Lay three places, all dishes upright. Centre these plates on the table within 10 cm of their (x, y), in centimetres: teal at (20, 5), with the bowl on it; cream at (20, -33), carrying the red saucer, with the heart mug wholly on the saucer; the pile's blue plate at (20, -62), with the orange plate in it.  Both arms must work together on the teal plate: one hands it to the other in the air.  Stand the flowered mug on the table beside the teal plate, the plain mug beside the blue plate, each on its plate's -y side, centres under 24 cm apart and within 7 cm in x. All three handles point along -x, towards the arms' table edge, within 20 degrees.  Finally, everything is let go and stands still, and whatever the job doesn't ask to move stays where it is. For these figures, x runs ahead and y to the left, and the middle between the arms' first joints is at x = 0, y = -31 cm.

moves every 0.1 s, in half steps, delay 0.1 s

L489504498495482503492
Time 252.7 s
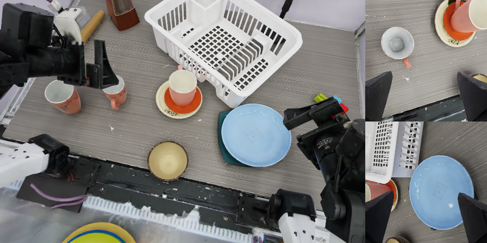C567 R573627306522550584566556450089 L455628338546569556589470465089

L479506499489464507492
L449514493477430507485
L423520493467400509490
L396520493456372506485
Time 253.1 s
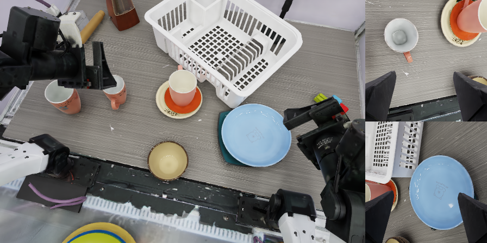C567 R573627306522550584566556450089 L451631336531576557595470487072

L385518491453358502491
L382520488449350493487
L381524482448348487492
L394524475450352479487
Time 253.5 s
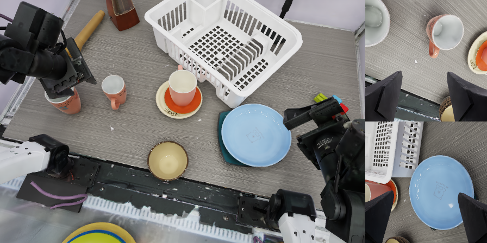C567 R573627306522550584566556450089 L435637336496590543578476557058

L410522473453356472492
L437520473461360464495
L455516475468364458500
L477508481479382462500
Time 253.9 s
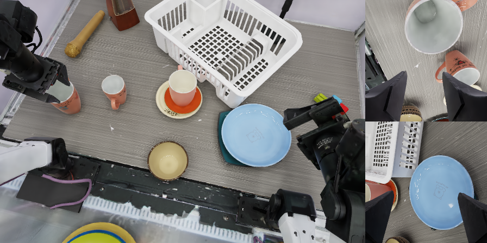C567 R573627306522550584566556450089 L421642334487598516524487596050

L490508484486400464500
L503526487490436476500
L509546488490462484500
L509540488491482490500
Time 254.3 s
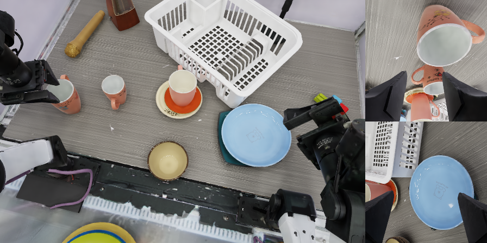C567 R573627306522550584566556450089 L418645332496600507477492597050

L505518497497490495500
L502502502502494498500
hold
L501500496
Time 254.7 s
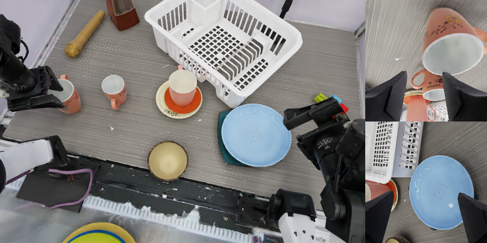C567 R573627306522550584566556450089 L419648332498600505472494596050

L501500494
L503500493
L501500494
L501500494
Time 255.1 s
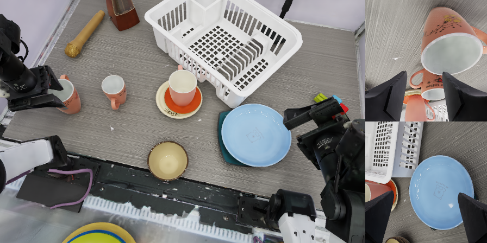C567 R573627306522550584566556450089 L419648332498600506471494595050

L501500494
L501500494
L501502494
L501502496
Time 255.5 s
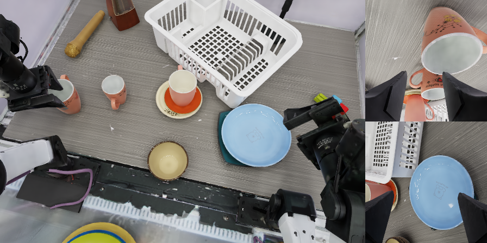C567 R573627306522550584566556450089 L419648332498600506470494595050

hold
hold
hold
hold
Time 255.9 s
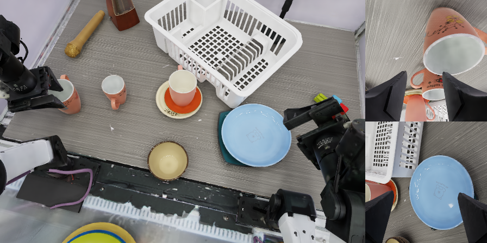C567 R573627306522550584566556450089 L419648332498600505470495595050

hold
L494518501
L488536503
L489558505
L491568512
L494548520506506501482
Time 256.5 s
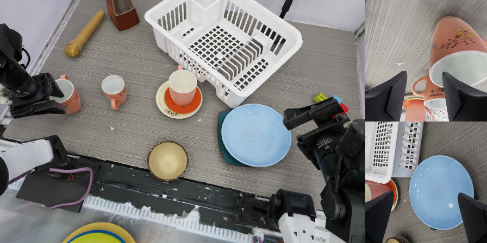C567 R573627306522550584566556450089 L419654329499600501468499595050

L493524524509506502482
L492504528511504502487
L494500518509504502500
L496500511504504501500
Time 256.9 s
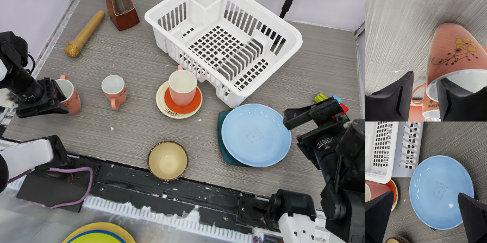C567 R573627306522550584566556450089 L418659331499600503468497595032

L496500511504506501500
L498500509504504501500
L497498507502504502468
L499496504502502500468
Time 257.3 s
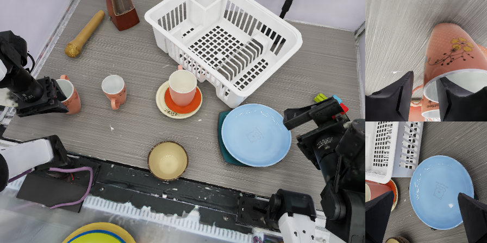C567 R573627306522550584566556450089 L418659332499600504470496595021

L500496502500500500479
L500496498498500500493
L500472498498500500493
L500448498498500500493
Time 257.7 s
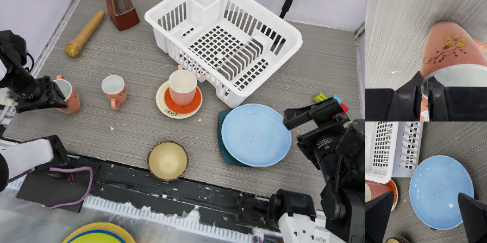C567 R573627306522550584566556450089 L418659332499600505470495595008

L499432496498512500493
L498422500502522502493
L495426497502552502493
L496434491502578500493
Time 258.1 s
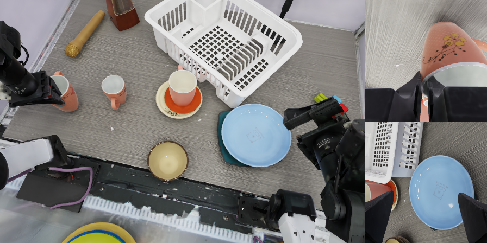C567 R573627306522550584566556450089 L418652332499600504476496597007

L497442486500608500493
L498448484502630500493
L502454481504646499493
L504460483503652497493
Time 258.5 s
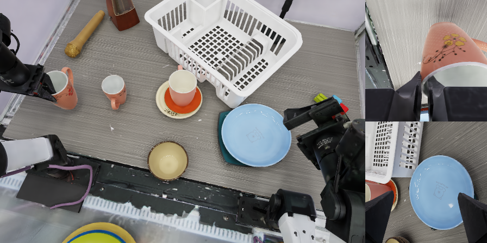C567 R573627306522550584566556450089 L416645331501600502530498595007

L508464482503656497493
L513468485503660495493
L516472488503658495493
L516476490503658493493
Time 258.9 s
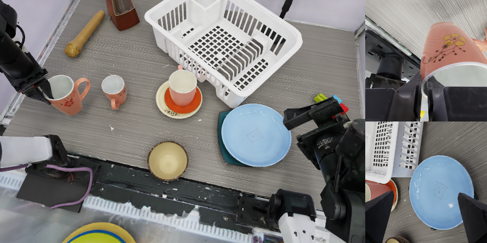C567 R573627306522550584566556450089 L417643329503600500587498549007

L521480493503656493493
L523484495503654493493
L531488499503654493493
L535492502501652494493
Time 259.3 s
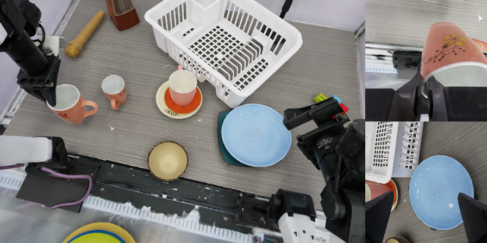C567 R573627306522550584566556450089 L420643328503600497597496476007

L545500506501650494493
L549510509499648496493
L555520516497636497493
L559530524498624498493
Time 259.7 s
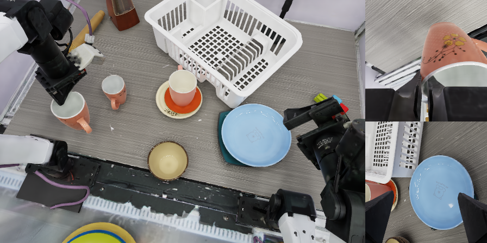C567 R573627306522550584566556450089 L428644329502600495555495417007

L561536533498604498493
L565540541500590498493
L551538534502564498493
L534534525502544498493
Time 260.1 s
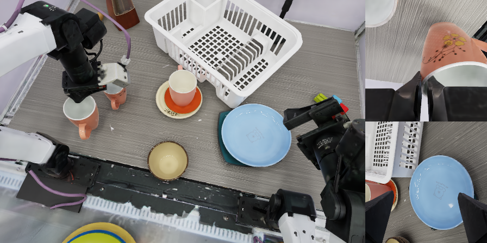C567 R573627306522550584566556450089 L438651334499600492510492401007

L517530511502524498493
L507528505502514500493
L504530499500508500493
L503532497
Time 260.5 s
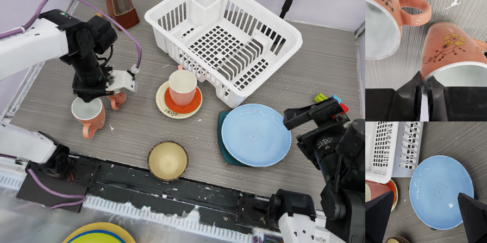C567 R573627306522550584566556450089 L440656336500600493501493400007

L503520497
L504510499
L503504497
L503504497
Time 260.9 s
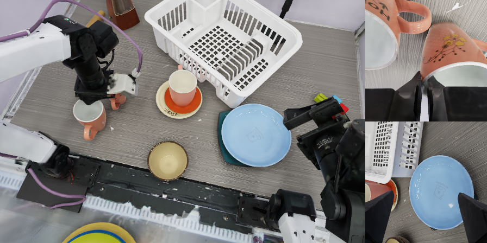C567 R573627306522550584566556450089 L440658336499600493500493400007

L503504495
L503504495
L503504495
L503504495
L501504496
L501504496
L501504496
L501504496
L501504496
L502502498500500500523
L502500498500500500523
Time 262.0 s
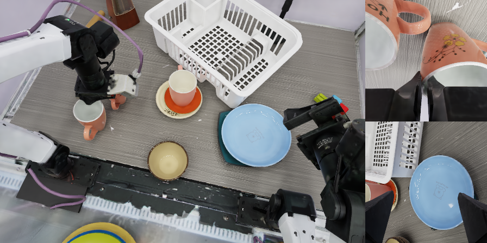C567 R573627306522550584566556450089 L440659336499600493500493400008

L500498498500500500521
L501492504
R492488510494504512484 L501466506
R486476520487506525484 L501442506
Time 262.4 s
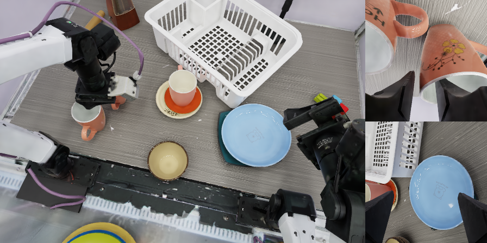C567 R573627306522550584566556449087 L440660335499600493499493400029

R472448539480514548469 L502422508
R463418554478520566480 L504408509503502497500
R446394559487526587462 L522420497510518498500
R433384556494530602474 L537432483516534498500
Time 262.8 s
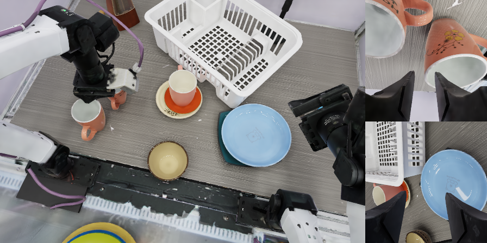C567 R570619314514565575547562437048 L441651337500600495497495400029

R435398537507528595482 L581438467529558493506
R442410523514526581500 L611432465540570487506
R460440505512518555500 L641436464547578479506
R473456500510510535500 L661444468549576472500
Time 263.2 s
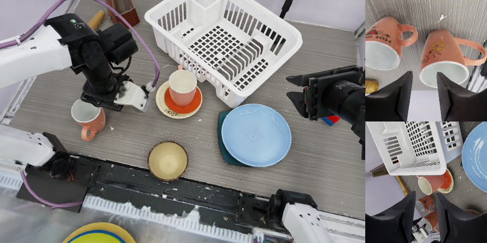C567 R564610320499566575515574434030 L454647329502600503464504407035

R485464497508504519500 L675456475549572462500
R489470498507502511500 L686462478546570457500
R491472498508500506500 L694476480540568452505
R491472496507500505500 L698492480536568453505
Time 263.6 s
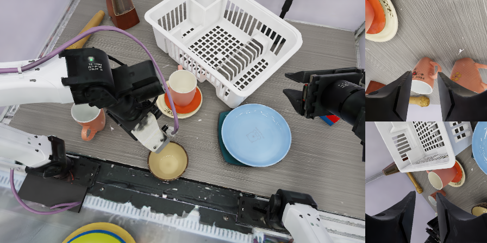C567 R562608321496565576506576435030 L478644319520597516430526433037

R495478495507500505500 L702508479532568450500
R497486497 L702516477527570449500
R497496497 L700518479523566448500
L699518475516564445500
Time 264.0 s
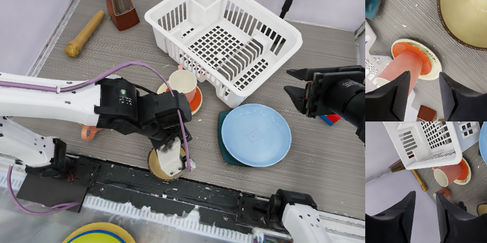C567 R561604320495562578504578438030 L502652314540590516417543465041

L672512481511552450500
L644504486506540455500
L618500494504526464500
L600500500504514470500
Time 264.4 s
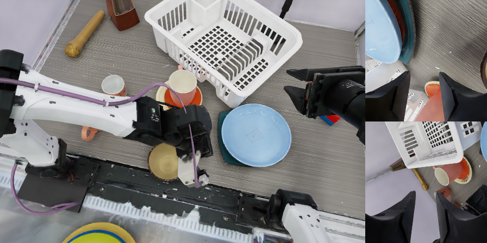C567 R561604320494562579504579438030 L522662311555583508418555487041

L575490504503506477500
L559474505501502479500
L548452505501502479500
L544446504499502480500
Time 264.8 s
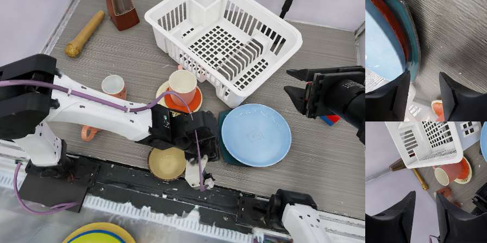C567 R561604320494562578504579438030 L527668310557582506419558492041

L540450505499500480500
L540450505500500482500
L536454506500498482500
L528462506499498486500
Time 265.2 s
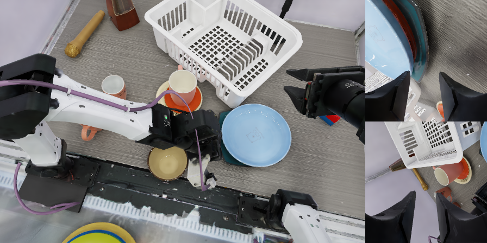C567 R561604320494562578504579438030 L530665310560580505421561492041

L513478503500498492500
L502490502
L498494500
L497496503
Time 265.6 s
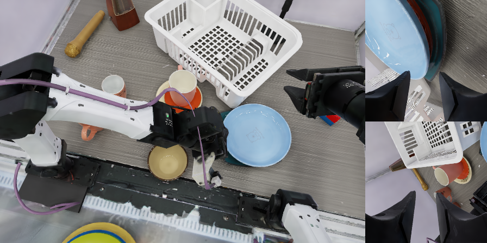C567 R561604320494562578504579438030 L533662310564577505424564492041

L497496503
L498496500
L498496500
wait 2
L497502503
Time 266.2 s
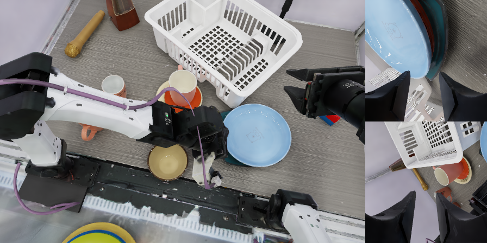C567 R561604320494562578504579438030 L533661310564576505424565493041

L496504501
L496502501
L509514502498500498500
L521524503497500495500
L521522501
L516526500
L508530498
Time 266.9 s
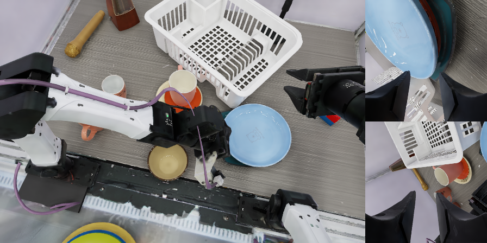C567 R561604320494562578504579438030 L535660311567574506427568492041

L506528499
L503530497
L502532498497502507500
L500528498497502507500
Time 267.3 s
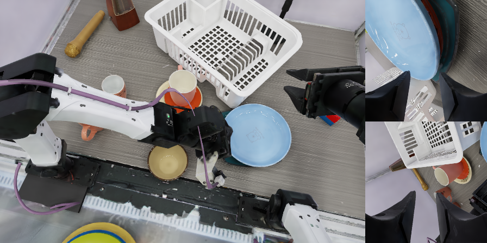C567 R561604320494562578504579438030 L536662310567574505427567492041

L500516500
hold
L502496502
L502496502
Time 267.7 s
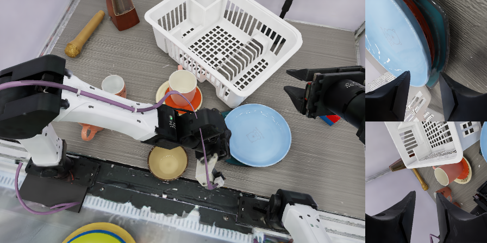C567 R561604320494562578504579438030 L536664310566575504425566492041

L502496502
L502496502
hold
hold
hold
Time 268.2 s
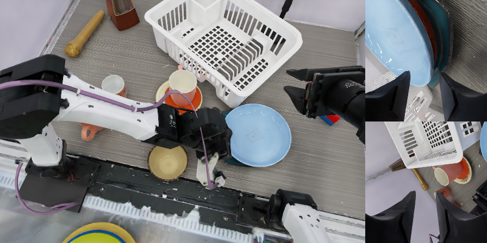C567 R561604320494562578504579438030 L536664310566575504426566492041

hold
hold
L502516502502500500488
L509530502502500500488
L509530502502500500491
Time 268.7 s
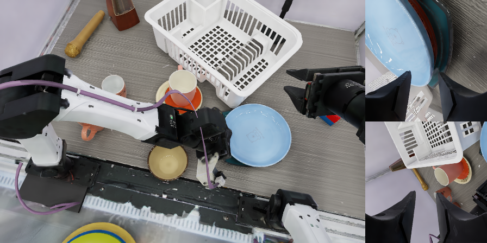C567 R561604320494562578504579438030 L536664310566575504426566492034

L507522503
L504506501
L504496501
L502496502501500496470
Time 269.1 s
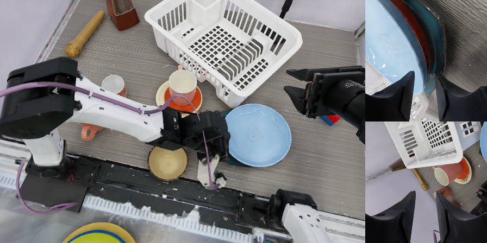C567 R561604320494562578504579438030 L537668310565576504425565491029

L498498500502500498470
L496498501500500500482
L500492500502500498495
L500484500502500498495
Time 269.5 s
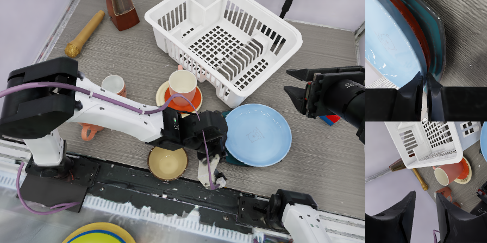C567 R561604320494562578504579438030 L537668310565576504425565492005

L502476500502500498495
L502462498
L503446497
L503438495
L505430495
L509432496500498492495
L514436499502498489495
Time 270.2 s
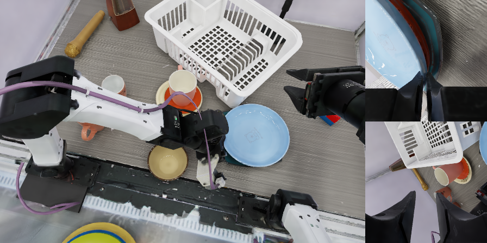C567 R561604320494562578504579438030 L535667310561579504421561492005

L516436500501498485495
L518438500503498485495
L518438500503498485495
L518438500503498485495
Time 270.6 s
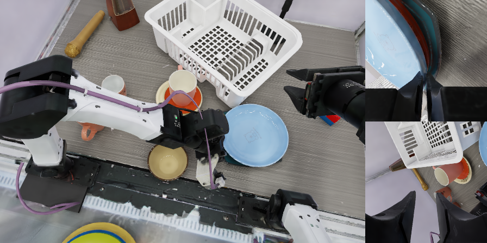C567 R561604320494562578504579438030 L535667310561579504421561492005

L521440501501498485495
L527442500502498483495
L531448501502500481495
L531456501502500481495
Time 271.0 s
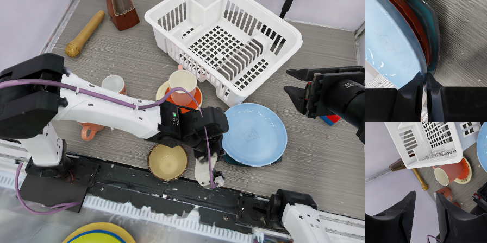C567 R561604320494562578504579438030 L534664310561579504421561491005

L523470503503500485495
L519484502502500489495
L513492501503500493495
L509496502
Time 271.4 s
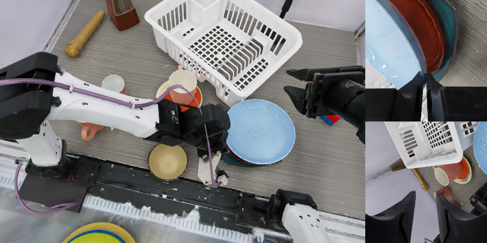C567 R561604320494562578504579438030 L536660310564576504424564491005

L504500501
hold
L500504502
L500504502
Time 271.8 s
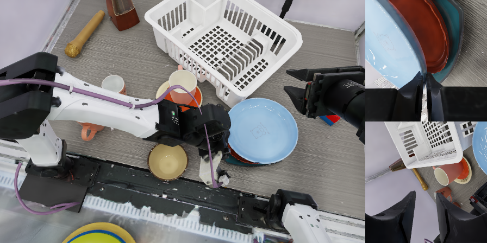C567 R561604320494562578504578438030 L537659310566575505425566491005

L498506500
L498506500
L500506500
L498506500
L498506500
L498506500
L519498483
L536492467
L551486455
L552490447
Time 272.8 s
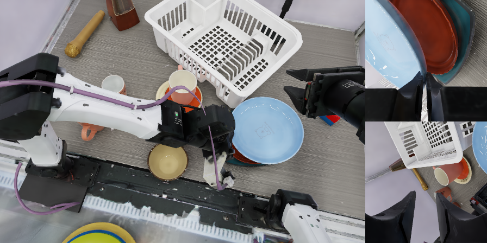C567 R561604320494562578504578438030 L543655307569572505428569493005

L535490455496498509495
L521486466497496513495
L509478486498492517495
L503470497500490516495
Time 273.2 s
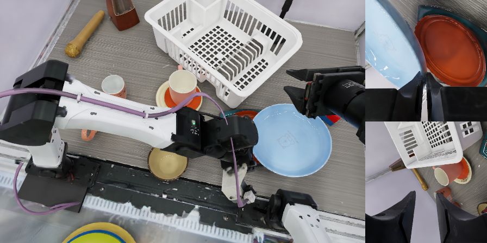C567 R561604320494562578504578438030 L551648299570571502429570494005

L490462509500488518495
L475458516501486520495
L453462517501486522495
L436464517501486522495
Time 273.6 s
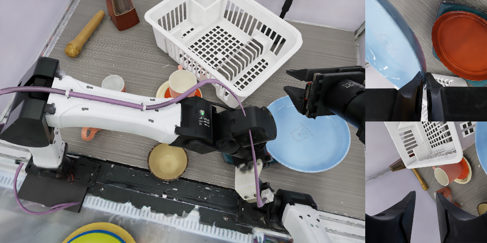C567 R561604320494562578504578438030 L554635299570571505429570490005

L411468516501486522495
L391458515501484520495
L367444510501484514495
L348442508502482510495
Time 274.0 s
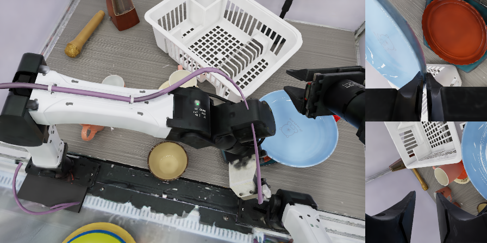C567 R561604320494562578504578438030 L546632301564577508424564487005

L321472506503480514495
L305506507501478520495
L297544511502478526495
L296564516502476528495
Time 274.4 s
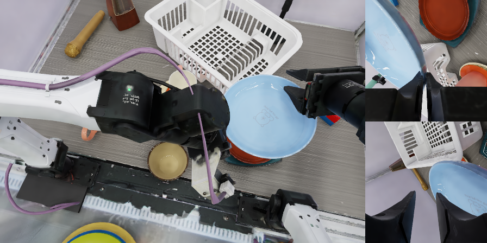C567 R561604320494562578504578438030 L521620300566574511428567481005

R507524484493492497500 L304574520502476528495
R513550466487486497500 L313572524504478526495
R520596436476474495500 L347566529503480524495
R519628412470462493500 L374564531505480523495
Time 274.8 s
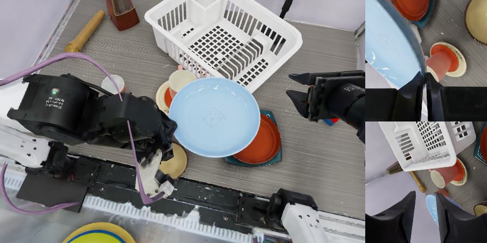C567 R564609318495565576504576435030 L498624300563577514427564476005

R512650399468450493500 L417558525508484525495
R505656394467440491500 L446558523508488525495
R498660400469434491500 L463556519508490525495
R495660407471430490500 L469554515507492523495
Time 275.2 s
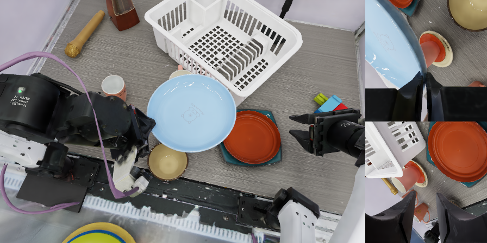C567 R571633304490579560512561421030 L489625302562577516428564472005

R493638426475434491500 L469552515507492523495
R495616444481442490500 L471550515507494523495
R495584479493458489500 L473544514507494521495
R498568502501472487500 L480530511506496517495
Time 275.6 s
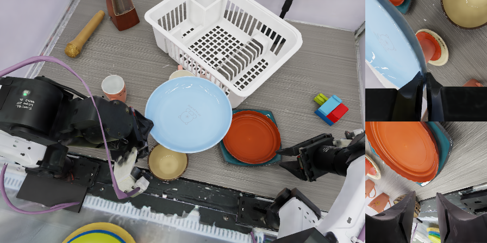C567 R570655293476588541532547418030 L487628302558580517426561472005

R501540514506484488500 L490516509504496509495
R505518515506490490500 L495506505
R509504510505496493500
R503500505
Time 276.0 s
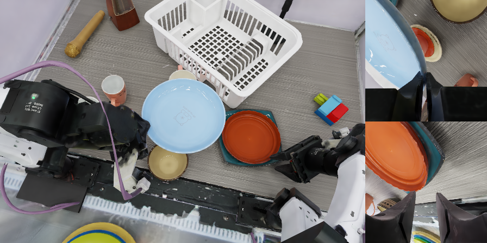C567 R570662293476589539542546421030 L485631303553582520423557472005

R500500502
hold
hold
hold
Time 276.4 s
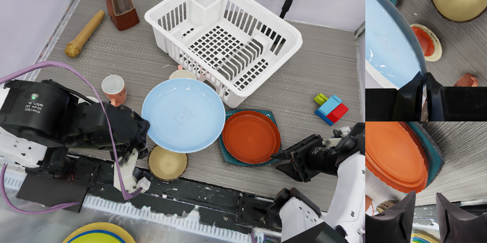C567 R570662294478589540543546422030 L485631304553582520423557471005

R488518509
R479536517500500498500
R477550524
R486554530502506498500
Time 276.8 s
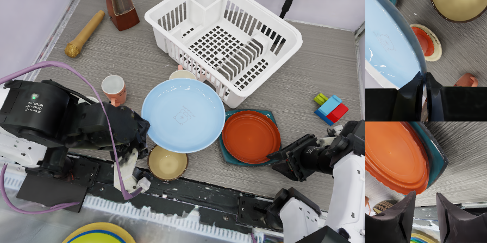C567 R567666294476589538546545423030 L485631304553582520423557471005

R503532530503510497500
R510516526505510497500
R512502518505508497500
R509500514505506497500
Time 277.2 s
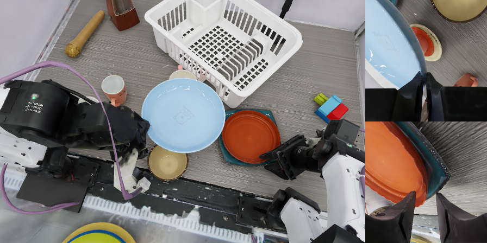C567 R565671296476590537544544422030 L485631304553582520423557471005

R509500512505504497500
R509500512505504497500
R506502509503502497471
R506502507503502497471
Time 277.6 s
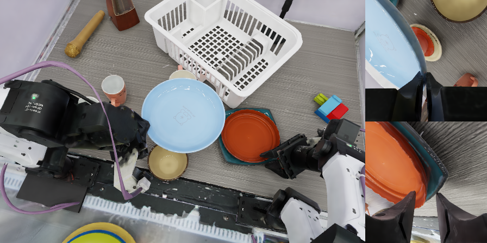C567 R566671297478590538544544422020 L485631304553582520423557471005

R501500506502502500481
R499502496
R498476490
R497448486
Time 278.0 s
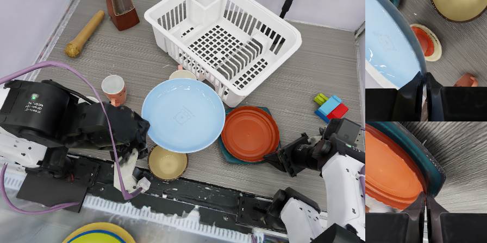C567 R567671299479589541543546422003 L485631304553582520423557471005

R502430481
R508416480
R517428457
R520444434495494505499
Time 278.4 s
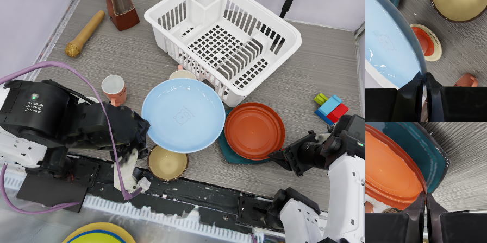C567 R570662297482589542542545421003 L485631304553582520423557471005

R514440427495492507499
R503426434498486509499
R500412453504482507499
R502408465504486509499
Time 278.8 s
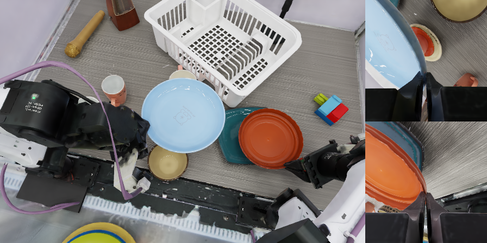C567 R577654288486591540540542418003 L485631304553582520423557471005

R511404485505496511499
R515400503505506513499
R513394528507514513499
R508392543507522511499
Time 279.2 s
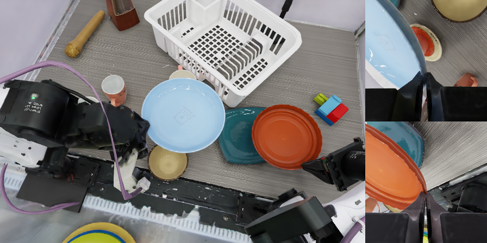C567 R583642287487591540537541417003 L485631304553582520423557471005

R491392561505526513499
R475392571505528513499
R454396576504526516499
R444402576500526516499
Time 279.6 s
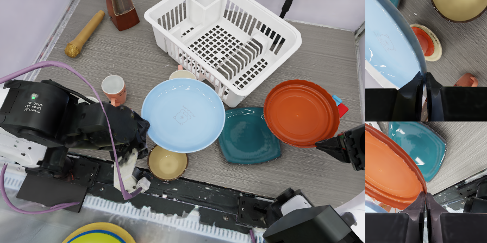C567 R582627298490589544532545417003 L485631304553582520423557471005

R422410571497516515499
R409414568494510512499
R392424557494498510499
R384430547494490508499
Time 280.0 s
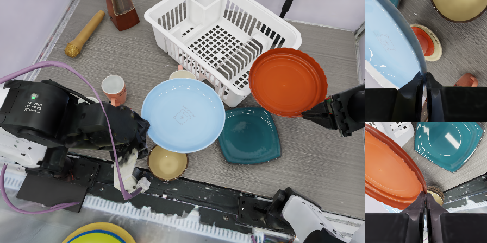C567 R570616308486588545534547418003 L485631304553582520423557471005

R378444530493478506499
R372454515493468504499
R373468494495456503499
R375476481496448501499
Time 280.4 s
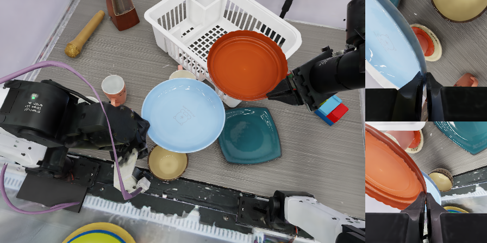C567 R549609314476589539549546426003 L485631304553582520423557471005

R390492466498444500499
R398500458500440500499
R422512456502448502499
R438520461503452503499
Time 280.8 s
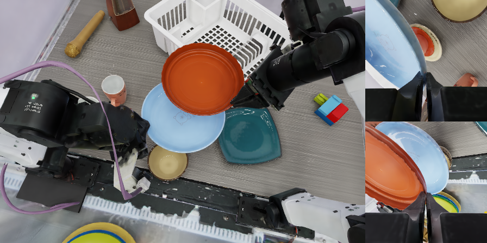C567 R529609308465590526571544445003 L485631304553582520423557471005

R461534474503466503499
R476538483503476503499
R486536491505484505499
R489532496508488506499
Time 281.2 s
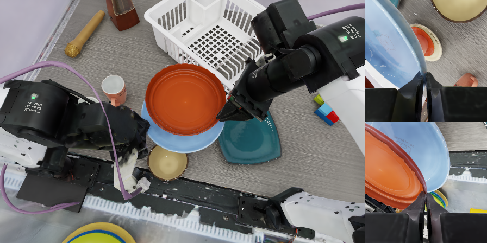C567 R525617305464591519578541452003 L485631304553582520423557471005

R489530498508490508499
R490532500508492508499
R488534501508492508499
R488532503508492508499
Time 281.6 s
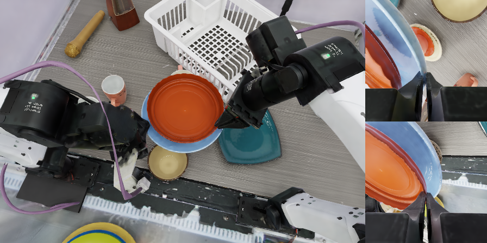C567 R525624304464591519579541454003 L485631304553582520423557471005

R488530503508492508499
R488526503508492508499
R488512503508492508499
R490500502506494507499
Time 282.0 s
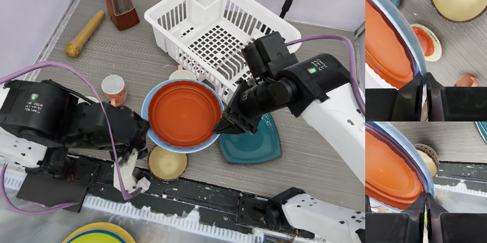C567 R525631304463591520578542454003 L485631304553582520423557471005

R494494499505494505499 L502496500
R494492499505494503499 L504496499
R495494497503494503499 L504496499
R495492497503494503499 L502496500
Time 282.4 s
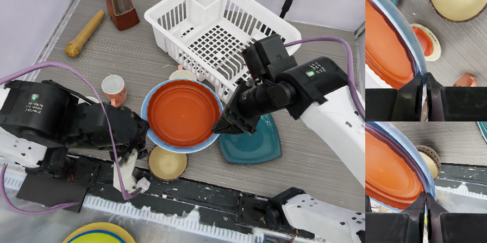C567 R524632305462590521578544455003 L485632304553583520422556471005

R495492497503494503499 L504496499
R495492497503496503499 L502496500
R497494497 L502496500
R498494498 L502496500
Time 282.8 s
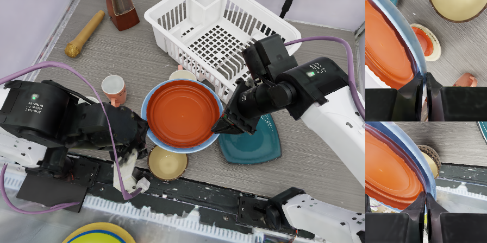C567 R524631305461589521578545457003 L485632304553583520422556471005

L502496500
L502496500
L502496500
L502496500
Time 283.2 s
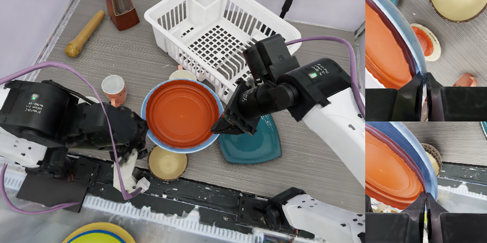C567 R524631304460589521578546458003 L485632304553583520423556471005

R500500500498500500514 L502496500
R500498500498500500513 L502496500
R502498500500500500511 L502496500
R504498499 L502496502
R515478495 L502496502
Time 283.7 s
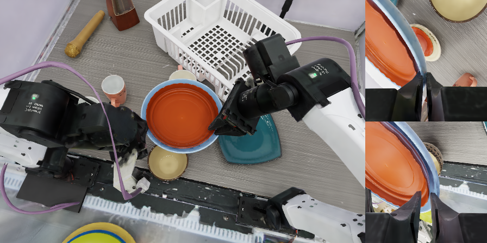C567 R524630304459589521578547458015 L485632304553583520423556471005

R524458490 L502496502
R540452487500502500500 L502496502
R552456484501502504500 L502496502
R581488476500502508500 L502496500
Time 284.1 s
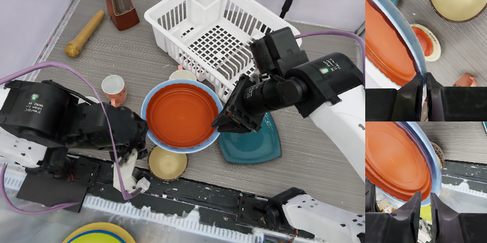C567 R526626305458588523577548459015 L485632304553583520423556471005

R602512469501500512500 L502496500
R619542463502498516500 L502496500
R621566454500492518500 L502496502
R615584453503488524505 L502496500
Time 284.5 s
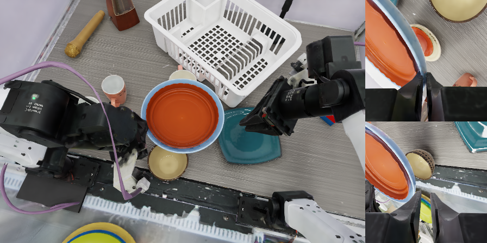C567 R546628304455584531569555453015 L485632304553583520423556471005

R609592455508484527505 L502496500
R605604456515484531505 L502496500
R602610460522484534500
R594620464530488534500
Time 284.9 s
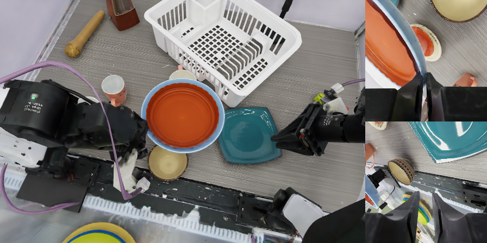C567 R565643300448578534560562450020 L485631304553582520423557471005

R592624473538492532500
R576614483543498527500
R565600489542502523500
R527568502536502514500
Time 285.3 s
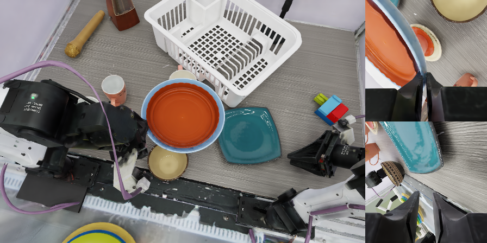C567 R581663295435562543545577456020 L485631303553582520423557471005

R500542510527502510500
R487512515519500504500
R482496510512500508500
R480490504505500511500
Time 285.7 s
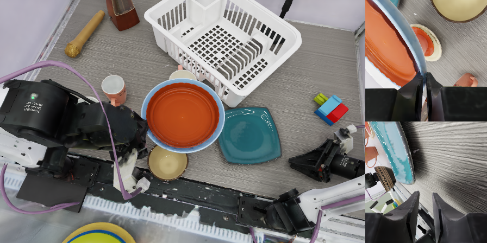C567 R585672296435556551544583466020 L485631303553582520423557471005

R480488501501502514500
R477486497499502515500
R477486497497502515500
R478486495497502515500
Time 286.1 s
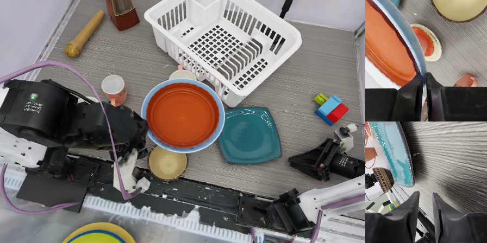C567 R585672297436555553545583468020 L485631303553582520423557471005

R483486496497500513500
R487488495496500511500
R491492496497500507500
R495496497
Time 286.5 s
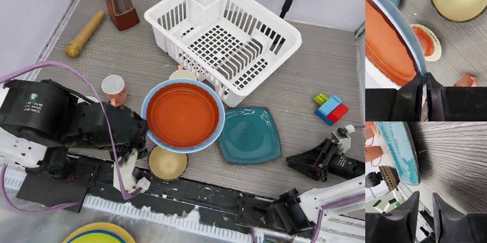C567 R582671296433552553541585467020 L485631303553582520423557471005

hold
hold
hold
hold
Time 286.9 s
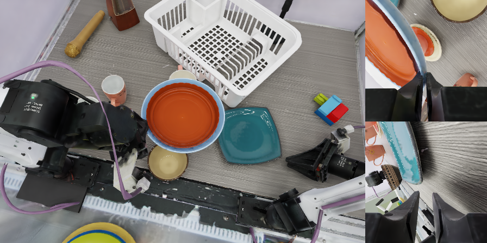C567 R582670296432551552539586467020 L485631303553582520423557471005

R486508511
R472514523500498498500
R457518538
R458518551501502494500
R482512545504506491500
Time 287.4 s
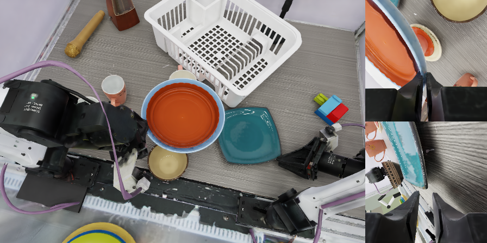C567 R573672298427550547538586467020 L485631303553582520423557471005

R504506536506510490500
R521504528506512490500
R519502520505510493500
R518502516505508493500
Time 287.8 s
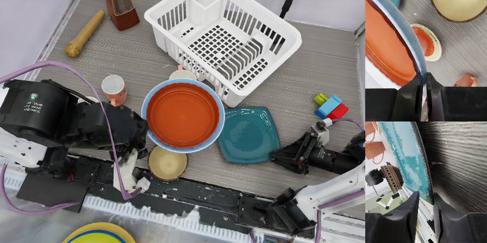C567 R571673301429551548539586467020 L485631303553582520423557471005

R515502513505506493500
R516500509505504493480
R515500505503504495480
R511500502502502498488
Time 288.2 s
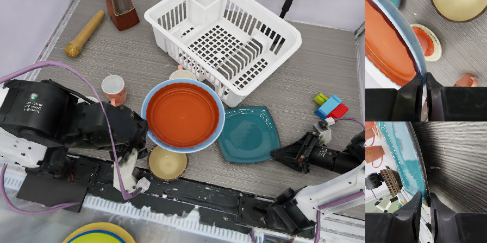C567 R572672303430550552537587466006 L485631303553582520423557471005

R512508497502498491500
R515492484507496496500
R519472473511496504500
R523448458517496512497
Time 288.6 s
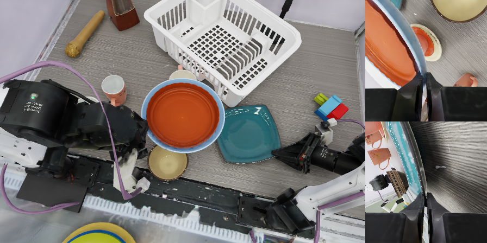C567 R573671302431549553536587467005 L485631303553582520423557471005

R519426448521492522497
R509412442510496518497
R496396437497500513497
R492388438479508497497
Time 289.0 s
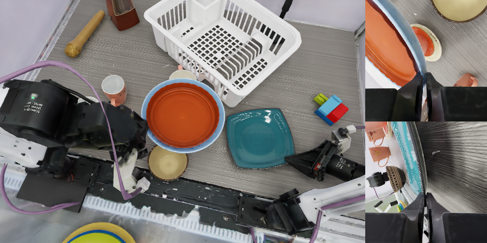C567 R580666295434546559538589474005 L485631303553582520423557471005

R499386441467514481497
R509394451465528473497
R515402458464540475497
R519414475479558490497 L515512484500508500495
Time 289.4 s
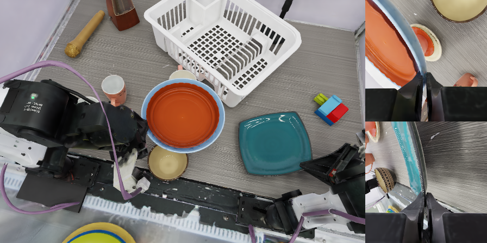C567 R586654288458568560558571461005 L485631303553582520423557471005

R527420494498570498497 L530522469500514500495
R537430518524586517497 L555544453500522500495
R551432542547596528497 L575570440500528502495
R553438562564594539497 L589596449501530504495
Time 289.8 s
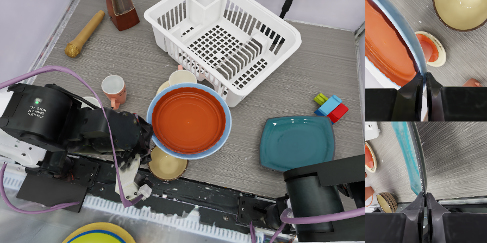C567 R593647285487571569543567439005 L492632298557581516422559478005

R554446574573590543497 L593614458501528506495
R548450569569574540497 L598614478501526504495
R549448561563566533497 L604606489500524500495
R546446547555550524497 L612592503497522497495
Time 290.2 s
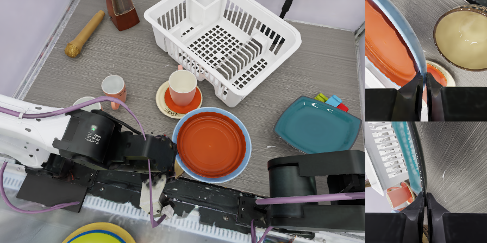C567 R596647292506556583509582444005 L503646293554583510418555488005

R541446538547538518497 L617582517497518495495
R533446529541522511497 L620570522497516495495
R526450523534510505497 L629552524496516493495
R519452518531502499497 L641526525495514489495
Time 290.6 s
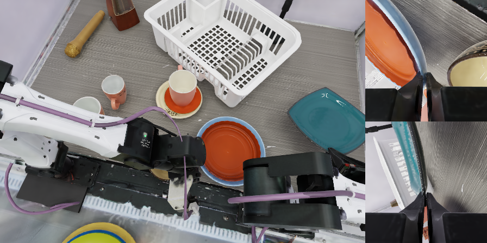C567 R600646295519549585489587453005 L518662297551586507415551493006

R512456516528498496497 L648512528496512484495
R510458516525496494497 L642506527497510486495
R509458514525496492497 L629508526495508489495
R507462515523494493497 L595514519495508495495
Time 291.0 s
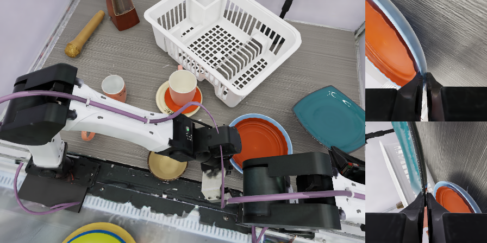C567 R601645296520547586486588455005 L540666303555583506417555496006

R505466511521494493497 L568518511493506497495
R502470510517496494497 L531528503494506501495
R500474508513496495497 L511534495494504501495
R501480506509498494497 L501540494492504502495
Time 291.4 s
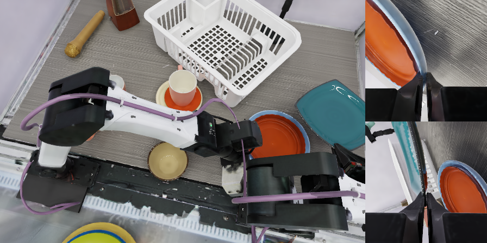C567 R602642297520541589488591461005 L551668306557582506418557497006

R500486502505498495497 L500542492494504499495
R500492500 L503534493494504499495
R500496500 L499528494494504499495
L492526494494504501495
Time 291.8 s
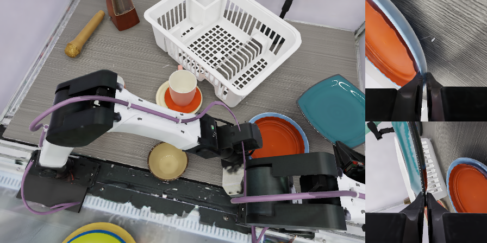C567 R602640297519537591489593465005 L552671306557582505418557497006

L492522494494504501495
L492522494492504502495
L490522494492502502495
L488522494494502501495
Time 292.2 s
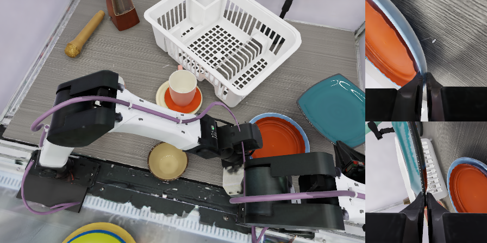C567 R602640297520536591490593465005 L552671306557582505418557498006

L489520496
L491514496
L489512496497500507495
L489510496497500507495
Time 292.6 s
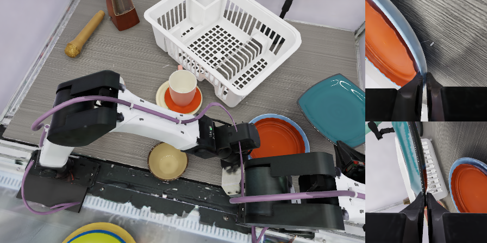C567 R602640297520536591490593465005 L552672306559581504419559497005

L489510496497500507495
L489510496497500507495
L489510496499500506495
L489510496499500506495
L489510496499500506495
L489510498499500506495
L491510498
L491508498
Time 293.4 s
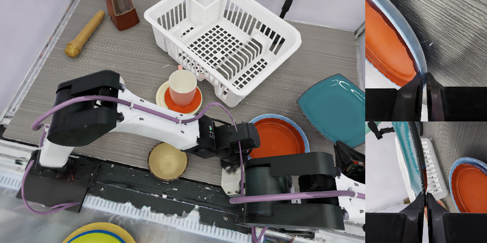C567 R602640297520537591490593465005 L552673305558581503419558497005

L494506499
L494506499
L494506499
L494506501
L494504501
L494504501
L494506501
L496506501
L496506501
L496504499
L496502501500500502514
L496500501498500502510
L496500501498500502509
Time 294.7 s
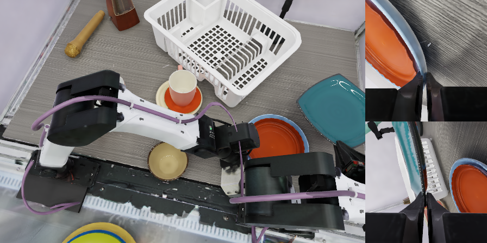C567 R602640297520537591490593465005 L551673305557582503418557497016

hold
L489476498
L475458498
L463446498500492502500
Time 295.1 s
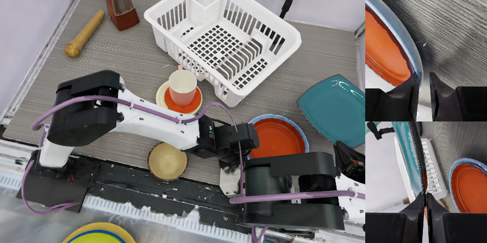C567 R602640297520537591490593464005 L550673305556583503417556497015

L453438500499484506500
L429438514496456519509
L405446524491428533509
L376440532479400544513
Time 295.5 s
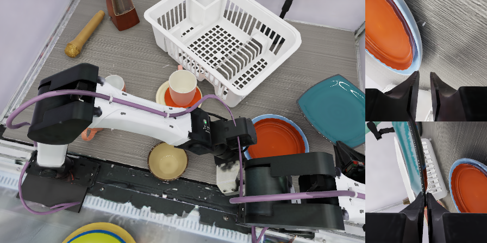C567 R602640297520537591490593464005 L542666307549587509415550485023

L353430538470380548507
L328432539456370551510
L311440537444364552506
R484486510502490502497 L305448534431364548509
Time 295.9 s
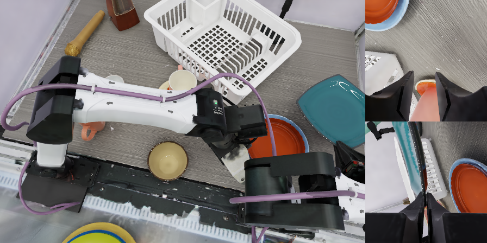C567 R602640297520537591490593464005 L530655312529595515425532442033

R466472520504480501497 L309448519420366543506
R433450538506466501497 L325438499410370529509
R403432551511456502497 L345424484405374513505
R370422558513444503497 L366416477403378497508
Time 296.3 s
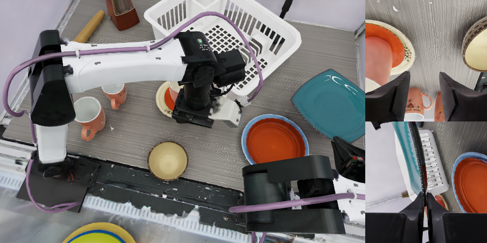C567 R598636301511537592496593463005 L505649322507599493477495403043

R351414558514440507497 L376420471401382488505
R344424554511438512497 L394428469400384476509
R349436547509440512497 L413432470402386465506
R361456540504446509497 L435428478409386451505
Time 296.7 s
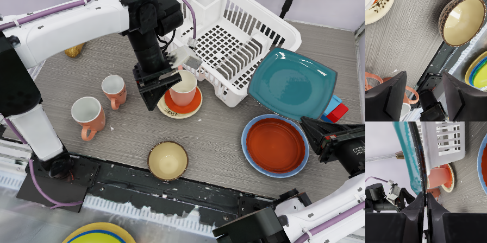C567 R573626309477533591511594469005 L484639326529589465534456417052

R376476541499454504497 L452422488419386441500
R384504541494462501497 L476420501435388433500
R387524544493468497497 L491422516449390430500
R396538546495480495497 L509428523466406432500
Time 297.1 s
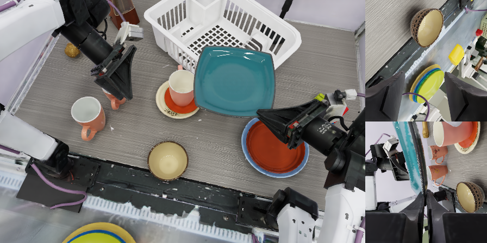C567 R546622310441533574519595474005 L470631326569566470558425468055

R406540554499488494497 L519436530476418438500
R432534561505500493497 L530450532485444450500
R451522563513508493497 L534462531489462459500
R481500562521516495497 L549480528491480471500
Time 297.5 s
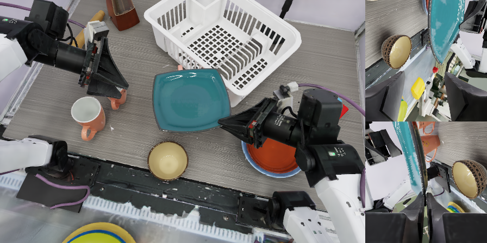C567 R527631309427543553527590466005 L470625328589546499546411496055

R501482557528520498497 L560498521491490479500
R510472553531518501497 L550500511495498485500
R511474547529516502497 L532496513498498490500
R509476541527514500497 L512496518501494494500
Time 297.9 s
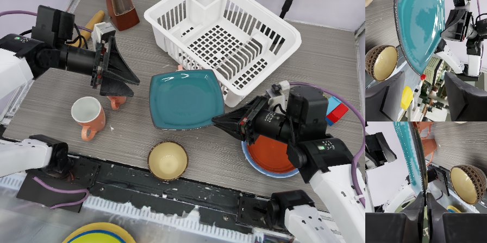C567 R525633312428544554528589465005 L478624330593538502538407502055

R506480537525514501497 L507500513
R508478535524512499497 L504504507
R508474533525510501497 L503506503
R502468528525506501497 L502506502
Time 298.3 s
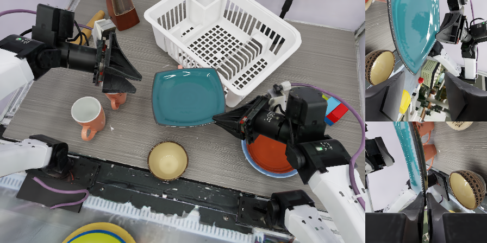C567 R526635314432544558528589464005 L478624331593537505537407503055

R499468521523502503497 L502504500
R497472515519500502497
R498478511513500501497
R499486506508500500497
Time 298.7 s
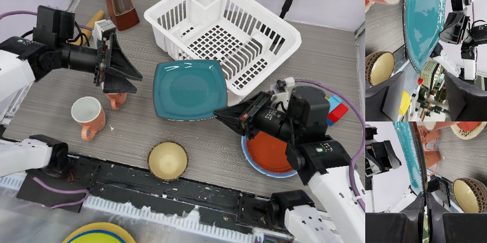C567 R526631316432539562527592471005 L478624332593536505536407503055

R498492502
R498496500
hold
hold
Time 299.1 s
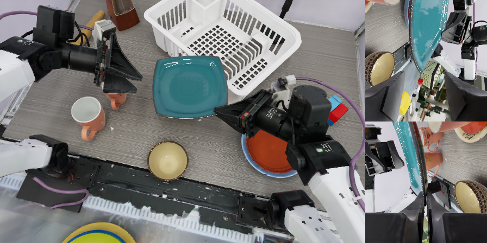C567 R526631317432538563526593473005 L478624332593536505536407503055

hold
hold
hold
L516516498
L532530497
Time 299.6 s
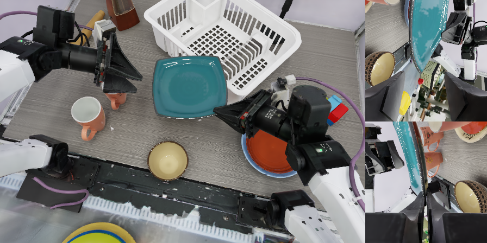C567 R526631317432538563527593473005 L478625332593536505536407503055

L545542500498498500500
L551540509502494500500
L560530521504490499500
L568520528508490498500
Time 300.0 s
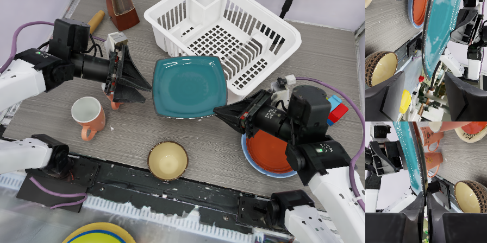C567 R526631317432538563527593473005 L485633328593538501538408505055

L552506529507490496500
L531498530507490496500
L512492526507488496500
L507490521507490496500
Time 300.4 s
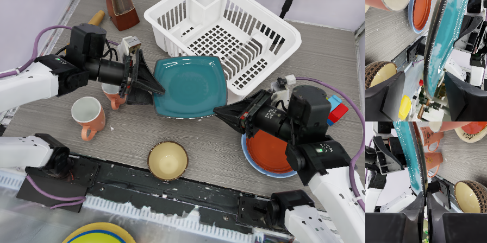C567 R526631317432538563527593473005 L491635329593537501537407505055

L504494516506492499476
L503494514504494499476
L502494510504496499483
L501494506
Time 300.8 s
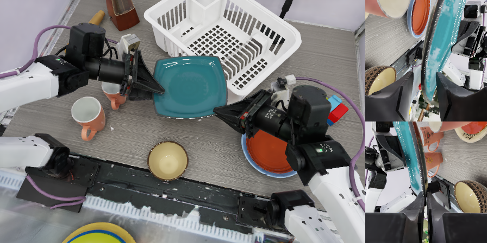C567 R526631317432538563527593473005 L492634331593537505537407504032

L501496504
L500496502
L500496500
L498496500500500500468
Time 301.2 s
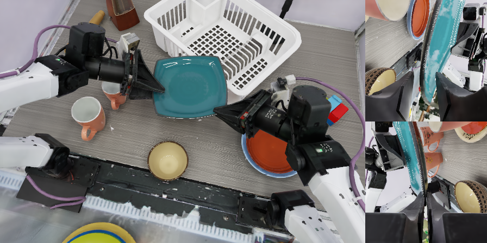C567 R526631317432538563527593473005 L492634331593537506537407504031

L496494499500500500468
L496494499500500500480
L498496498
L498498498502502500495
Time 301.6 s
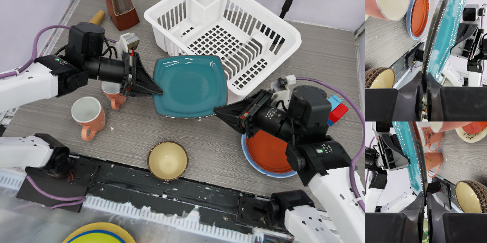C567 R526630316432537564526593473005 L492634331593537506536407505005

L498498498502502500495
hold
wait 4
R502502500498500500527
R502500500500500500527
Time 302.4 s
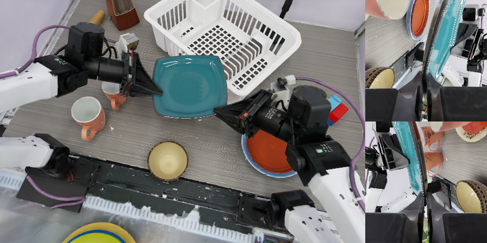C567 R526630316432538563526593473007 L491634331593537506537407505005

R504498499500500500523
R503504497 L504492501
R515500484 L504490501
R527494473 L504490501
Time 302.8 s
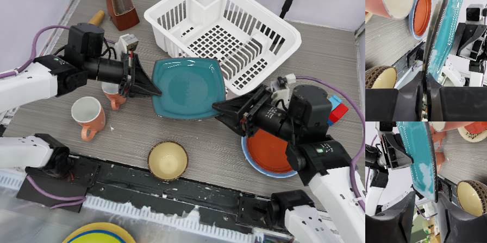C567 R526629316432536563526593474031 L491635331592538506538408506005

R539488462 L504490501
R542488458 L504490501
R525498464491496498500 L502492502
R510514471487494499500 L502494502
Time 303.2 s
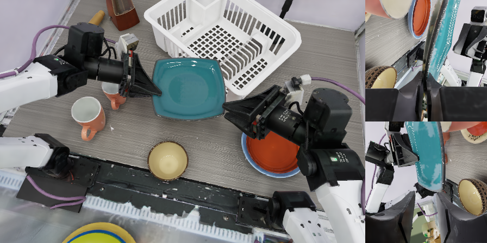C567 R532623314433531568525595480031 L491635331592538506537407505005

R498542474477494499500 L483480506501488496496
R499556478473496498500 L463470508500476492496
R503556479472484494500 L422454518499456488496
R505556476473472490500 L390448523495440487496
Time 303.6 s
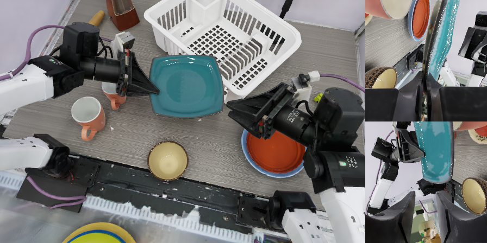C567 R532620312431529567525595484031 L488632332593536512536407504005

R504554474474452483500 L361450530488428484496
R501548469481436480500 L349458530482422484496
R494546463488420474506 L344478527474424483496
R490548455493410469506 L350492518469430482496
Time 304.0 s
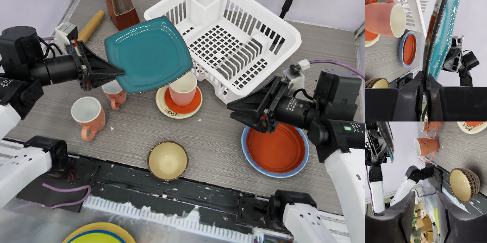C567 R533624314423541549538591483032 L465620339582526551525404508005

R485550452503398458507 L361504509467438481496
R482548447509386451500 L367504503471444480496
R481548451519378440505 L373500494482452484496
R490554457523378431500 L380502488489458486496
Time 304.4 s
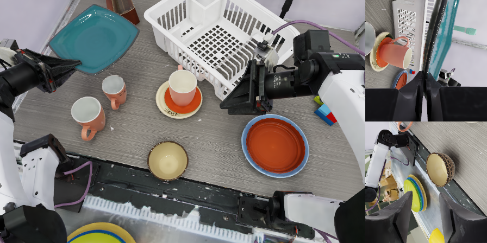C567 R529629318418555514557581513039 L437622344552530580511405529005

R500554465530382423505 L395520479493466487496
R508552473535384418500 L407534472495472489496
R516548488541386417505 L426544463503482493496
R521546501544388416500 L438546461507490496496
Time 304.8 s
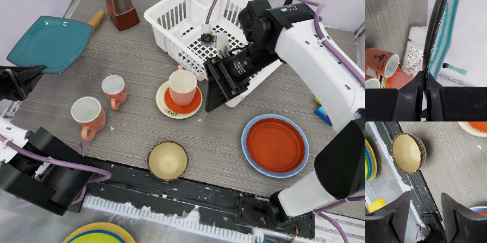C567 R520633321443581489552546572044 L411631342523540589501409541005

R524542517547386420505 L451556454513498501496
R527538531548386421500 L460564452517504502496
R526532543547380428500 L476574450519508504496
R527526553545374434500 L491582451521510503496
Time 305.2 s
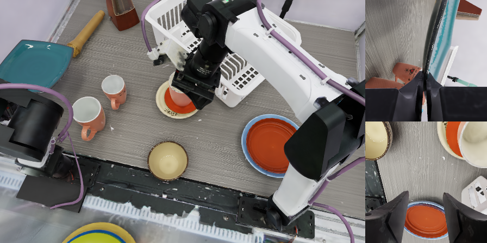C567 R514638329473596496510507599049 L396645334516544589505410543005

R525522558535370445500 L514578464518510500496
R522516563524368453500 L529574475513510495496
R522516550512384464500 L537566492504508491496
R524518532504400470500 L537562500497502486496
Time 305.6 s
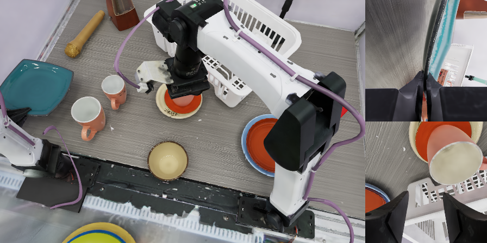C567 R511639339487599506458489590049 L393659329517542589515410540005

R530538505496434474500 L536556504492498481496
R531554491493460477500 L536552506488494476496
R535554484489480478500 L541544509487494470496
R540548477487490478500 L545538508487492468496
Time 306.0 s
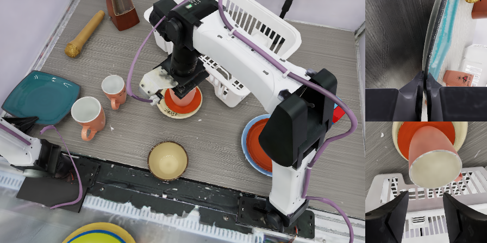C567 R508641344489599508431486571049 L392670328514549586524414545005

R540530477487496480500 L545524506491494467496
R543528474487498478500 L543518500491496471496
R546530469485500479500 L540514497492498473496
R548530469484502477500 L542512495493500477496
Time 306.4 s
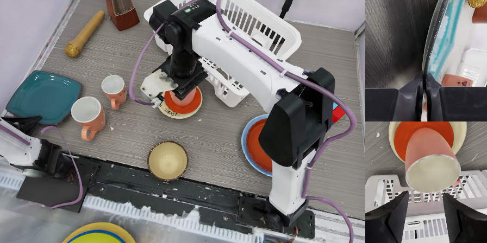C567 R508643345489599509428486568049 L393672330514550586518414547005

R544526469485502479500 L542512495493500477496
R535514476488502484500 L542512495493502479496
R524510480489502488500 L539510493491502479496
R517508484492500492500 L533510492492502483496
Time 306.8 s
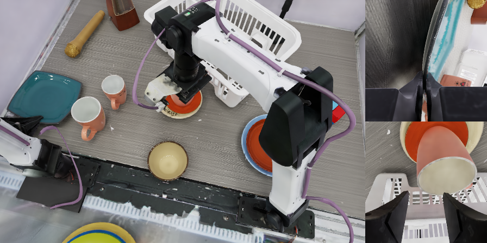C567 R512645343495600505428493569049 L395673330515549586514413547005

R508504490495500495500 L527508492491504488496
R503504495 L521506493492504492496
L515504495495504495496
R496502501 L511504493495502497496
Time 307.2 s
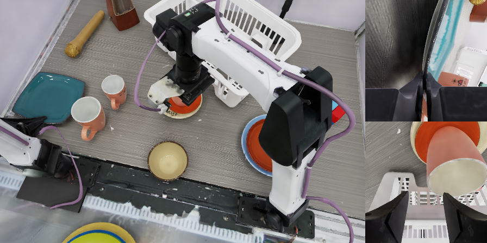C567 R514646341498600503428497569049 L397673330517549585510413548005

R496502501 L509502494
R496500501 L505502495
L501502496
R496498501 L500502498
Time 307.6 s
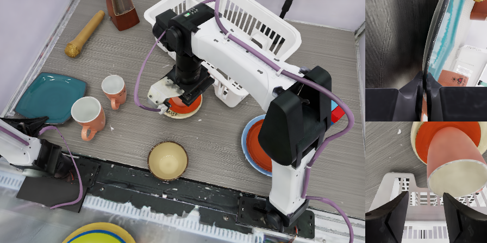C567 R514646341498600503428497569049 L398673329519550585509413549005

L498502498
L496502499
L496502499
L496502499
L496502499
L496502499
L496502499
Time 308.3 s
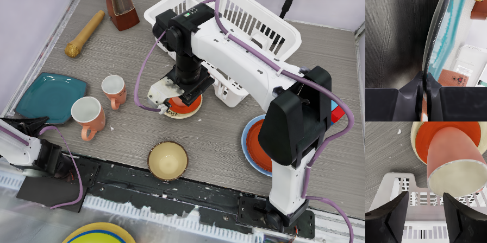C567 R514646341498600503428497569049 L398673329519550585509413549005

L496502499
R493516504 L496502499
R489534505 L496502499
R491556504 L498502498
R491574504 L498502498
R491556506500500502484
R490530509503500503484
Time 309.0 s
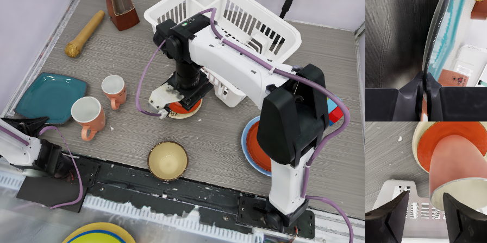C567 R514654341500600500428500569047 L398673329519550585509413549005

R488508511505500505488
R491500506505500505500
R495500503
R496500499
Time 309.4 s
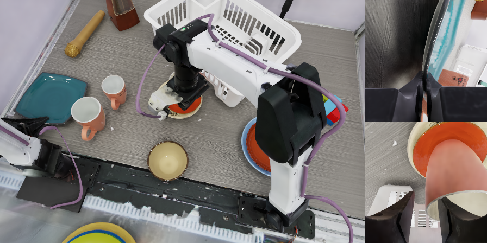C567 R513656342499600502428498569034 L398673329519550585509413549005

R496494499500500502467
R498490498500500502467
R498490498500500502480 L500502500500500502517
R500490500500500502493 L500500498500500502517
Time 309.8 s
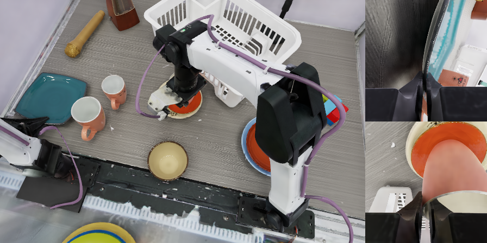C567 R513657342498600502428497569009 L398673329519551584510414550005

R500490500500500502493 L500494500502500500514
R500490500500500500493 L498480511512498497500
R499466496 L495474487512498497500
R499442494 L490466465512498497500
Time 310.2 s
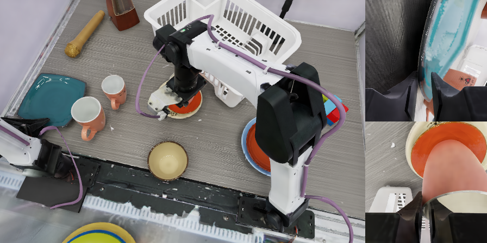C567 R513657342498600502428497569009 L399675327519556581512417554019

R494426481 L491458459510504498500
R487420470 L499448469510512498500
R481422435505514503493 L533420503508528498507
R481414406505528503493 L560398527504536499507
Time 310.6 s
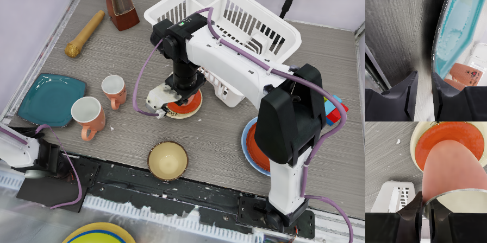C567 R511652338500600499428501569008 L397673319522560577517420558022

R487408382507554505493 L585370548499548504510
R501414369509574504493 L599354557493554504505
R526436369507592503493 L609352553487554499507
R543456375504604499493 L615358546482552492500
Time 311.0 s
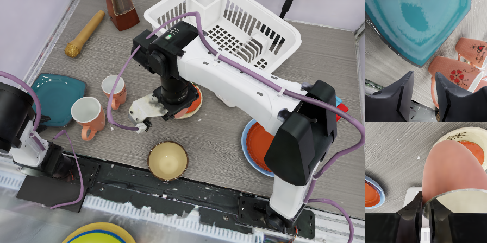C567 R507642320498600501445498584008 L408658325535572560553432550032

R562468394504612499493 L617376529475550491506
R573472405506618499493 L617392517470550495500
R591472420508622498493 L615412501469550501506
R603472429510624498493 L613426491470550505500
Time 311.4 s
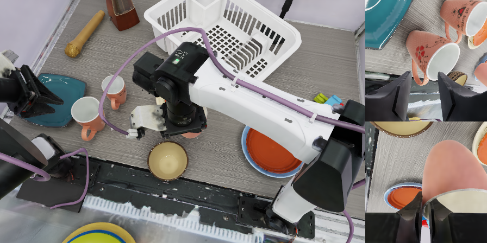C567 R514641305500600500486500599008 L422645328545581538574443535038

R629474444510630498493 L612442479474550510506
R650478458509636496493 L610454471476550514500
R673482475509640494493 L613470464479550515505
R681484483506638492493 L614482460481550517500
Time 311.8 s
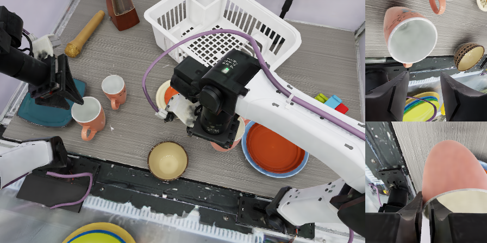C567 R533638296500600501545499589008 L438639325541590512590458507044

R679488494504630491493 L619496455483550516500
R677492501500622490493 L624504451488550517500
R672496508498614490493 L636518449495548513500
R669500511496610491493 L648526446499548513500
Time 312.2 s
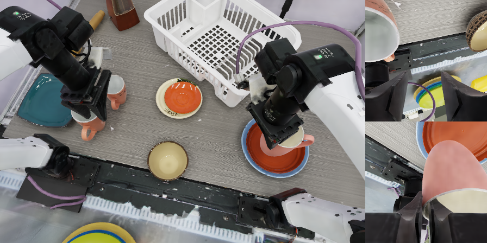C567 R560637297501600502593498538008 L453641316526596493593473474046

R668504517496610493493 L654538445502544508500
R668508527496612493493 L657546444503542503500
R666512542498616492493 L633546455502528498500
R666512555504622489493 L609540465499518494500
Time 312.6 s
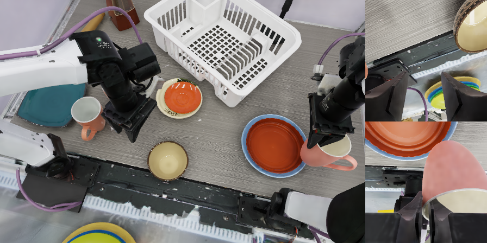C567 R586639298500600495597499475008 L472650306510599490581486444046

R645522551505616487493 L577536478496504491500
R623528544503610485493 L556536485493496489500
R587536531501590487493 L542522484489494488500
R565538524501576487493 L528514477486494491500
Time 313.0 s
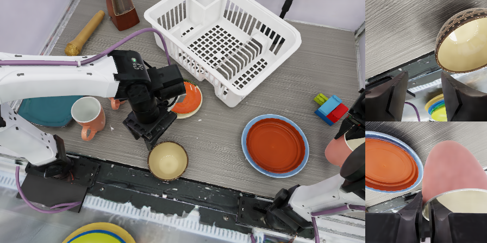C567 R607646304498600495568497426008 L481657306510599494577489438046

R545538518501552487493 L519506473485496495500
R533538511502536489493 L514504472483496498500
R519540502498522492493 L510504471483496498500
R514542497497514495493 L510504473483496498500
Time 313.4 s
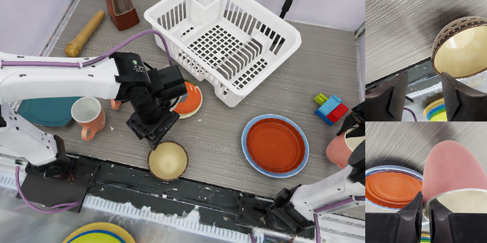C567 R612652307500600497548497412008 L483658306512599496578488438046

R513540495497510495493 L508502473483498498500
R514536497497508495493 L507500476485498497500
R514524497497506495493 L506498480487500499500
R513514495497506495493 L503498487491500498500
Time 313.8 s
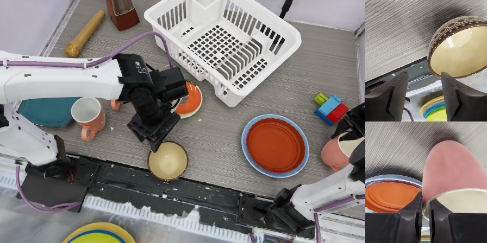C567 R612658307500600496545497411008 L484659304512599492579485440046

R513506493497506495493 L500498492
R510502491495506495493
R508502490495506495493
R508500490495504495493
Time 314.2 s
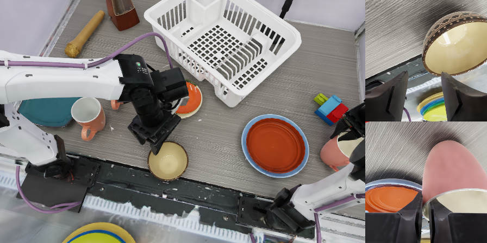C567 R613659308500600497545497411008 L484659303513598488579483441046

R508500490495504497493
R506500490495502497493
R505500493
R501500496
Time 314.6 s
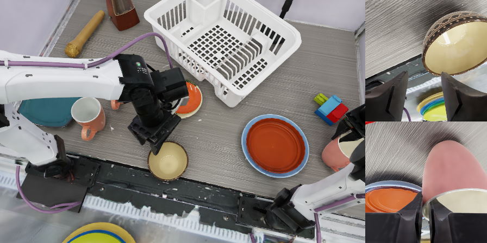C567 R614659307502600495543495410008 L484659303513598488579483441046

hold
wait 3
L504516501
L508532498
L513554495
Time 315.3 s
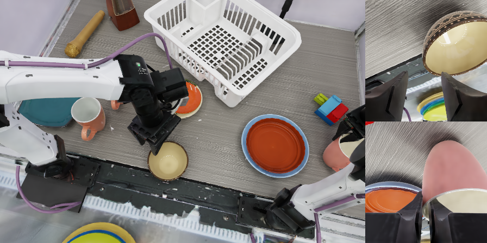C567 R614659307502600495543494410008 L484659302512598488579483441046

L519566494
L520554498502500498485
L521532501502500498485
L522512505503498495489
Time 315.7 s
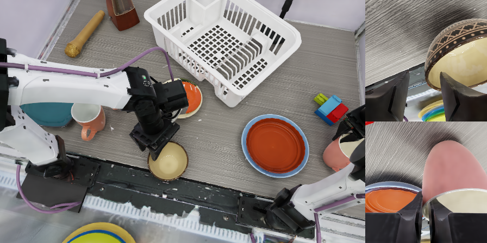C567 R614659307502600495543494410008 L483667301510599487578484440038

L517506504
L515506503
L511506504
L509502504502500498468
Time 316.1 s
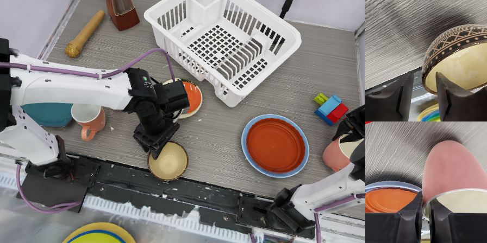C567 R614659307502600495543494410008 L485668301512598488578483440032

L505498505502500500468
R500498502500500500523 L505494503502500498479
R502498500500500500523 L503494503502500500494
R502496502500500500521 L503494503502500500493
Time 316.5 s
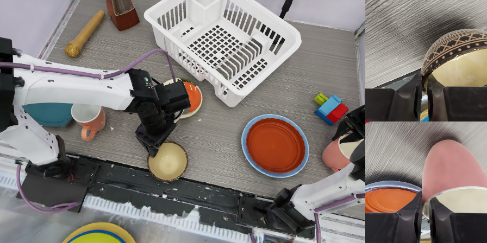C567 R613659306502600494543494410019 L486668301513598488579483441007

R505496505 L501494504502500500493
R506474507 L501470504
R506450509 L501446504
R507430513 L500430508502490500493
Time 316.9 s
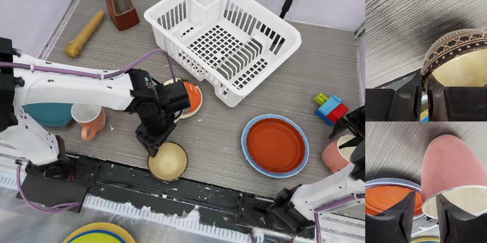C567 R613658305500600493543493410030 L485668301512599488579484441007

R505422513503496495500 L498418511501480496493
R482436510499478496500 L478404530499450494493
R459450507493460495500 L458392549499426494493
R410454512488424491500 L434380579499394494493
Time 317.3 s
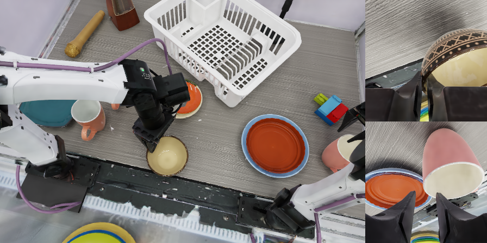C567 R612649307501600491548491413030 L483658305512599492587485454007

R379446517486398483500 L421376594501378496493
R356448516489378472500 L405382597499368496493
R344458509490370465500 L397392595498364498493
R352482499495372460495 L387406591498360498493
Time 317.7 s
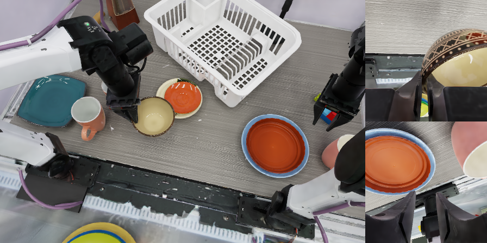C567 R588642312517598491587481455030 L469642322517599503597483516007

R364494504500378455495 L382416586498360498493
R369510511511382450495 L381434574498364498493
R368516524523384450500 L382448566500370498493
R360530534536382453500 L386468550500380498493
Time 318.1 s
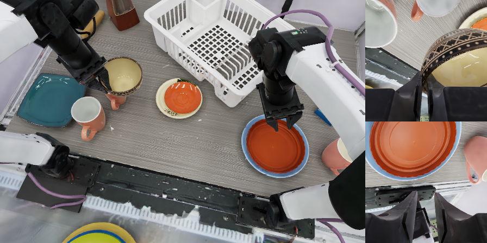C567 R566642310537593504592463514025 L453634334511599511570485570007

R352536542546382457500 L390480541502388498493
R345548550553384461500 L392496529505394497493
R336556556556386467500 L389514517506398499493
R333566559555394473500 L385544499504402499493
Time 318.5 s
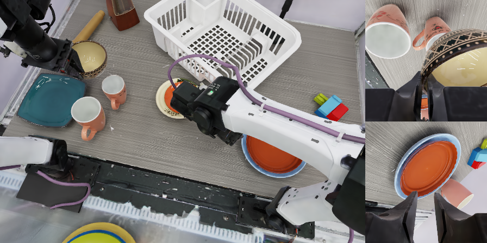C567 R539651311538579549549438562025 L433634341502599514512485598007

R329566559553398482500 L384560496504406501493
R335560558549410491500 L387580491506416501493
R341554557545418498500 L393588489509422502493
R366536551538436506500 L414590493511440504493
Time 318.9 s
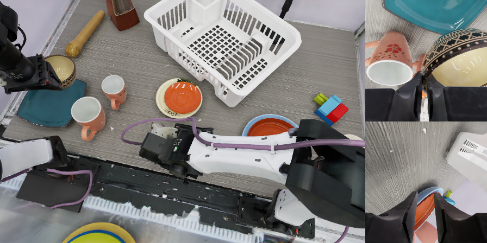C567 R519665315516566574507425566025 L416647336496599510466490593007

R389520546531450509500 L432584499513454505493
R420506553525470513500 L458564512514474507493
R440502563520484514500 L471546519516486507493
R460498550515492513500 L479532523514492507493
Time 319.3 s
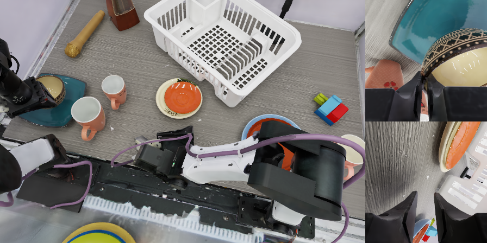C567 R509670319501560580494420560025 L410659332494600508449490586007

R475496536511496512500 L483528522513494505493
R478490521509498512500 L486528518512496506493
R480490513509498512500 L487530515509496504493
R486492509507498511500 L489520513507496503493
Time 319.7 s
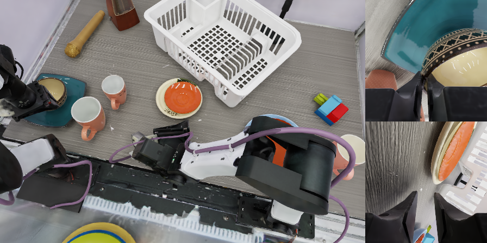C567 R507671323499558582493418557025 L409665334493599511448487585007

R488494509507498511500 L489508513507496503493
R489494507504500509500 L492504508
R491494506504500507500 L495504503
R493494506503502505500 L494504501
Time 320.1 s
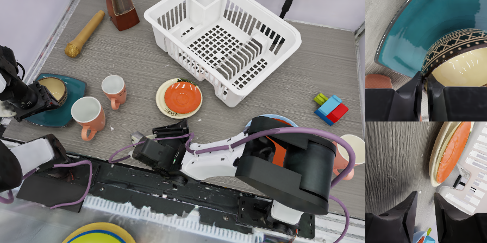C567 R506671324497556583495417556025 L408666335492599513448484584007

R495496503 L494504501
L496504501
hold
hold
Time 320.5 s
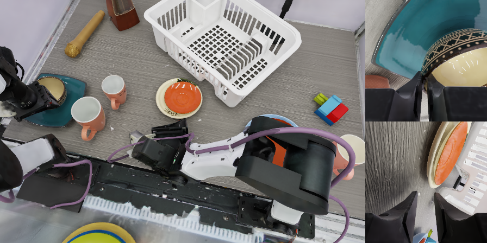C567 R505670324496555583496417555025 L407666336491599514447483583007

L501502496
L501502496
L501502496
L501502496
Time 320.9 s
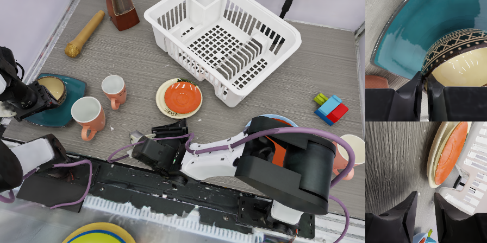C567 R505670324496555583496417555025 L407666336491599515447483583007

L501502496
L501502496
L501502496
L501502496
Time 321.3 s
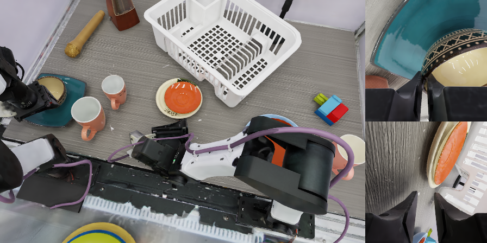C567 R505670324496555583496416555025 L407666336491599515447483583007

L501500496
L501502496
L501502496
L501500496
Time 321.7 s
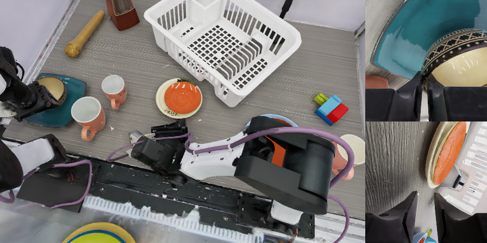C567 R505670325496555583497416555025 L407666336491599515447483583007

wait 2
R500508516
R499518533
R496520554
R488516566
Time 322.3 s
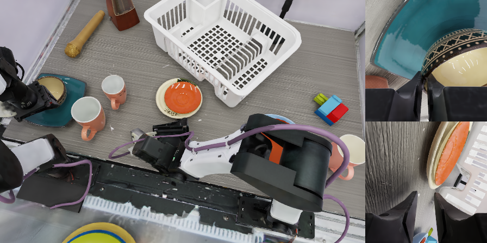C567 R507672327499555583497417555025 L407666336491598515447483583007

R479504550499492504500
R472496529500488508500
R471494509499486506500
R474498502499488506500
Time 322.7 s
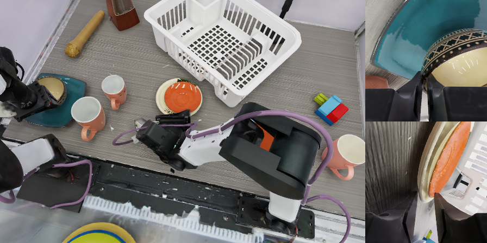C567 R508673334502555584498416555025 L407666336491598515447483583007

R478498501499490504500
R480500501499490504500
R485500497499492504476
R488498494498494502476
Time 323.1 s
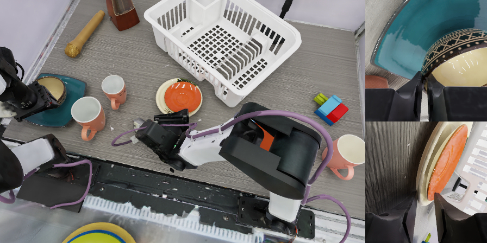C567 R506673335498555583497417555016 L407666336491599515447483583007

R494498493498496502485 L500500500500502500523
R499498494500498500494 L500498500500502500523
R499496494500500502494 L498496502500502500521
R499496494500500502494 L498494509
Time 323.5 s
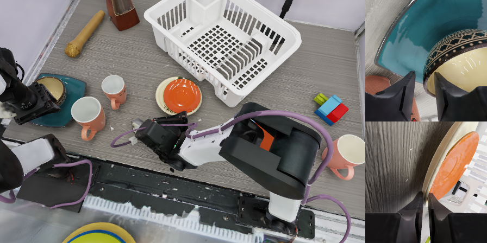C567 R505674335497556583496417556008 L408667334492599512447485583029

R489478488504500501494 L500470508
R480460482507500503494 L501444506
R468434475513500501494 L502430510505510503500
R457410475517502504494 L500422516507518505500
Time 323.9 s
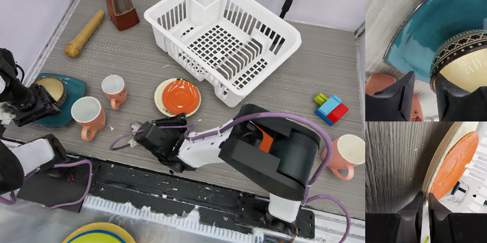C567 R504674332496556582493418556008 L408664333493599510446487583029

R454392480520506508494 L514428524502550508506
R458378487525512511494 L527434527496578509506
R483386488525512509494 L552428539493614514509
R507402484522512507494 L567424550494636518505
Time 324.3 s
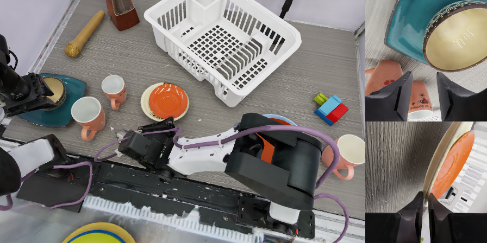C567 R493665326490556582491417555008 L411653335492599511471487595036

R543424466519506504494 L586432554495650522507
R569436452519502504494 L597440556497652523500
R594454444519504502494 L600456553501652522507
R601464446519506502494 L603470555505652523505
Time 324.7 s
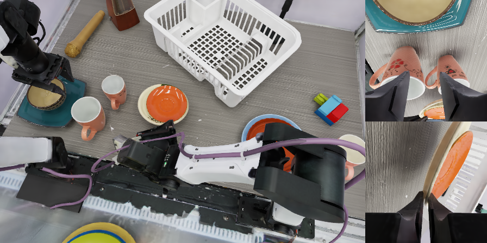C567 R497661319486555582489417554008 L425646342492599511537493593043

R579478470517512504494 L596488552511650520500
R562490486515514505494 L592498553514648517500
R542512503513516503494 L571504551519628510500
R530530507511516504494 L558504555524610505500
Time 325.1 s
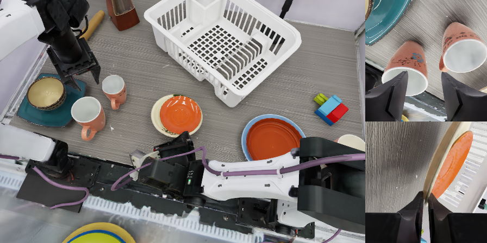C567 R507663312485556581487417555008 L440647344492599513593503537047

R519536510509514504494 L538516551522574499500
R513542513507514505494 L529532545520546498500
R511538514505512505494 L520532534516526496500
R507532513504510507494 L521520530513516495500
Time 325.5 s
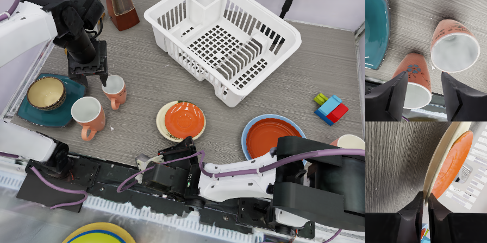C567 R509671311487558581486419556008 L442651347495598518599503511047

R507516513506510509494 L522502534515512493500
R510512510504510507494 L524498532513510493500
R516510507503508503494 L521498528511508493500
R518508506502508502494 L520498526511508493500
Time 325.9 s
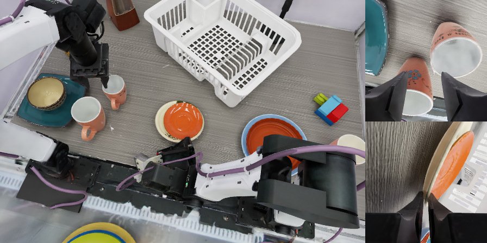C567 R507672312486556582489417555008 L443652348496598520600503509047

R518508506502508502494 L519498522509506496500
R517508504502508500494 L516496517507504496500
R517508504502508500494 L510498510
R517508502502506498494 L505496505
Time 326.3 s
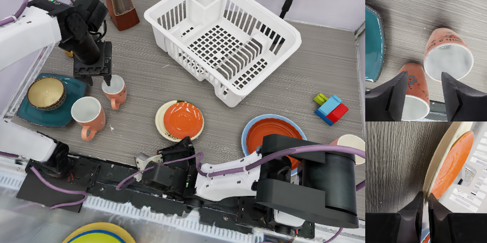C567 R507672312486555582491417555008 L445652350498597523600501506047

R517508502 L503496503
R515506501 L500496500
R510504500
R506502499
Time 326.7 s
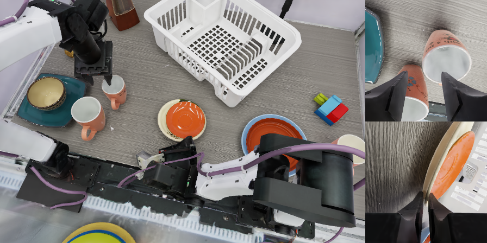C567 R509673313488554583493416554008 L445652351498597524600501506047

R503502497
R503502497
R503502497
R502502498
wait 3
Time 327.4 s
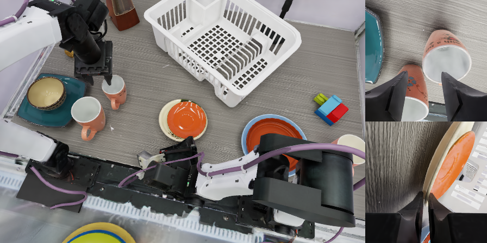C567 R510673313489555583493416554008 L445652351498597524600501506047

hold
L500516502
L499536504
L499560504
L498582500
L497572497496500501484
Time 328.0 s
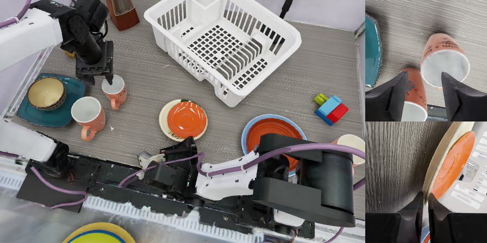C567 R510673313489555583492416554008 L445655352498597525600500506047

L498548500498500500484
L501526504502500498489
L498520502
L495520497
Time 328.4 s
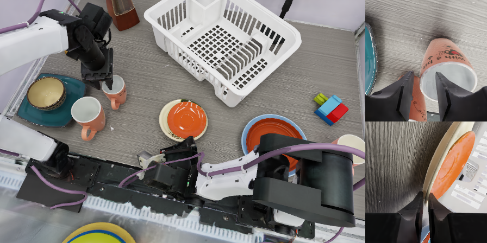C567 R510673313489555583492416554008 L446660352499597525600500506031

L494520493
L494514491496500501468
L497506495498502500468
R498500498500500500516 L498500498500502500480
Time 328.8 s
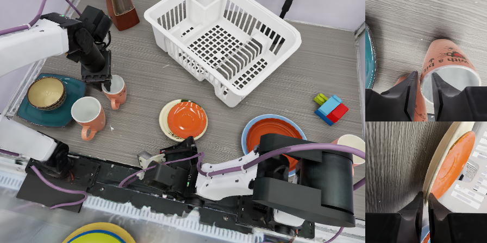C567 R510673313489555583492416554008 L445662351499597525600500506013

R500498498500500500516 L498500498500502500494
R500498498500500502514 L498500498500502500494
R496490501 L498500498500500500494
R496482482504502507500 L498478498
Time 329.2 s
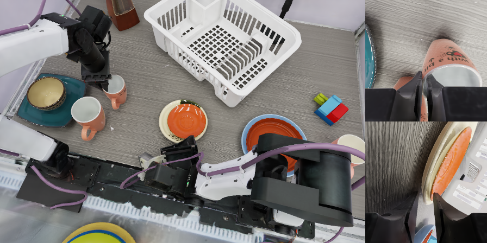C567 R511674312490557582489418556022 L445662351499597525600499506006

R500476465504502507500 L498456498
R501468451504502507500 L505440497500502502494
R500458447504502509500 L514426497
R499444451506506509500 L546416496504508499494
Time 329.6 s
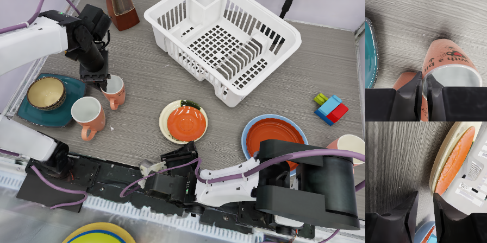C567 R511674305489559580486419557022 L445658351498597522600501506006

R494430456509508510500 L573416486504510499494
R490424465511510512500 L606420472504512499494
R493424471512508509500 L625428463502510500494
R501440485512508508500 L632450460498506502494
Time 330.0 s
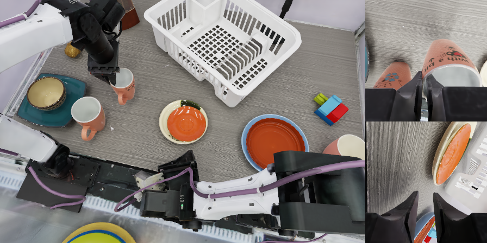C567 R509668298488560579488420558022 L460647348503597525600498494006

R505454497512508508500 L634464459499504504494
R503462505512508508500 L630482460501502504494
R497464507512506509500 L631494462503502503494
R492464508513504511500 L625510463504502501494
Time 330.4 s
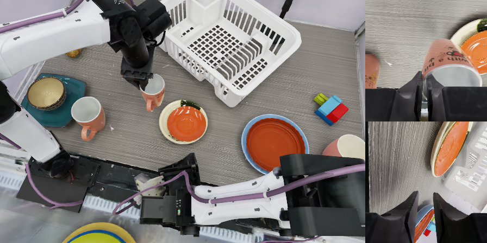C567 R511667296491560580487420559022 L479646342504597522599500485006

R488466509513502511500 L623520466506502501494
R487468507511502512500 L599524475506500499494
R491476504508500508500 L583520485507498496494
R494486501505500505500 L553502500509496494494
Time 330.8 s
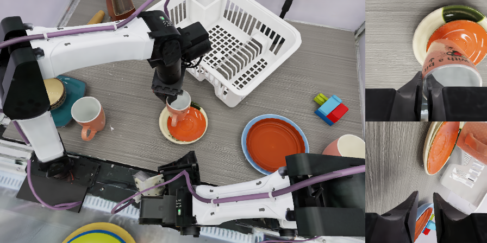C567 R510663297490556582491417556022 L496652334501598520598503479006

R498498500 L535486509511494493494
L523476513511494493494
R500504500 L520476514511494493494
R500506500 L517476512509494494494
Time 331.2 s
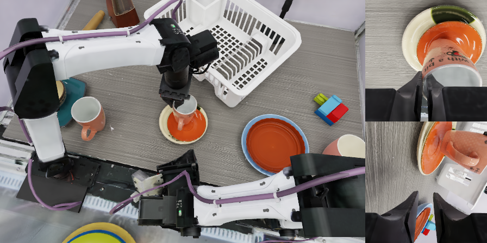C567 R509662297489554583492416554022 L499654333502598520598503479006

R500506500 L517478511509496494494
R500506500 L514480509507496494494
R500506500 L507490505
R500506500 L502496500
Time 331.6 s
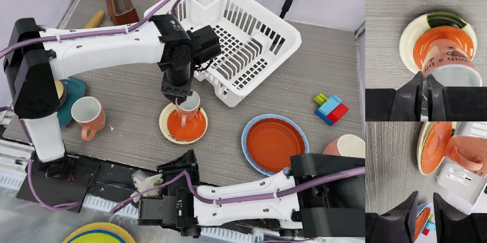C567 R509662297489554583492416554022 L501652335504597524598501482006

R500504500
R500504500
R502504500
R502504500
R502504500
R502504500 L503504485500500502494
R502504500 L506510472
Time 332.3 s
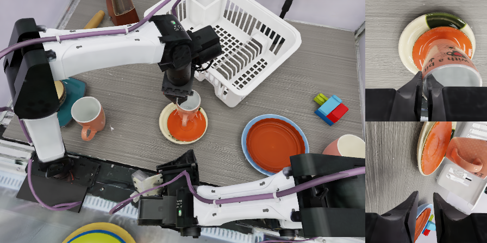C567 R509662297489554583492416554022 L502652335504597524598501482006

L504520474
L500532482
L493544495
L490552500
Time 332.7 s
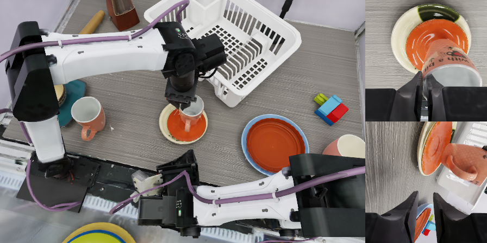C567 R509662297489554583492416554022 L504654331504597525598501480006

L490540502
L495530503
L495522503
L492520502
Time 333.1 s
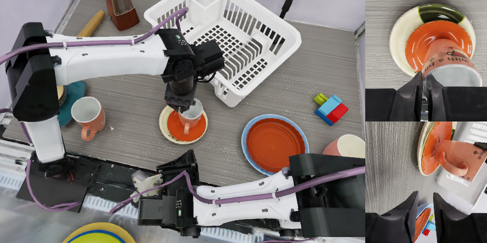C567 R509662297489554583492416554022 L503656331505597525598500481006

L490520500
L488520501
L488516501
L492510502
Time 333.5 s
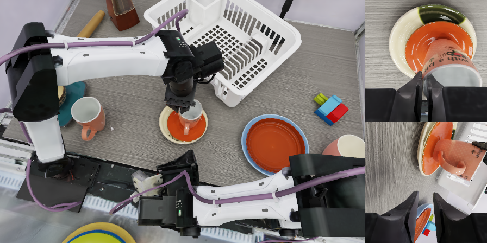C567 R509662297489555583492416554022 L503658331504597524598501481006

L497506503
L499502504
hold
hold
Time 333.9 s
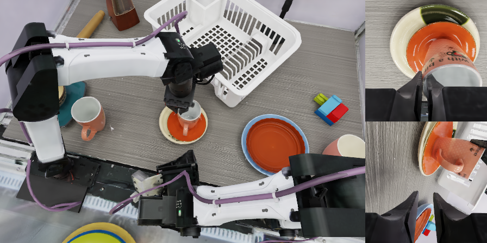C567 R509662297489555583492416554022 L502659331503597525598501481006

hold
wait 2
L500500500500502502518
L500498500500502502518
L500496500500502502516
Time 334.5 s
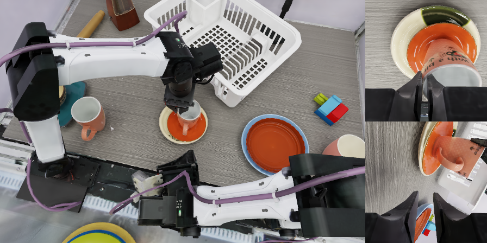C567 R509662297489555583492416554022 L502659331503597525598501482014

L500494500
L500474500
L500452500
L500426500
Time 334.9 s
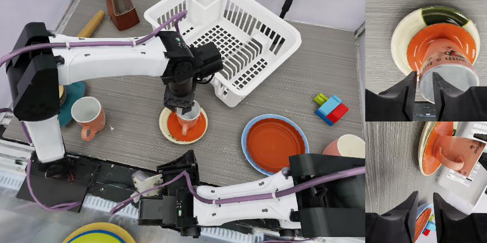C567 R509662297489555583492416554023 L503657331503597525598501482023

L497412497
L490412494
L484420491497500507500
L479452488496502509500
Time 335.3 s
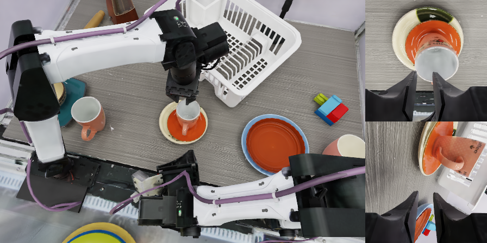C567 R509662297489555583492416554023 L505643333507596526598498482023

L479480488496502511500
L481500488496502511500
L488502492497502507500
L492498494
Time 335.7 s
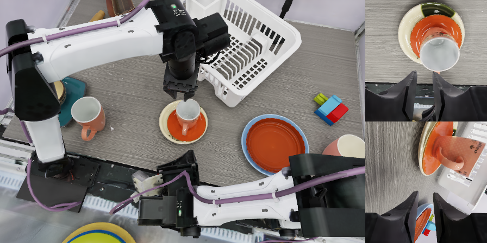C567 R509662297489555583492416554023 L503640332504597525598501482023

L495498495
L497498495
L497498497
hold
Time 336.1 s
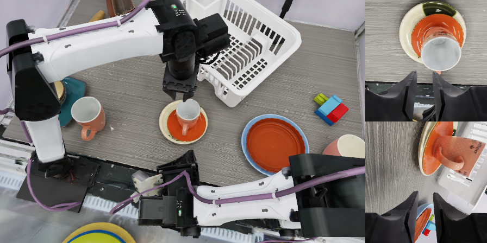C567 R509662297489555583492416554023 L503640332503597525598501482023

hold
hold
hold
hold
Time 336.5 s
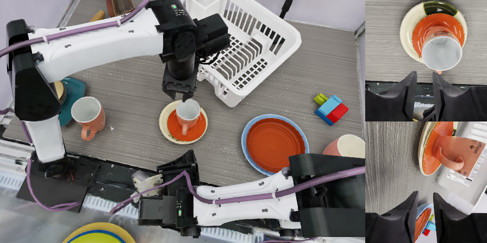C567 R509662297489555583492416554023 L503640332503597525598502482023

hold
hold
hold
hold
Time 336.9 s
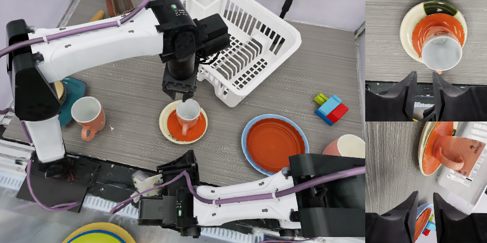C567 R509662297489555583492416554023 L503640332503597525598502482023

hold
hold
hold
hold
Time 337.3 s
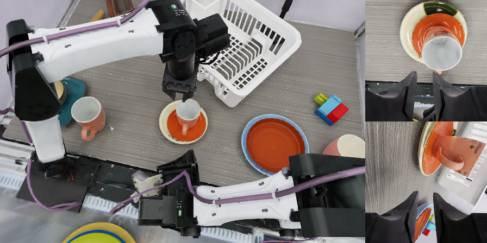C567 R509662297489555583492416554023 L503640332503597525598502482023

done
